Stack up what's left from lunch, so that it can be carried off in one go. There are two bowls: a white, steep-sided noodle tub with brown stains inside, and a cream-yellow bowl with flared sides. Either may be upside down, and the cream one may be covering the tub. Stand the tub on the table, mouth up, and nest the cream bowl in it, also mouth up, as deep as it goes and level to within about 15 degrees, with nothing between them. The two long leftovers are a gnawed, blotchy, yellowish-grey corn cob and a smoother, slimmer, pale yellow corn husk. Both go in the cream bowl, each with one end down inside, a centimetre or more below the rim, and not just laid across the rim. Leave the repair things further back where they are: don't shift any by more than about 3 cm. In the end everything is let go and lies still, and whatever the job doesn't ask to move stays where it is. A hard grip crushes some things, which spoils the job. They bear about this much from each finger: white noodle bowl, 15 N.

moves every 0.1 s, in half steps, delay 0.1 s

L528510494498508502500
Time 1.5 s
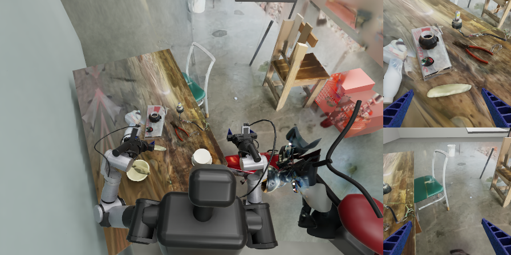C554 R570750430489527596599501511103e581771315 L436750410524557578595501469103e405752313

L555520488496518504500
L565524484494522504500
L565524484494520504500
L567524485494520506500
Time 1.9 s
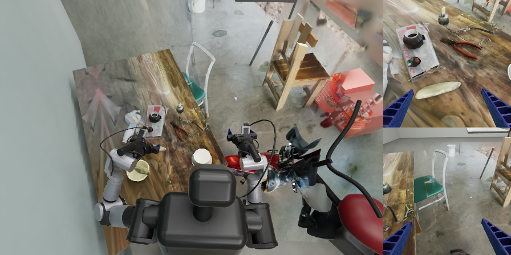C554 R570750430489527596599501511103e581771315 L446753408532560573591502459103e406753315

L565524484494520506500
L565524484496522506500
L567524485496522504500
L565522484494520504500
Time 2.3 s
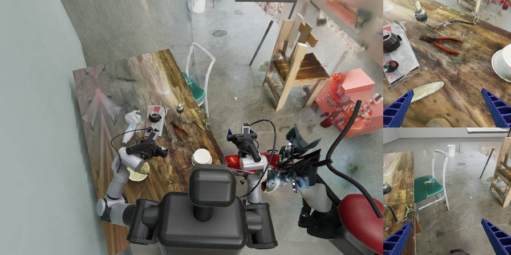C554 R570750430489527596599501511103e581771315 L459758405540564566584504446103e407753318

L565522484494520504500e504492524
L567526485494522506500e506492526
L561526486494520506500
L561524486494520504500
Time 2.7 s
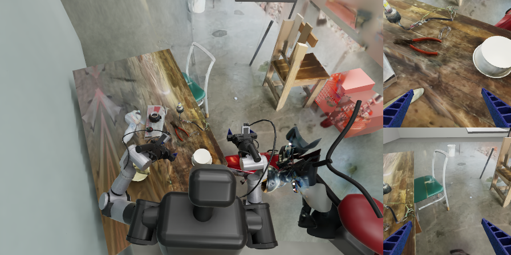C554 R570750430489527596599501511103e581771315 L473763402547568556575504434103e409752323

L565526484494520504500
L563524484494520506500
L563524484494520506500
L563524486494520504500
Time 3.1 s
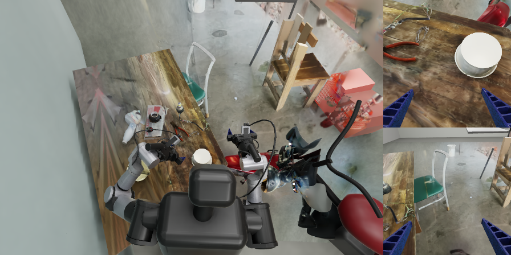C554 R570750430489527596599501511103e581771315 L487768398552572545563503423103e414752330

L557524486496518504500
L535514492498512504500e509492519
L528512494496510502500e507490519
L528512494496508502500
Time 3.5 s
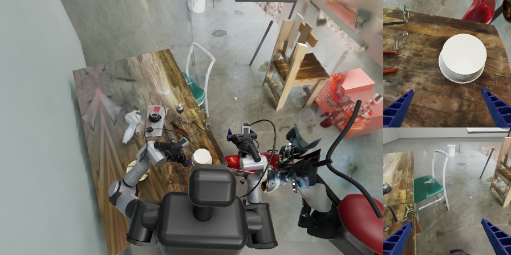C554 R570750430489527596599501511103e581771315 L496772397555574538555502416103e418752335

L529512492498510502500
L523510494498508502500
L518508495498506502500
L516506497
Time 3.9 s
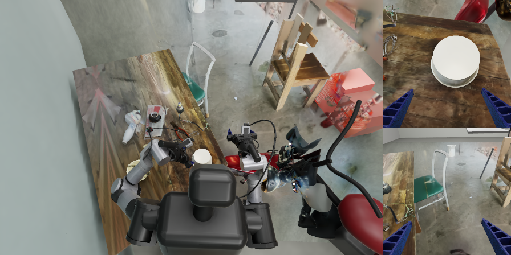C554 R570750430489527596599501511103e581771315 L501774395556576533550501413103e421752337

L512506497498504502500
L512506497
L512504499498504502500
L510506497
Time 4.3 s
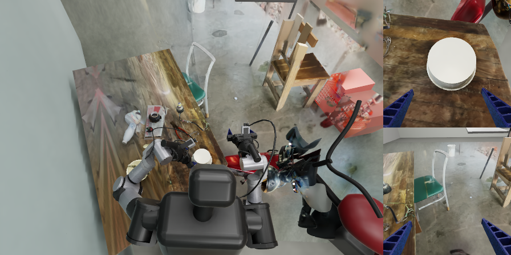C554 R570750430489527596599501511103e581771315 L504775395556576532548501412103e422752339

L508504497500504500500
L506504498e496494502
Le494494502
hold
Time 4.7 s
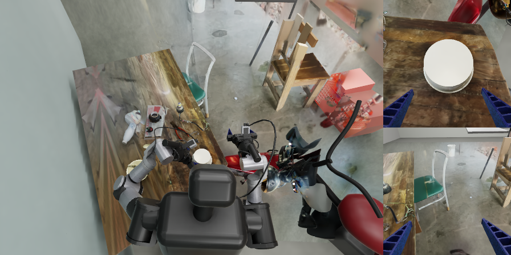C554 R570750430489527596599501511103e581771315 L505775394557576530546501411103e423751339

hold
hold
L512524505
L523542510
L524542504
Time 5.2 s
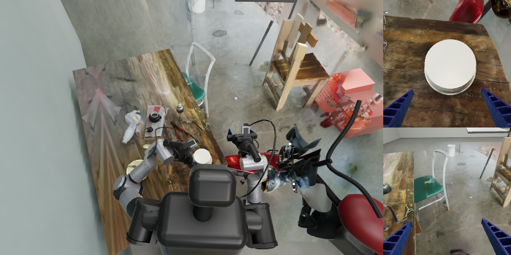C554 R570750430489527596599501511103e581771315 L507778395557576531547501412103e423752339

L520532505
L520526505
L518524505
L514518505
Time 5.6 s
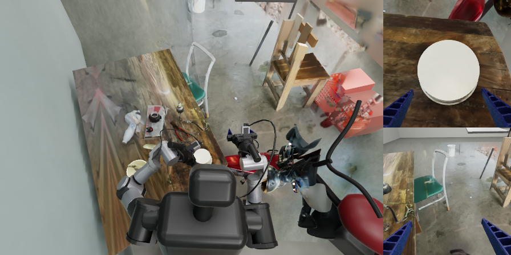C554 R570750430489527596599501511103e581771315 L511785397557577530547501412103e427754339

L512514503
L508510503
L508506503
L510504505
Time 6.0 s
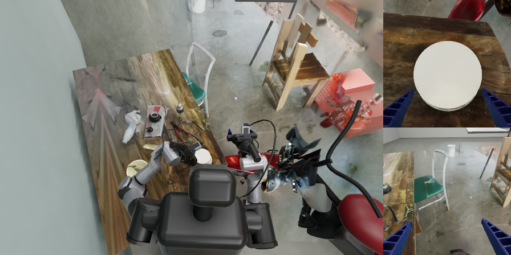C554 R570750430489527596599501511103e581771315 L512787398557577530547500412103e428755339

L514502505
L512502505
L510500505
L506500502500500500495
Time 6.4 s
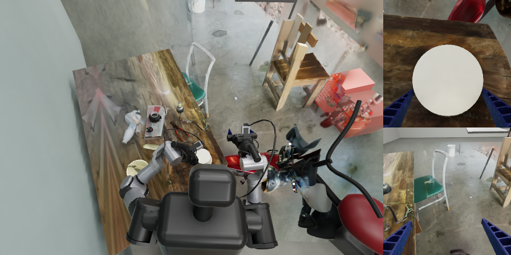C554 R570750430489527596599501511103e581771315 L514787398557577530546500411103e430755340

L504500500500500500495
L502500500500500500494
L502500500500500500494
L502500500500500500495
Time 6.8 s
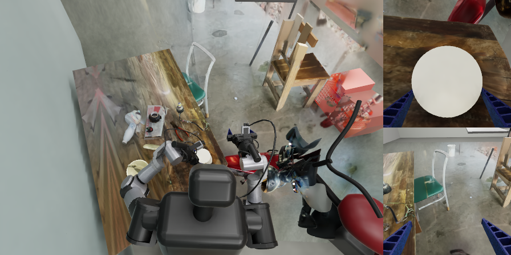C554 R570750430489527596599501511103e581771315 L515787399557577530547501412101e430755340

L502500500500500500507
L500500500
hold
hold
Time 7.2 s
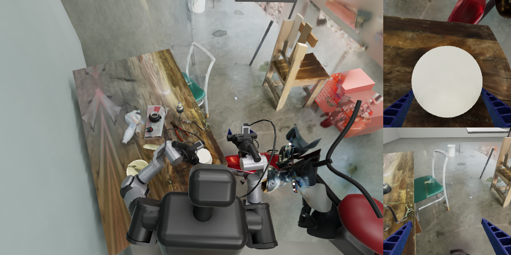C554 R570750430489527596599501511103e582771315 L515787399557577530547501411101e430755341

hold
R491498489500494502460 L500470500496498496500
R480496477502488502460 L500440498493496491500
R484496477502488502460e546494477 L498432506497496490500
R480494473502486502464e554490476 L496454504491492483500
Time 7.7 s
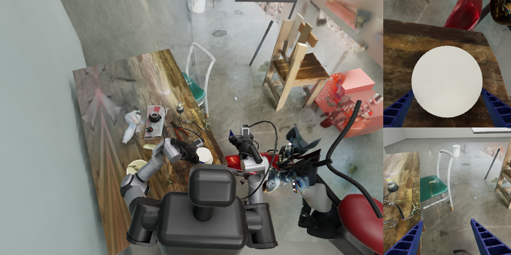C554 R567750427484526595599503516065e584771313 L515780398559576528548495412101e430754342

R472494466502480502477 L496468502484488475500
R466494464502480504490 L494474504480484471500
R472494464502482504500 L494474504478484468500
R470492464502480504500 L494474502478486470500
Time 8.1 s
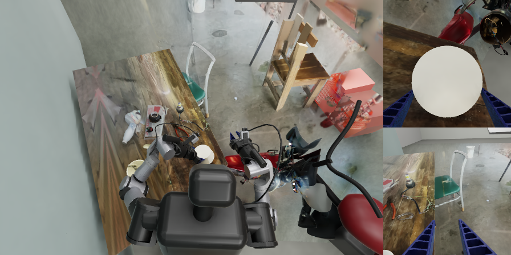C554 R561749420470525592595506529036e592770308 L515773398570567525552476418100e429755340

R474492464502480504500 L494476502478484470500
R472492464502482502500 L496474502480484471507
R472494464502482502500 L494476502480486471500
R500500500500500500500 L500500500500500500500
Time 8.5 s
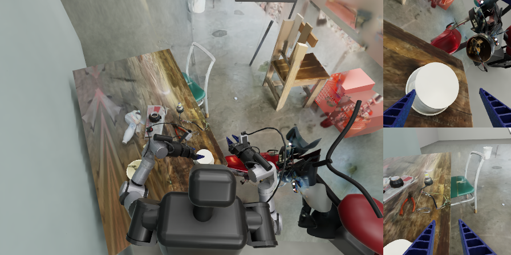C554 R554747413456523587590508543036e595769304 L514768398580555523552453429096e428758336

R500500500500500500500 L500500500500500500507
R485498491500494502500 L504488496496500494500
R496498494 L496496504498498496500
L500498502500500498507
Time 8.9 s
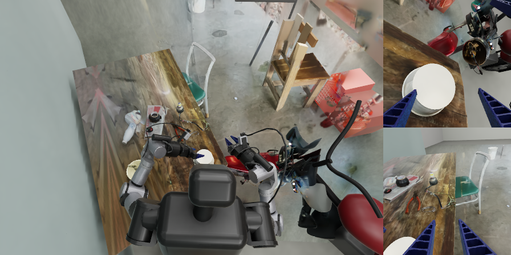C554 R553747412454523586589508545036e596769303 L514767397581553523552450430093e428759335

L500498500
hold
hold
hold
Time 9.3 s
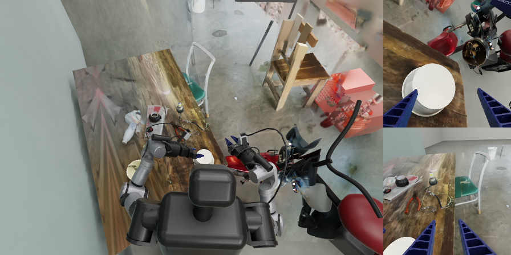C554 R553747412454523586589508545036e596769303 L514767397582553522552450430091e428759335

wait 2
R500518502487496507540 L496506498506502506500
R500536504477494516540 L490514493509504513500
R505542508473496518540 L489518489509506515500
R504544506471496518532 L489518489509508515500
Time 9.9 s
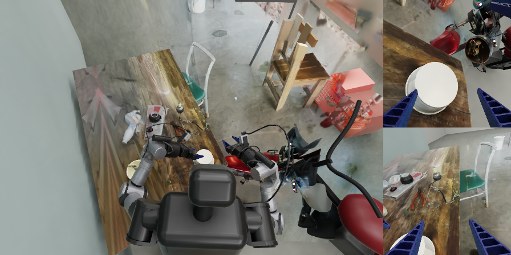C554 R553751412450528582586520546074e598768305 L513769397580556524553455428091e427759335

R506542506471496518519 L489520491511508515500
R506542506471496518507 L489518491511506515500
R503542508471496518500 L489518489509506517500
R503542508471494520500 L489518489509508517500
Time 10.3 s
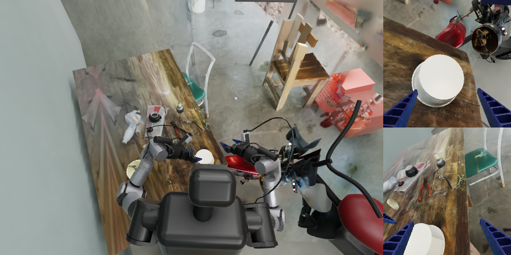C554 R553760412442538573581541543098e599766309 L511772395575562524553466422091e425758334

R504544506471494520500 L489516491511508515500
R506544506471496518500 L489518491511506515500
R504544506471496518500 L489520491509506515500
R504542506471494518500 L489518489509508515500
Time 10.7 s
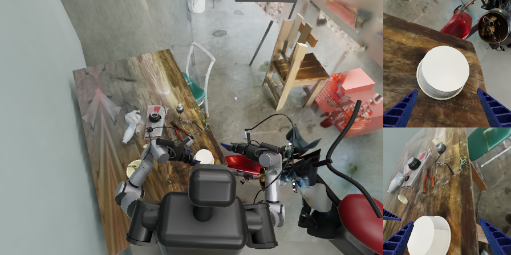C554 R553768413434543561572560535098e600763315 L509775394569567526553478418091e424757334

R504544506469494518500 L487518491511508515500
R502544506469496520500 L487518491511506515500
R500528504483498511500 L492514493505504510500
R500524504485498509500 L494510494503504508500
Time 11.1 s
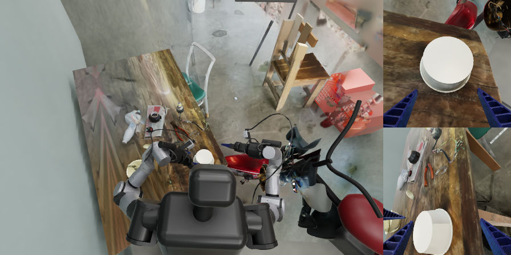C554 R554776414426545550562575524098e600761321 L507778392564572528550488414091e422756334

R498524502483496513500 L492510495505504510500
R500528502481496513500 L490512493507504511500
R502518502490498505500 L494508496504504506500
R500514504492498503500 L496508496502502504500
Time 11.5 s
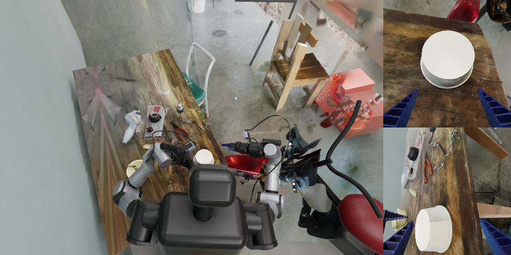C554 R554781415422545543555582516098e599759325 L505780391560574529549494413091e422755334

R500514502490498505500 L494508498504502504500
R500514502489498507500 L494508496504502506500
R500514500492498505500 L494506496502502506500
R500514500492498505500 L496506498502502504500
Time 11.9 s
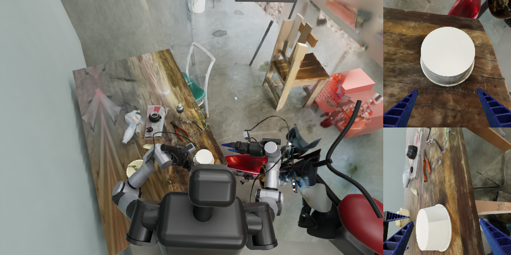C554 R554783415419544539552584512098e599757328 L505781391559575530548497412091e421755334

R500512502492498505500 L496506498504502504500
R500512502494498504500 L496506498
R500506500 L498504498
L498504500
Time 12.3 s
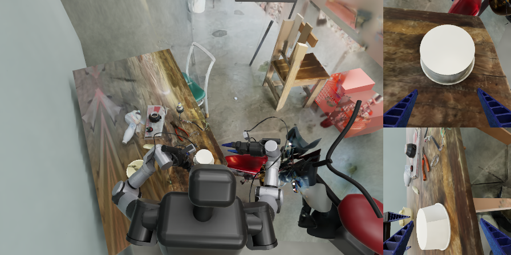C554 R554785415418543536549587509098e598755330 L504781390558576530547500412091e421755333

hold
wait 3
R496506500 L508528505
R492512499 L517556509
R490514499 L524568506
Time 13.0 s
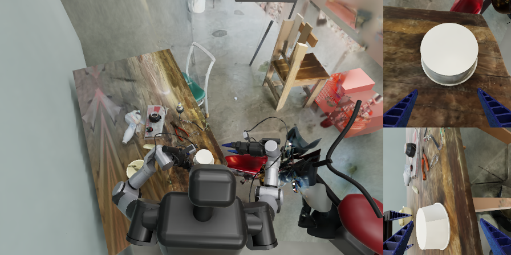C554 R553786415417543536549586509098e598755331 L505785392557576531547501412091e422756333

R490518497 L537552517
R490520497 L550540526
R492514497 L539520519
R494514498 L541508521
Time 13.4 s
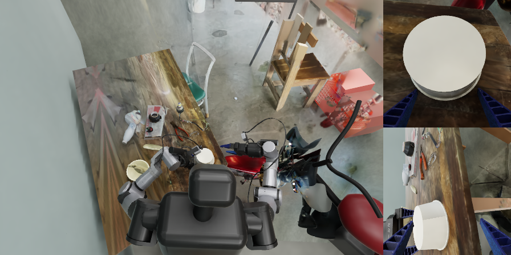C554 R552788415417543536549587509098e597757330 L513795395557576531547500412091e428760334

R492516499 L554500532
R492514499 L544496523
R496508500 L543498523
R500504500 L554500532
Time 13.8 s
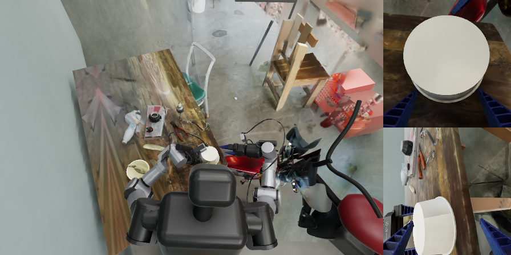C554 R550790415417543536549587509098e596757330 L521796400557576530547500412091e436759339

L545498521
L543498523
L556500532
L544496523
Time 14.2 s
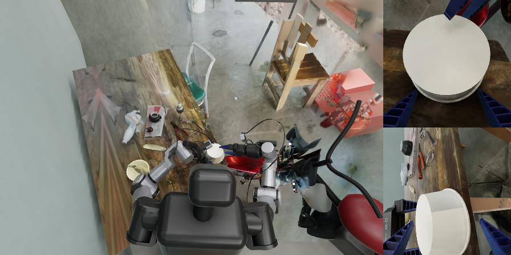C554 R550791415417543536549587509098e596757330 L531796406557576530547500412091e444758343

L516500507
L502500502
R498476500497500510500 L477468486
R496450500495500520500 L452434473
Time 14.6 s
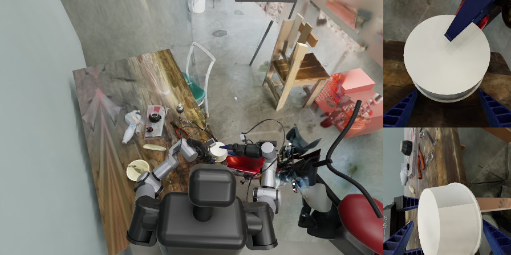C554 R550790414417542536548587508098e596757330 L533795407557576530547500412091e447756346

R494448504496500522494 L448426474
R496462504499500518494 L457436477
R494470502497500516500 L463446479
R492474501497500516488 L461446481
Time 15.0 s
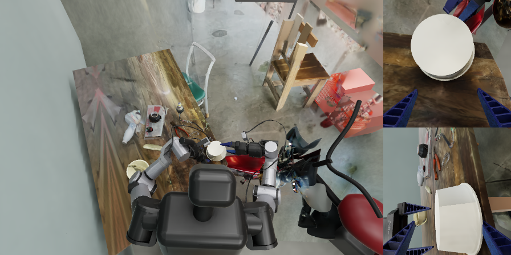C554 R549782415412532535536593506093e596756332 L523782402557577530547500412091e439754346

R490476501497500516494 L459444479
R490478499497500516488 L461446481
R494486500499500510491 L479468490
R488484499499500512488 L494488498
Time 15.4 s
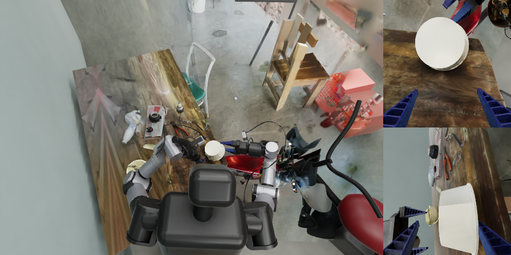C554 R547778415409523534526596504080e594756333 L516773398557576530547500412091e433751346

R480474499497500520488 Le487486507
R474474500496500524488 Le487484507
R476480500497500520488
R480484501497500514488e496502500
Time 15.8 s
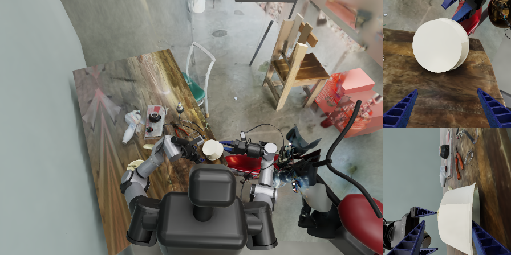C554 R543774414407512534513599502063e592757333 L515772397557576530547500412091e431750346

R484486501497500512488e500502498
R486496499497500508488
R488496499499500508488
R488494499500500506488
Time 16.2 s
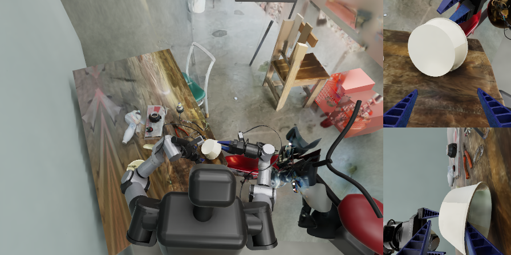C554 R540772414406505534506600501046e591758333 L516772397557576530547500412091e431750346

R490494499498500506488 Le494488506
R490492499500500506489 Le492488505
R490492499499500508494
R494494502
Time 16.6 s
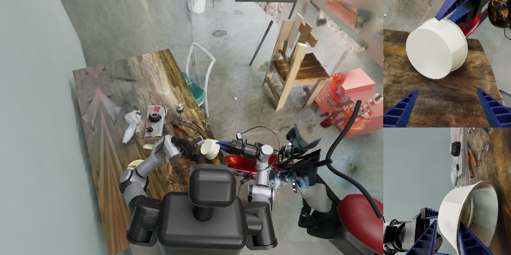C554 R537771414406501534501600500030e589759333 L515772397557576530547500412091e430748347

hold
R500496500
hold
hold
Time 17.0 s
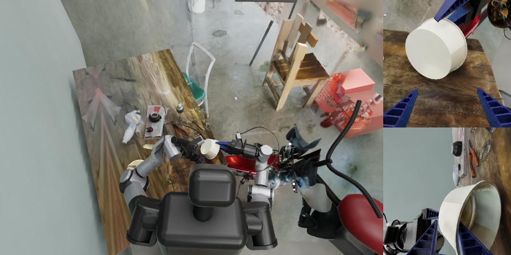C554 R537771414406500534500600499029e589759333 L516772397557576530547500412091e430748347

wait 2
R500498500500500500495
R500500500500500500495
R500500500500500500490
R500500500500500500490
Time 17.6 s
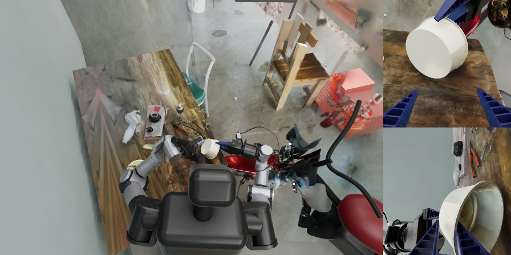C554 R537770414406500534500600500023e589759333 L516772397557576530547500412091e430748347

R500500500500500500492
hold
hold
hold
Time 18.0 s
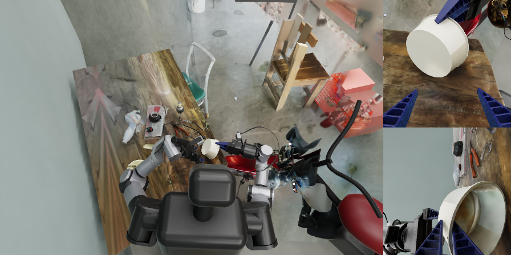C554 R537770414406500534500600500014e589759333 L516772397557576530547500412091e429748347

hold
R492496501500500500495 L490496497
R482492501500500500495 L482494495
R476490502500500498495 L476492496
R474492502 L474494494
R474492502 L474494494
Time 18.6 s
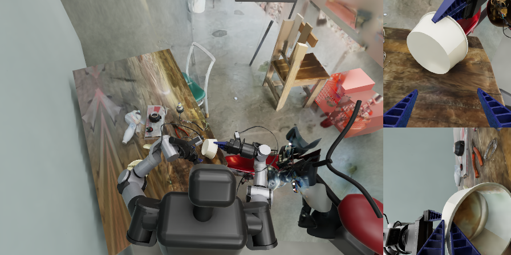C554 R533768415406500534500600500008e587760332 L512771396557576530547500412091e427748346

R472494500 L476494494
R472492500 L478492494
R476492500 L480494495
R480492503 L482496497
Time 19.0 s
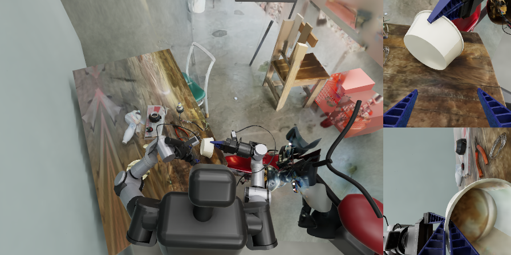C554 R528766415406500534500600500007e585761331 L508769395557576530547500412091e423747344

R488490501 L486498497e484488497
R494488500e512498499 L490498499e486488499
R496490502e514496497 L492498497
R496494500 L492498497
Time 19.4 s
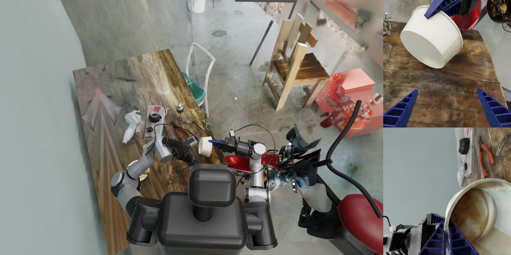C554 R526764415406500534500600500007e585762331 L506769394557576530547500412091e421746343

R496490500 L490498499
R498488500 L490498499
R500494500 L494498500
hold
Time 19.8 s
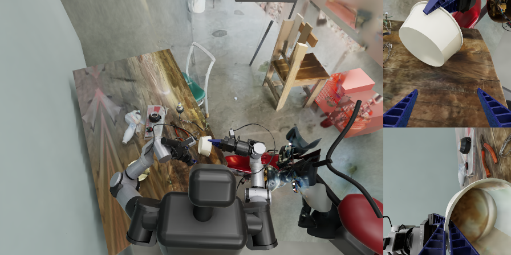C554 R525762415406500534500600500007e586762331 L504768394557576530547500412091e420745342

hold
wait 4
R488500493509492491500 L482496497492488501505
R477500484519484481500 L464492494482476501500
R469496480524482478500 L458488495480470499505
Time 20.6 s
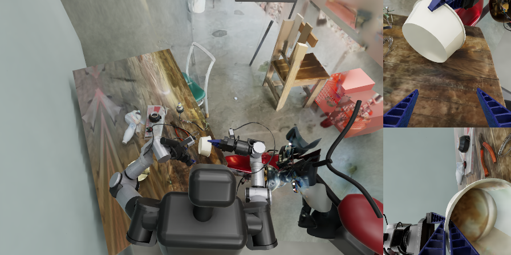C554 R524763414405503531505600504007e586761332 L501768393555578530552496415088e419745342

R469496480522482475500 L456488495480470499505
R469494480524480476500 L456490493480472499500e468468494
R471494480524480478500 L456492495480470499505e462462493
R471498478522482477500 L456492495480470499500
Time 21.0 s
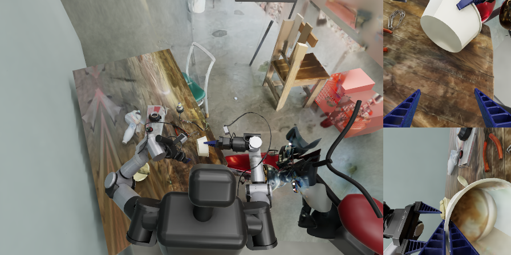C554 R518763410403516520520596522007e587757336 L492766391550582529569483430082e414741341

R471498480524482476500 L456494493480470499505
R471500480524480476500 L454494497480470499500
R471502480524480478500 L454496495480470499505e465458488
R471506478524482478500 L454498495480468499500e461452485
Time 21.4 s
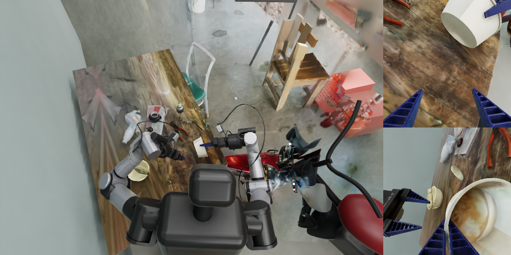C554 R512763406405530511532586540007e587754340 L483765390545585527582473450076e410736340

R471506478524482476500 L454502495478470500505
R471506478524480476500 L456504493478470498500
R471506480522480477500 L454502495480470499505
R471508480522480477500 L454504495480470499500e471462482
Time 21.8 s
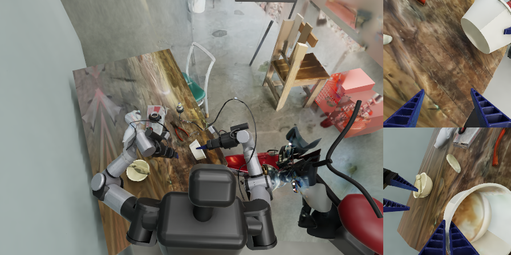C554 R507765402411545505539572557007e585751343 L474765388540589522590466474070e404729337

R471508480524480476500 L456502495478468498505e471454480
R471508478524480476500 L452506495478468500500
R469508478524480478500 L456504495478470498500
R469508480524480478500 L454504493478470498500
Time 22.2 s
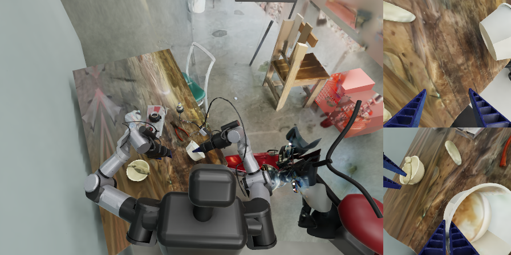C554 R501767398419559502541554573007e583748346 L465766386536592517593463500065e399723333

R469508478524480478500e493474520 L454502495480468499500e481466481
R471506478522482475500e492472522 L454502495480468499500e481462481
R473508480522482475500 L452504493478470498500
R469508480524480478500 L454506493478470498500
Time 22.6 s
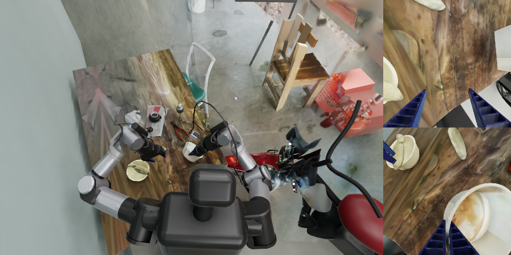C554 R496770394430572503539534585007e581743350 L456766385534593510590464525065e396717330

R469510478524480478500 L454504495478468498500
R471512478522480475500 L456502493478468498500e491470487
R471514478522480475500e477468520 L454504493478468498500e491466487
R471516480522480475500e477466520 L452508495480468501500
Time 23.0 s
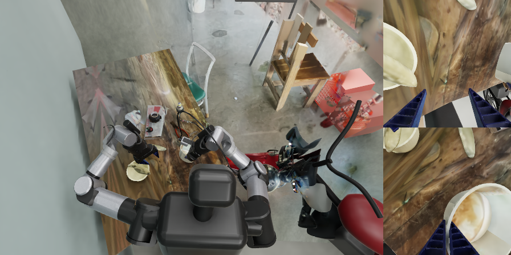C554 R490772390443582507531514594007e575739353 L447766383534594503581469550065e394714327

R473518482524480476500 L454508495480470499500
R471518480524480478500 L455512491478470498500
R471520478522480477500 L454514493476468498500
R471520478522482475500e461462515 L454514493478468498500e498482496
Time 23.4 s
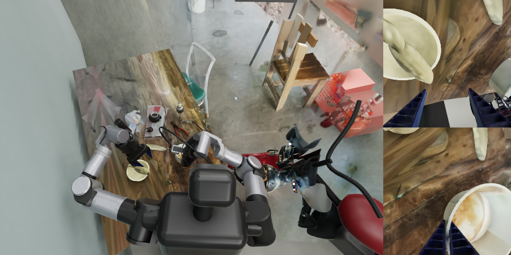C554 R485776387456589514518494598007e569734356 L438768381535594496568478570065e393711325

R471520480522482475500e459454517 L456514493478468498500e498480496
R479530486517484481500 L456514495480472501500
R489538491511490489500 L466512496484478499500
R494538494507494492500 L476508496488480499500
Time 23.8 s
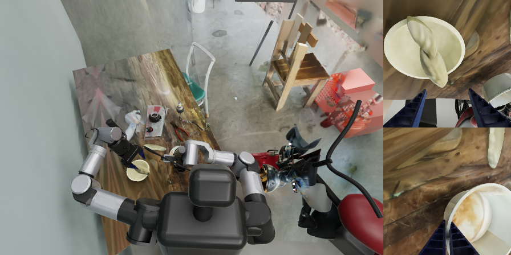C554 R480782383467592522506479598007e562728358 L429770380537592490552489585065e393709325

R494524496504496496500e494490504 L484506497492488499500
R496520498e500488504 L484506497492490499500
R502518504 L486506499492490499500e502486502
R502518502 L488506499492490499500e502484502
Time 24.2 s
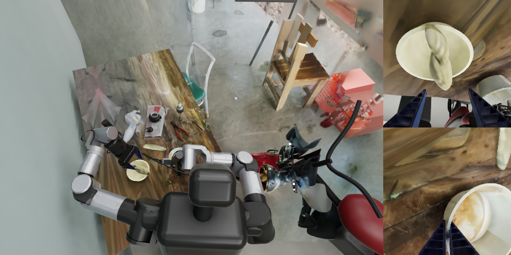C554 R479787382468592524503476597007e561728358 L426771379539591487544494590065e393709325

R502514500 L486504499494490502500
R500512500 L490504497496492500500
R500512500 L490502497496494500500
R500512500e500490504 L488504499496492500500
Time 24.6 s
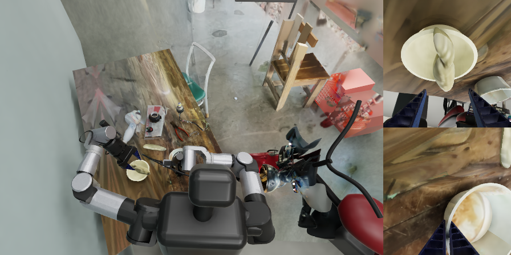C554 R479790383468592524503476597007e562729358 L424772378540591486539497592065e393707326

R500514500e500488504 L490504499496492500500
R502508504 L494504500
R502504502500502498518 L498504500
R500500500500500498519 Le502490504
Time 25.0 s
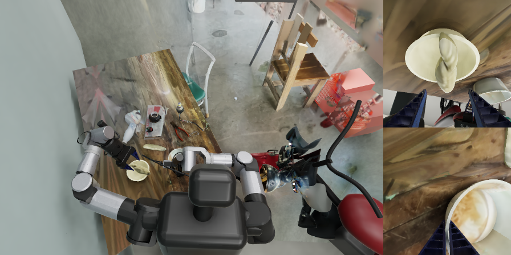C554 R479792383469592524503476597010e562728359 L422772378540590486535499594065e393707326

R500498500500500500511 Le502490504
R500500500
hold
hold
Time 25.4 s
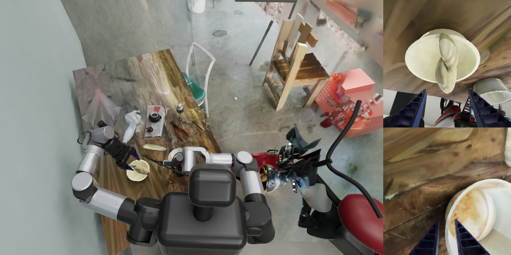C554 R479792383469592524503476597025e562728359 L422772378540590486535499594065e393706326

hold
hold
hold
hold
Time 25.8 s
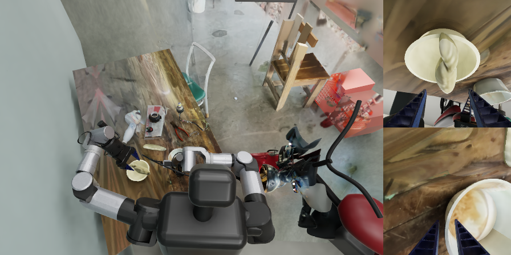C554 R479792383469592524503476597025e562728359 L422773378540590486535499594065e393706326

hold
R504480496 L504520494498500498500
R509464493 L509538489496498496500
R510460495 L509544485496498494500
R508474497 L507528488
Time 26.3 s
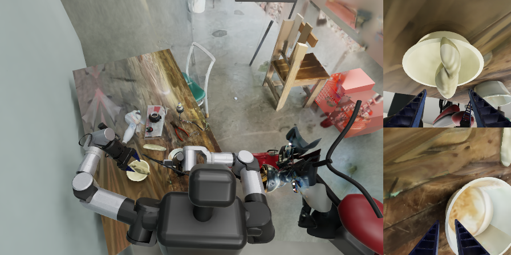C554 R480788382469592524503476597025e563727359 L423777377542589486534499594065e393708325

R506478498 L509520493
R506478498 L510518495
R506478498 L510518495
R506484498 L508516495
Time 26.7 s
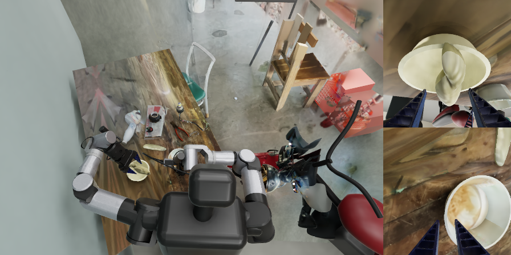C554 R481783381469592524503476597025e564724360 L424781377543589486534499594065e393709324

R506486498 L508514495
R506488498e504480504 L506514494
R504488500e504480504 L506512494
R504488500 L506512496
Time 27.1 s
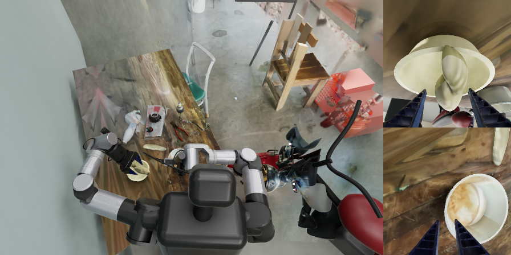C554 R482780380468592524503476597025e564722360 L426783376543589486534499594065e393710324

R504490498 L506510496
R504494500 L504508496498500500490
R504496502 L502504496
L502502498500500500460
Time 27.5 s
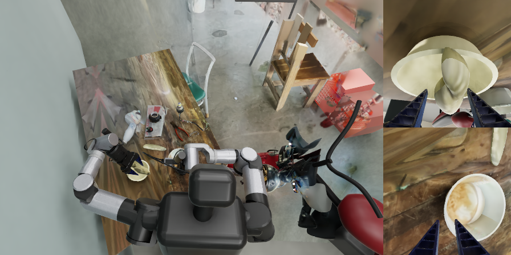C554 R482779380468592524503476597025e565721361 L426785376543589485534499594056e393710324

L502502498500500500460
L502500498500502500460
L500500498500502500463
L502500500500500500463
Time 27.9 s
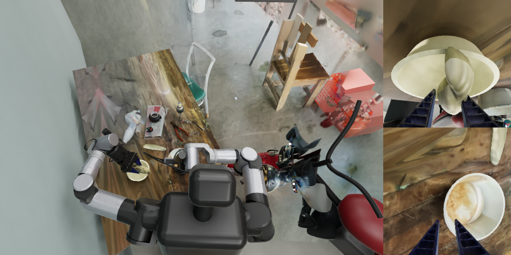C554 R483779380469592524503476597025e565721361 L426785375543589485534499594037e392710324

L502500500500500500463
hold
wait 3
R524482500 L489492507504500506490
R546464499 L479484513505500514490
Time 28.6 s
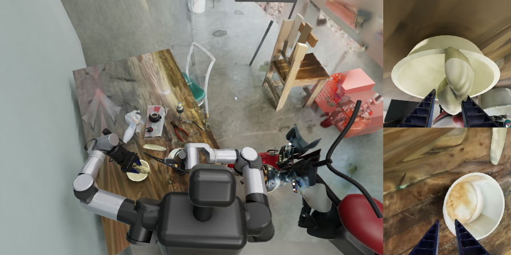C554 R485778380469592523503476597025e567720361 L426785376542590485534499594037e392710324

R556456500 L473478516507500519490
R534472496 L483484511505500512490
R540482501 L485492507505500512490
R558484502 L483498507505500514490
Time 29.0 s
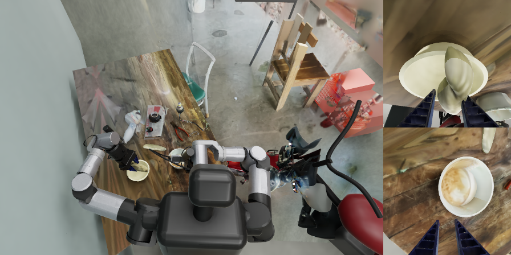C554 R493771380469592524503476597025e575717361 L422782378533594489534499594037e392707324

R572482507e569480489 L483498509507500517490
R544488501e547480491 L488498505505500512490
R544492503 L490498503505500512490
R558492504 L486500505505498516490
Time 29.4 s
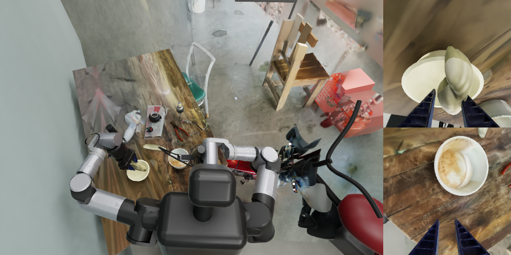C554 R505768381469592524503476597025e586714359 L419782379523597493534499594037e392704323

R572492507 L485498507505500516490
R546494503 L490498505505500510490
R546494503 L496502502505500512490
R558492504 L498506498505500516490
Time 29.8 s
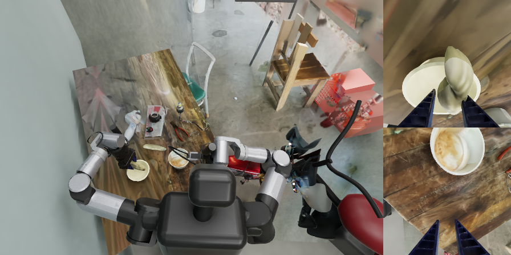C554 R517766382469592524503476597025e597713354 L417782381514599497534498594037e392702322

R570490507 L502506498507500517490
R544494503 L500502498505500512490
R546494503 L500504496503500512490
R560492504 L500504500505500516490
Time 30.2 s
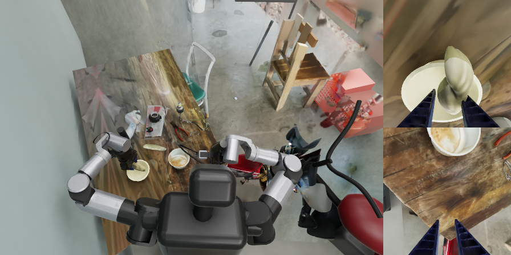C554 R528765383469592524503476597025e607711348 L417783381503600501534498594037e392701321

R572492509 L502506498507502517490
R546494503 L504504498503502510490
R546494503 L500504496503500512490
R560492504 L500504500505498516490
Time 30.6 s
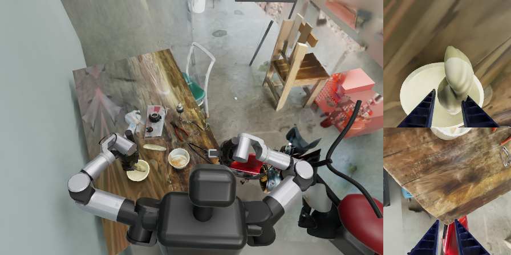C554 R540763384469592524503476597025e616709341 L417784381493600504534498594037e392701322

R570492509 L504506496505500514490
R548494507 L504504498503502510490
R538496505 L502504496503502510490
R536496504 L502504498503500510490
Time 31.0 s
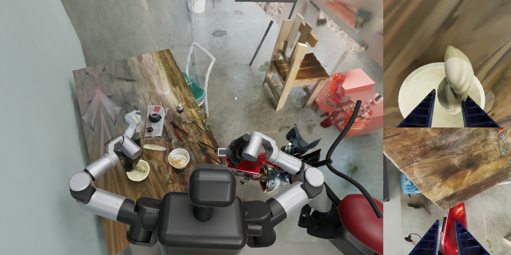C554 R551761385469592524502476597025e622706333 L417785381483598508534498594037e392702323

R536496506e514502479 L502504498501500508490
R528498504e511504485 L500502500502500506490
R524498502 L500502498502500506490
R520498503
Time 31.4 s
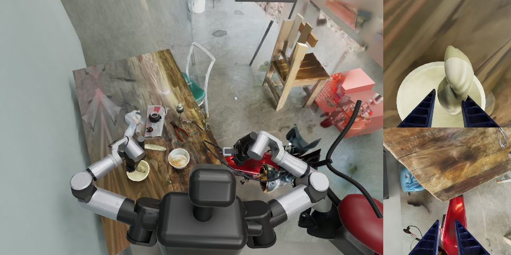C554 R558760386469592524503476597025e625705328 L418785381477597510534498594037e393703324

R516498503 L500502498502500502490
R512500503 L498502500502500504490
R512500503
R512500501 L500502500502500504490
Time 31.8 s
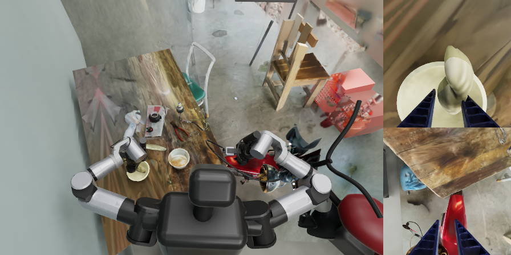C554 R560760386469592524503476597025e627705326 L418786380476596511535498594037e393704324

R512500503
R508500503
L500500500502500502514
L500500500502498502514
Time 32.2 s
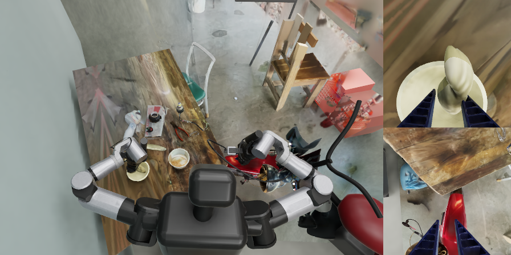C554 R562760386469592524503476597025e627704325 L418786380474596511535498594038e393704325

L500500500500500502512
hold
hold
hold
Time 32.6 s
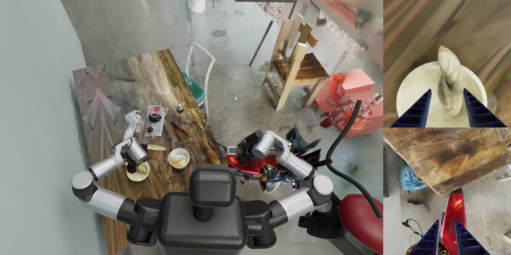C554 R562760386469592524503476597025e627704325 L418786380474596511535498594050e393704325

hold
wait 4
L508458499
L514416495
L529424520492502503480
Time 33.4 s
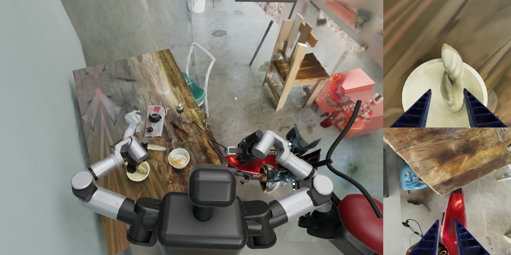C554 R562760386469592524503476597025e627704325 L419781379473596510534500594050e394704327

L540458535477502506480
L545490541474502504488
L534502536478500504500e563508579
L526508528479500507500e556484562
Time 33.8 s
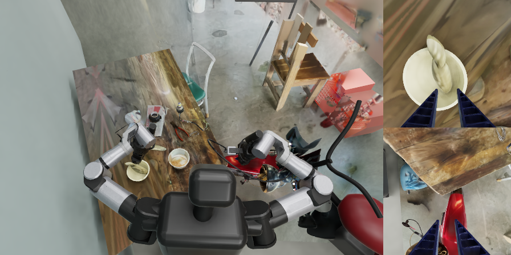C554 R562760386469592524503476597025e627704325 L427774386470595494536517592030e404708341

L513502519490500505500
L511502515492500503500
L511504513490500501500
L513504513490502501500
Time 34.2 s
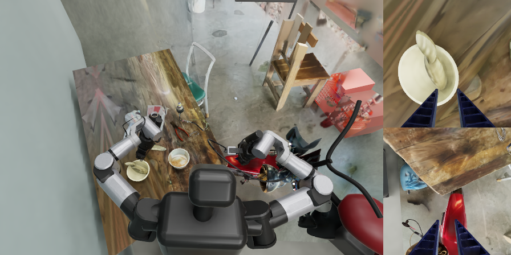C554 R562760386469592524503476597025e627704325 L429775389467594488536524590030e411707349

L507502513492500503500
L507502511492500501500
L507502509494500502500
L507502509494500502500e523480514
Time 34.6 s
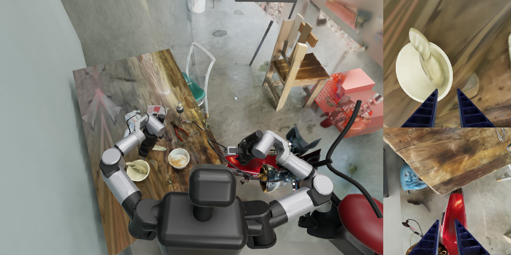C554 R562760386469592524503476597025e627704325 L432775391465592482536531588030e417705354

L508502507494500502500e525478514
L503500508
L504502504
hold
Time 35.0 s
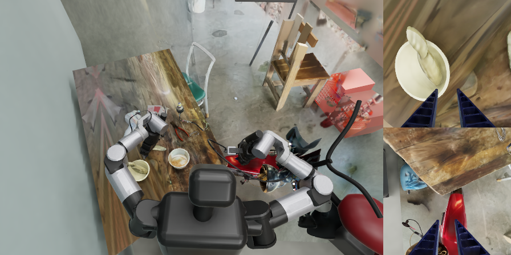C554 R562760386469592524503476597025e627704325 L433776392464591480535533587030e420703356

hold
hold
L492520497
L484534493
L481538489
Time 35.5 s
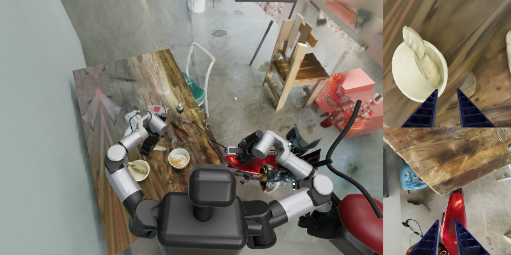C554 R562760386469592524503476597025e627704325 L432779392465591480535533587030e420703355

L490522493e500488498
L492516493e502482500
L488514497
L490518493
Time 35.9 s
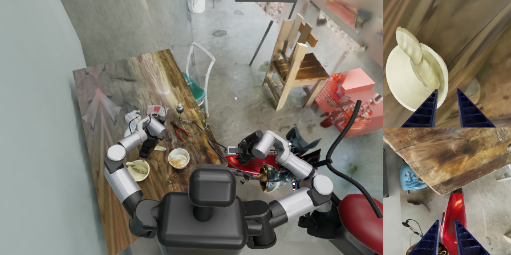C554 R562760386469592524503476597025e627704325 L430783391465591480536533587030e419703355

L492516495
L492512495e504490500
L492512495e504486502
L492508497
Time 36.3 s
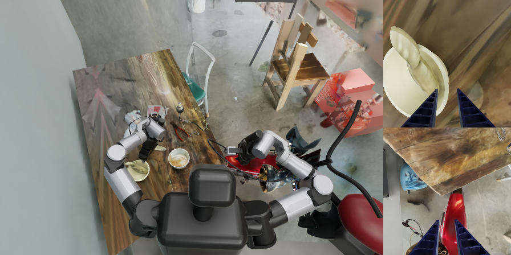C554 R562760386469592524503476597025e627704325 L429786390465591479535533587030e419703355

L494510498
L494508498
L494506498498500500470
L498502498498500500470
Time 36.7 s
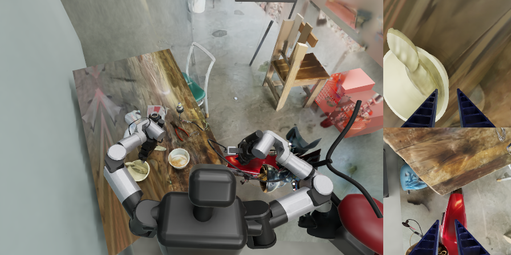C554 R562760386469592524503476597025e627704325 L428788390465591480536533587023e419702354

L500500498498500500483
L500502498500500500492
L500502498500500500492
L500502500500500500492
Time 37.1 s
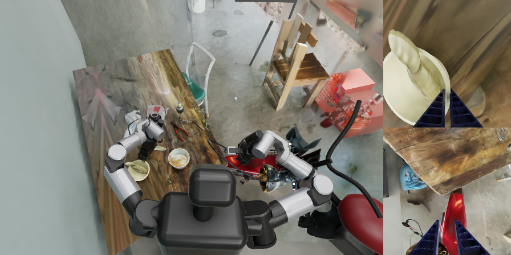C554 R562760386469592524503476597025e627704325 L428788390464591479535534587009e419702355

hold
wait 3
L518464503500506500492
L534426506500510500492
L555432514502516498492
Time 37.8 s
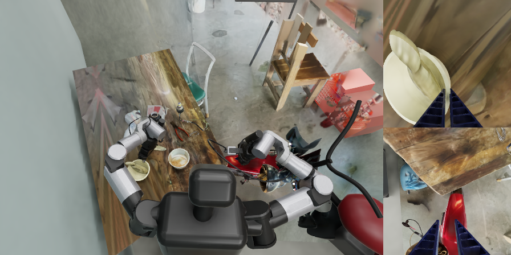C554 R562760386469592524503476597025e627704325 L430783390463591479537535586008e420701355

L563458514500520500492
L565472513498520500492
L567474515500520498492e549470517
L567476515502520500492e551466516
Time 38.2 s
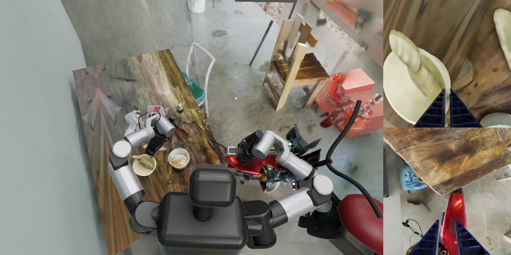C554 R562760386469592524503476597025e627704325 L442775393462591484548534580008e427697358

L561476516502520502492
L563482514500520500492
L567484515500520500492
L567484515500520500492
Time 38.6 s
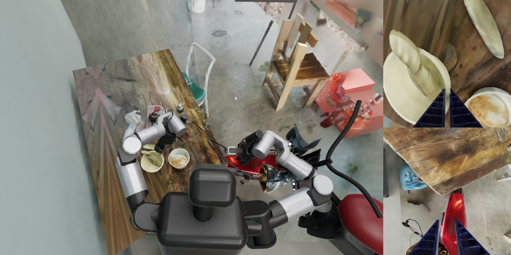C554 R562760386469592524503476597025e627704325 L456771396460591490560534573008e438692361

L567486517500520500492e564478506
L569488517502520500492e566476505
L563486518504518502492
L565492515500518500492
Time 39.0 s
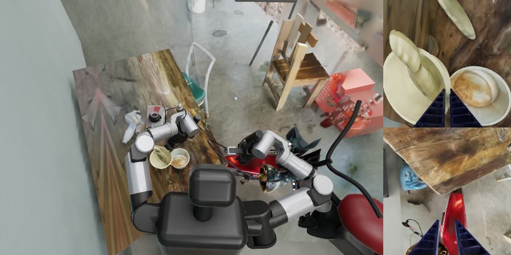C554 R562760386469592524503476597025e627704325 L470769399459591497570534563008e450690363

L567496515500520500492
L563496514500518500492
L539496509500510500492
L532498508502508498492e532492494
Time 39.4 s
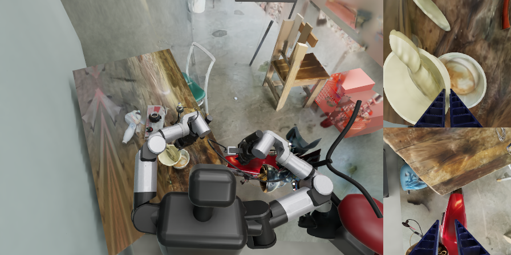C554 R562760386469592524503476597025e627704325 L483769401458591502577534553008e462691363

L532498508500510500492e534492494
L530498508500510502492
L524500506500506500492
L520500505502504500492
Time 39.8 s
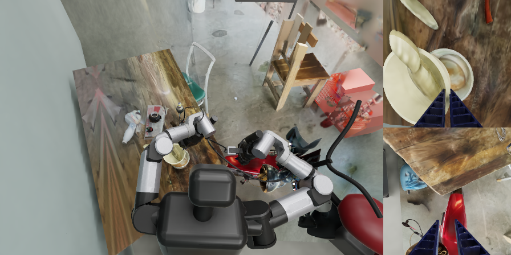C554 R562760386469592524503476597025e627704325 L489769402459591505581534548008e468691362

L516498505502504500492
L514498503
L512498505500504500492
L514498503
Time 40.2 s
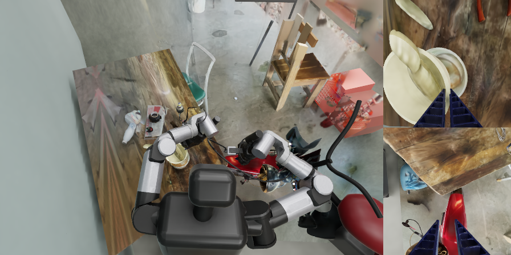C554 R562760386469592524503476597025e627704325 L492769403459591506582534546008e471692362

Re500500502 L508498503e506504500
L508498503500502500492
Re500500502 L504500500e500506502
L506500498500502500492
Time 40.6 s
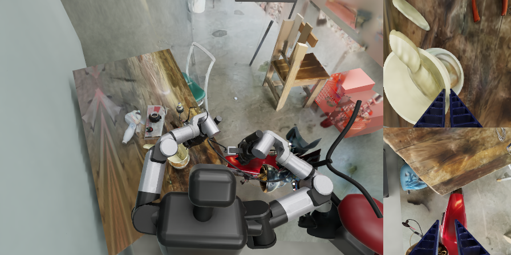C554 R562760386469592524503476597025e627704325 L494769404459591507583534545008e473693362

L504500498
hold
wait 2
Re500500502 Le498504502
L502518500
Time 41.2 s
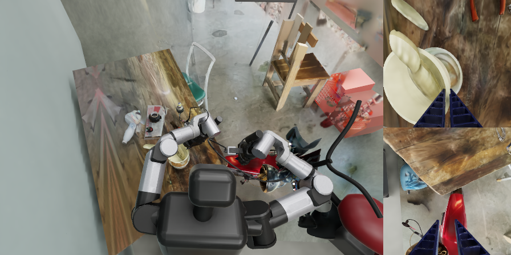C554 R562760386469592524503476597025e627704325 L494769404459591508583534544008e473694362

Re500500502 L504520498e502516502
L502526500
L500516502
L500524500498500502492
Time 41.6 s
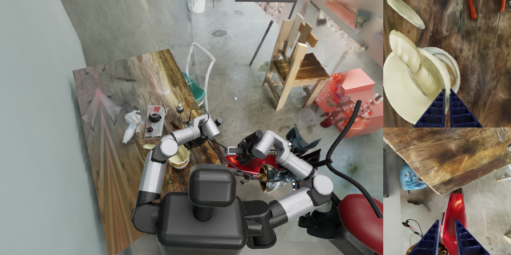C554 R562760386469592524503476597025e627704325 L495773404459591507583534544008e473696362

Re500500502 L500514502e506516500
L500520502
L502520502
L500516500
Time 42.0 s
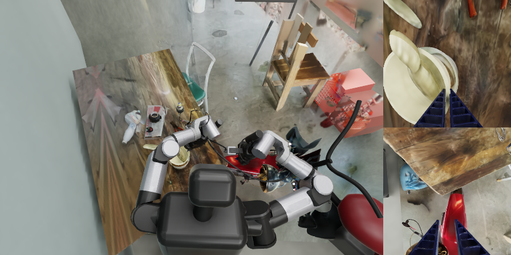C554 R562760386469592524503476597025e627704325 L495777404458591507583535544008e475699363

L498512502
Re500500502 L498508502e504508500
L498510500
L500510500
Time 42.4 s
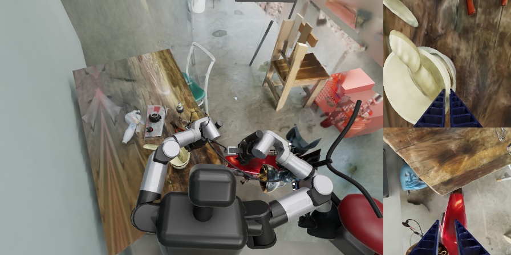C554 R562760386469592524503476597025e627704325 L495779404458591507583535544008e475701363

L502512500500500502492
L500512502
L498512502
Re500500502 L498506502e502508500
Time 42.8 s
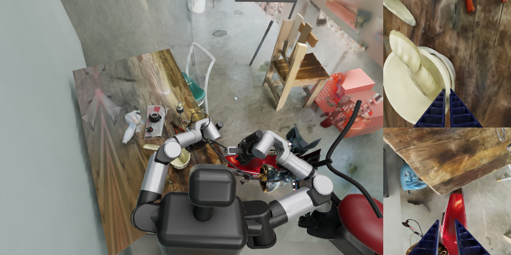C554 R562760386469592524503476597025e627704325 L496782404458590507583536544008e476703362

L498506502
L500504500498500500518
L500504500498500500518
L500500500500500500514
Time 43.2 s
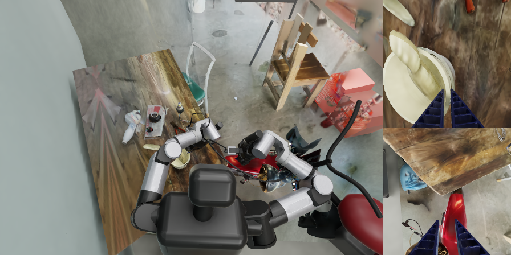C554 R562760386469592524503476597025e627704325 L495783404457590506582536544017e477704362

hold
hold
hold
hold
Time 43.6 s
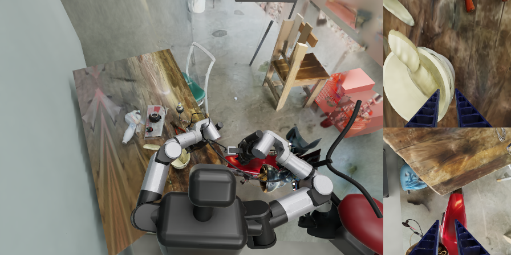C554 R562760386469592524503476597025e627704325 L495783404457590506583536544025e477704362

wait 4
Re500500502 Le500506500
Re500500502 Le498510502
Re500500502 Le498512502
Re500500502 Le498512502
L512458499
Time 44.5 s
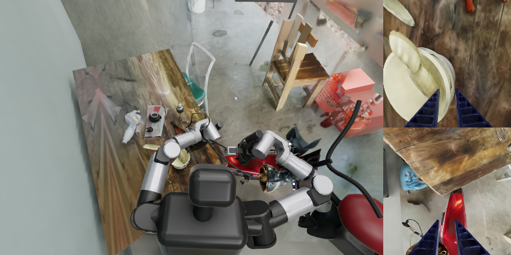C554 R562760386469592524503476597025e627704325 L495783404457590506582536544025e476705363

Re500500502 L512458499e510486497
Re500500502 L510478505e504498498
Re500500502 Le500514502
Re500500502 Le498514502
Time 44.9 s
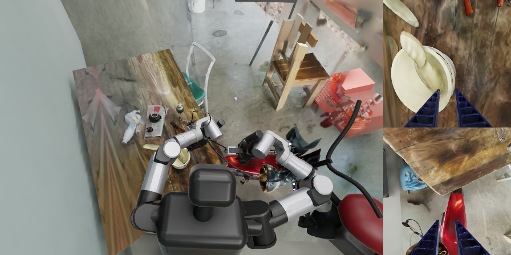C554 R562760386469592524503476597025e627704325 L497777404457590507582536544025e477704362

Re500500502 Le498514502
L514458497
L490426505502486494528
L459412519507474486528
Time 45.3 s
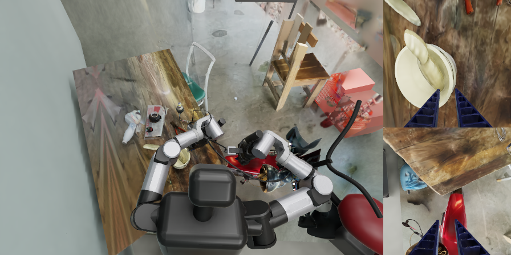C554 R562760386469592524503476597025e627704325 L498773404458591505582536545030e476703362

L432438523505470486516
L438458520505474488500
L451476515505480490500e450466501
L447488516505480490500e446468498
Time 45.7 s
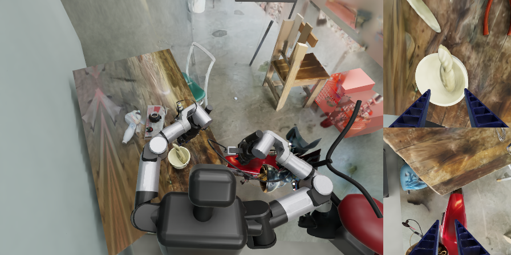C554 R562760386469592524503476597025e627704325 L487761407467594500575526561052e464696364

L430492525507474492500
L445496518504480494500
L449506516505482492500
L442512520505476488500
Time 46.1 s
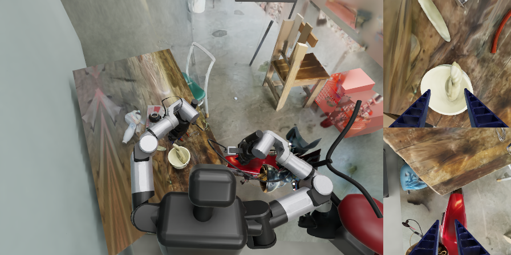C554 R562760386469592524503476597025e627704325 L476760411474597499565518573052e452691363

L445510516503480492500e458490493
L449512514503480492500e463490491
L432512523507476492500
L441512518505480492500
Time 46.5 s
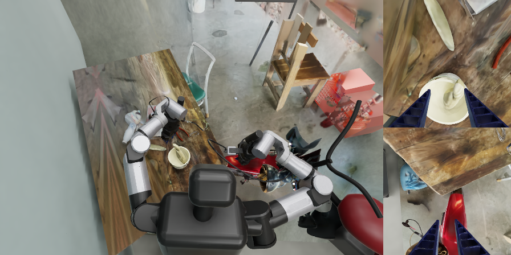C554 R562760386469592524503476597025e627704325 L466763414482598497555512583052e445691362

L449522514503482492500
L445530518505478490500
L443530516505478492500
L451536515502480494500
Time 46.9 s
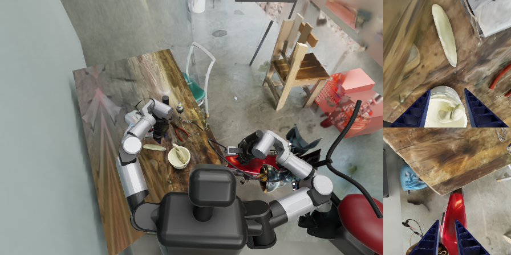C554 R562760386469592524503476597025e627704325 L454768417490600498541506591052e435694361

L451544517503480492500
L447546514503480492500
L463530507502488496500
L474526506502492498500
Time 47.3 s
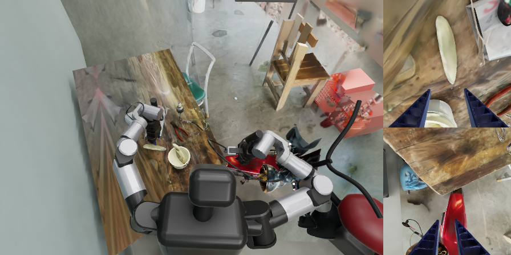C554 R562760386469592524503476597025e627704325 L447776420496600498530503595052e431698360

L476526506502492498500
L472526506500492498500
L478520504500494498500
L482516505502496500500
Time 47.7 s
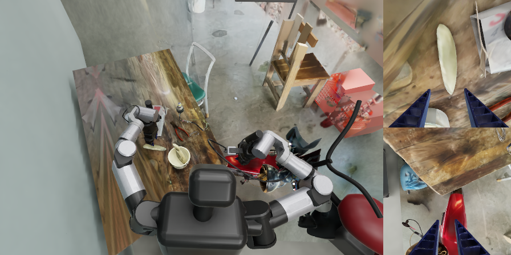C554 R562760386469592524503476597025e627704325 L442781421499600499524501597052e429701360

L486514503500496500500
L486512501
L488510501500498500500
L488510501
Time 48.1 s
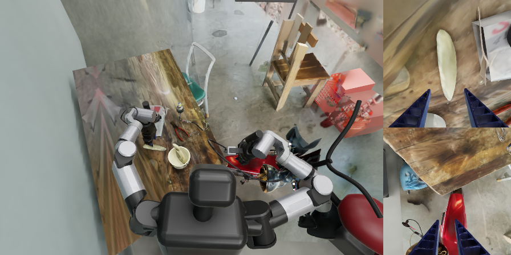C554 R562760386469592524503476597025e627704325 L441783422500600500522500598052e429703360

L488510501500498500500
L488510501
L492506499
L494502500
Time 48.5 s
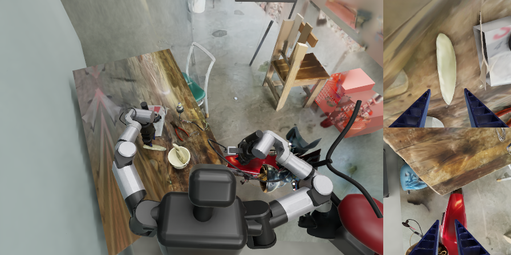C554 R562760386469592524503476597025e627704325 L439785422501600500520500598052e428704360

L496502500
L496502498
L496502498
L496502498
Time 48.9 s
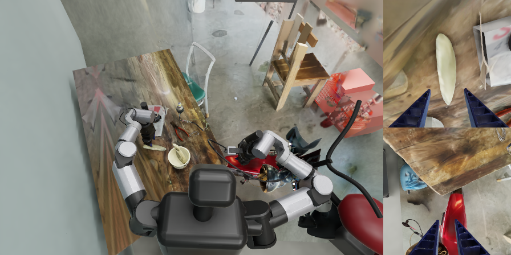C554 R562760386469592524503476597025e627704325 L439785422501600500520500598052e428704360

L496500498
hold
hold
hold
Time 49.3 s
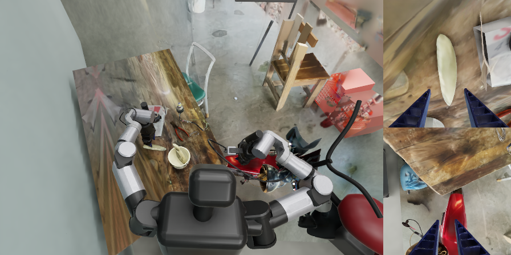C554 R562760386469592524503476597025e627704325 L439785422501600500521500598052e428704360

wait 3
L500506500500498500500
L500510500
L500512500
L500512502
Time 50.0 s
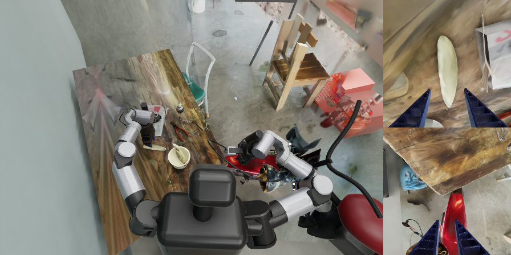C554 R562760386469592524503476597025e627704325 L439786422501600500519500598052e428705360

L500512502
L500512502
L500514500
L500514500500498500500
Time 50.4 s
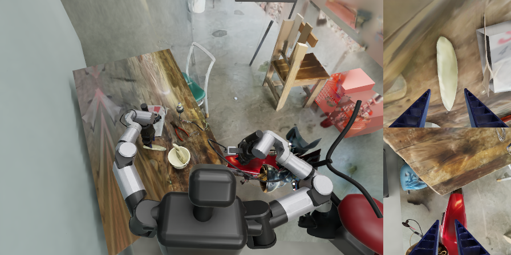C554 R562760386469592524503476597025e627704325 L439788422501600500519500598052e428706360

L500514500
L500512500
L498512500
L498514500
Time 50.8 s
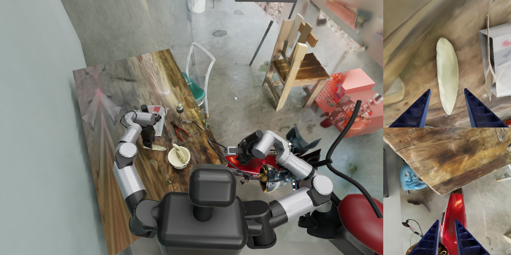C554 R562760386469592524503476597025e627704325 L438791422501600500518500598052e428707360

L500514500
L500514500
L498514502
L498514500500498500500
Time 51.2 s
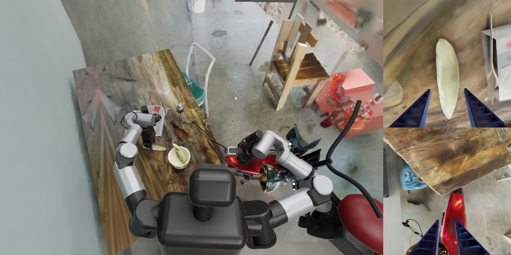C554 R562760386469592524503476597025e627704325 L438793422501600500518500598052e429709360

L498512500
L498512500
L498514500
L500514500
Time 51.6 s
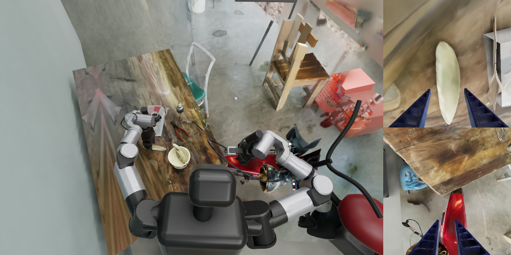C554 R562760386469592524503476597025e627704325 L438796422501600500517500599052e429710360

L500510500
L500508502
L500510500
L500512500
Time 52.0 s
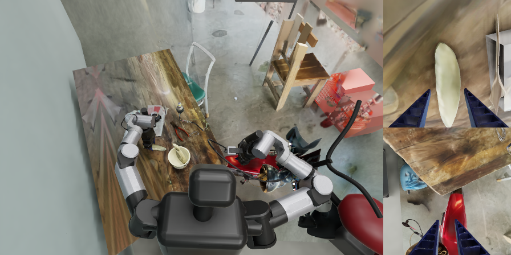C554 R562760386469592524503476597025e627704325 L438797422501600500517500598052e430711360

L500512500
L502512500
L500512500
L500500500
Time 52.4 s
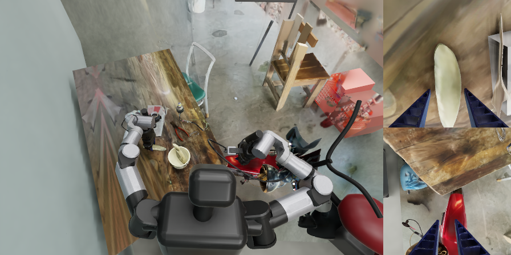C554 R562760386469592524503476597025e627704325 L438799422501600500517500599053e430712360

hold
hold
hold
L500502500500500500460
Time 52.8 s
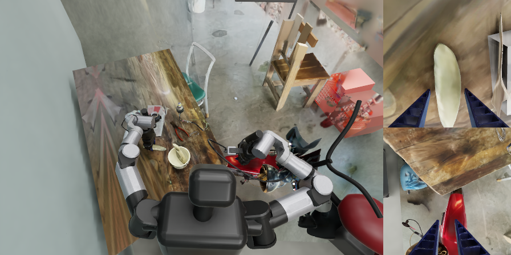C554 R562760386469592524503476597025e627704325 L438799422501600500517500598053e430712360

L500500500500500500460
L500500500500500500460
L500502500500500500474
L500500500500500500475
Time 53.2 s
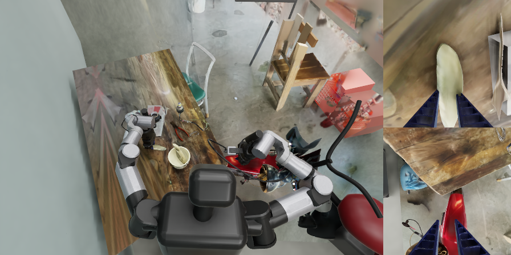C554 R562760386469592524503476597025e627704325 L438799422501600500517500598026e430712360

L500500502500500500475
hold
hold
hold
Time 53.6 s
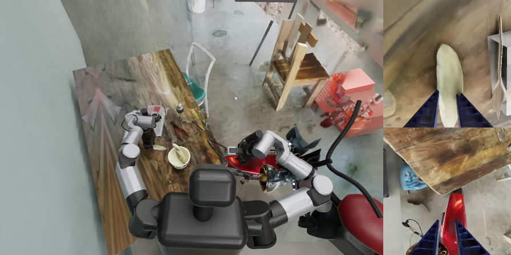C554 R562760386469592524503476597025e627704325 L438799422501600500517500599026e429710360

hold
L508454495502504504490
L515408487505506508490
L533388480511516517490
L546400467510522525490
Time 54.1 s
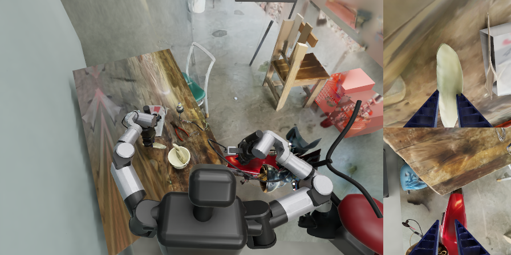C554 R562760386469592524503476597025e627704325 L439787421496600503519498598026e426703358

L557416462512526527490
L553426464514526529490
L553438462512526529490e510466497
L553444462512524529490e520472501
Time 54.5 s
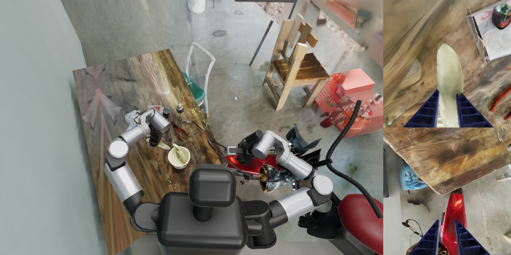C554 R562760386469592524503476597025e627704325 L450769413474595515537496593026e425689355

L559454462514524527490
L557456464514526529490
L547472465512522527490
L540482473510518523490
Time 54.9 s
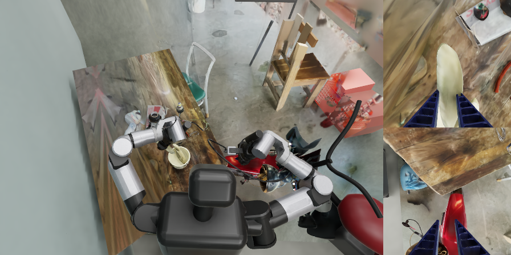C554 R562760386469592524503476597025e627704325 L461761405459587529552496585026e431685357

L530490478507514519490
L519494487505508510490
L515498489503508508490
L515500489503508508490
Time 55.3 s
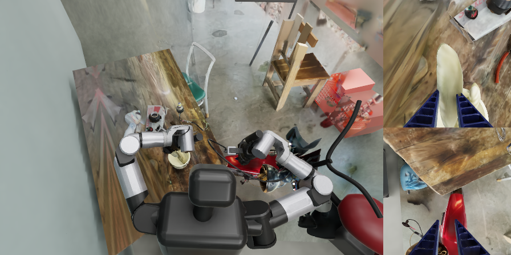C554 R562760386469592524503476597025e627704325 L465760402454581535559498581026e438683358

L517500489505508508490e526486502
L511500491505506508490e524484500
L511498493504504506490
L510500495502504506490
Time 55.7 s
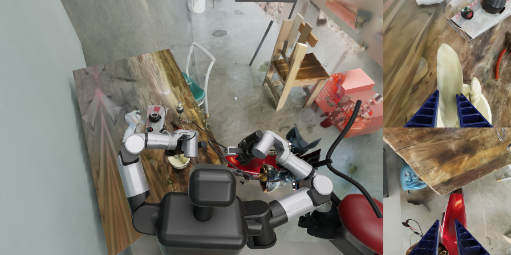C554 R562760386469592524503476597025e627704325 L468760400451578539562499579026e442681359

L508500495502504506490
L508500495504504504490
L506498494504504504490
L504498496
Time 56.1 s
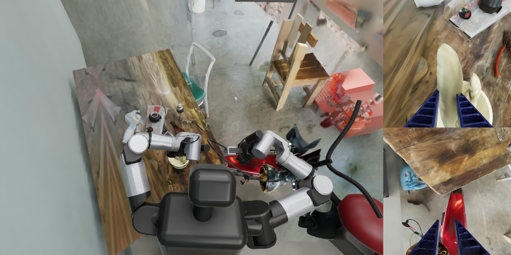C554 R562760386469592524503476597025e627704325 L470761399450575542564500577026e445681359

hold
hold
hold
L500524500500496500490
L500546498500494500490
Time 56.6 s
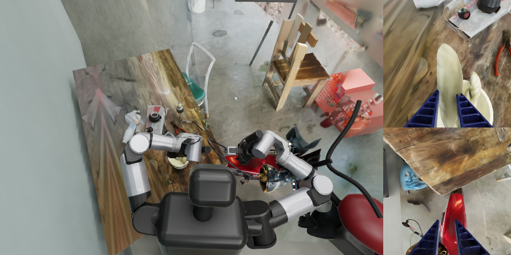C554 R562760386469592524503476597025e627704325 L470761399449575543564500577026e446682360

L498552496498494500490
L498528498
L500522498
L500524500500496500490
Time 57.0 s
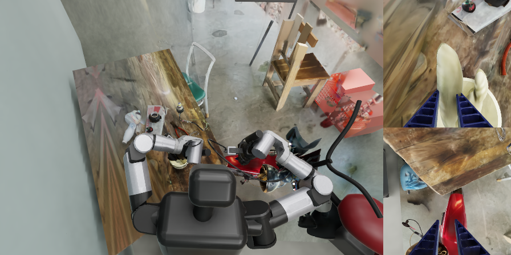C554 R562760386469592524503476597025e627704325 L470769398448575541562500578026e448686361

L500526498
L500520500
L500518498500498500490
L500514498
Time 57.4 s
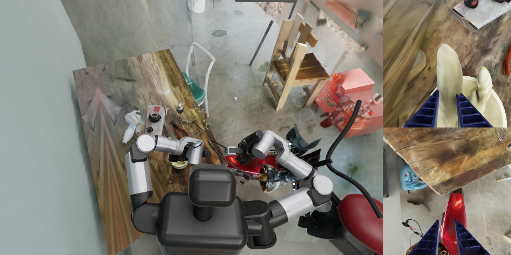C554 R562760386469592524503476597025e627704325 L470773398447575540561501580026e449688362

L500514500
L500512500500498498490
L498514498
L500512500
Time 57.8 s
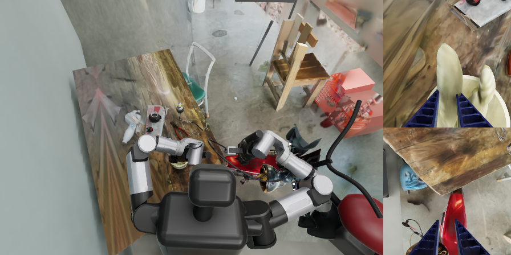C554 R562760386469592524503476597025e627704325 L470776398447575540560500580026e450690363

L500506498500498500514
L500502498500498500514
L500502500500498500512
hold
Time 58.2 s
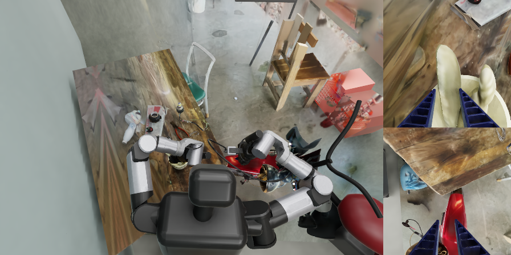C554 R562760386469592524503476597025e627704325 L470777398447575539559500581038e450690363

hold
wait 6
L513464489
L525426480
L529404484
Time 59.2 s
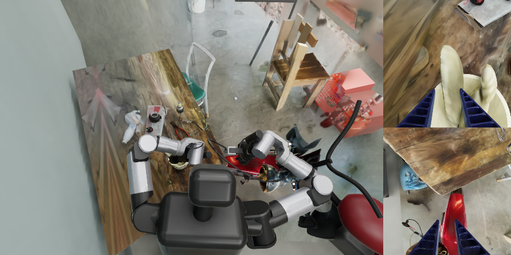C554 R562760386469592524503476597025e627704325 L472770395446575538558501581039e451687362

L521404483
L511404485
L507404484
L503442492
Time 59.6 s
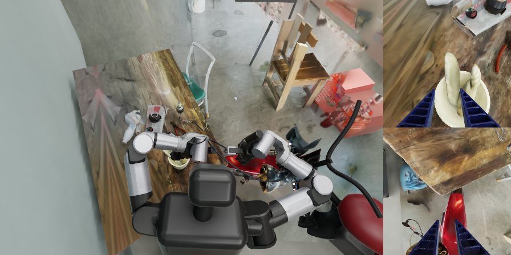C554 R562760386469592524503476597025e627704325 L474753392446575538558501581039e451679359

L504480500
hold
hold
hold
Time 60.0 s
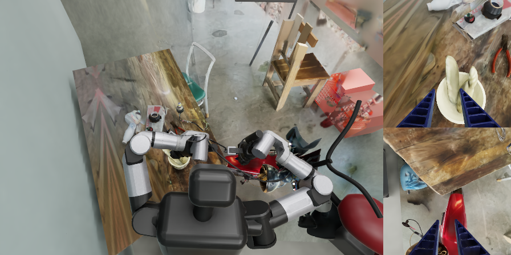C554 R562760386469592524503476597025e627704325 L474749391446575539558500581039e450676357

hold
hold
hold
hold
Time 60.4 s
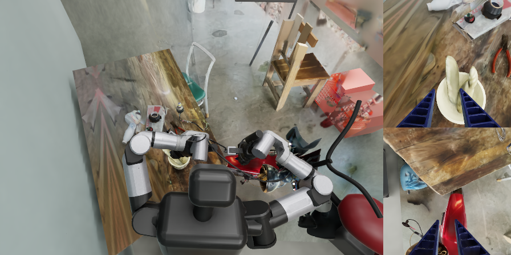C554 R562760386469592524503476597025e627704325 L474749391446575539558500581039e450676357

hold
hold
hold
hold
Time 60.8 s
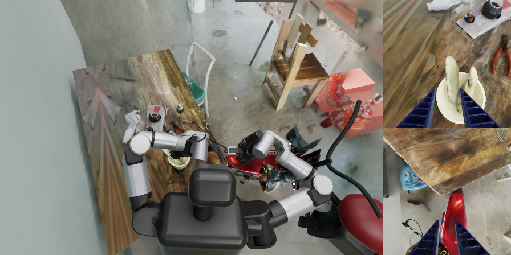C554 R562760386469592524503476597025e627704325 L474748391446575539559500581039e450675357

hold
hold
hold
hold
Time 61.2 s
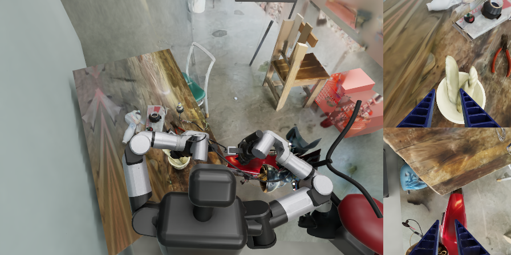C554 R562760386469592524503476597025e627704325 L474748391447575539559500581039e450675357

done
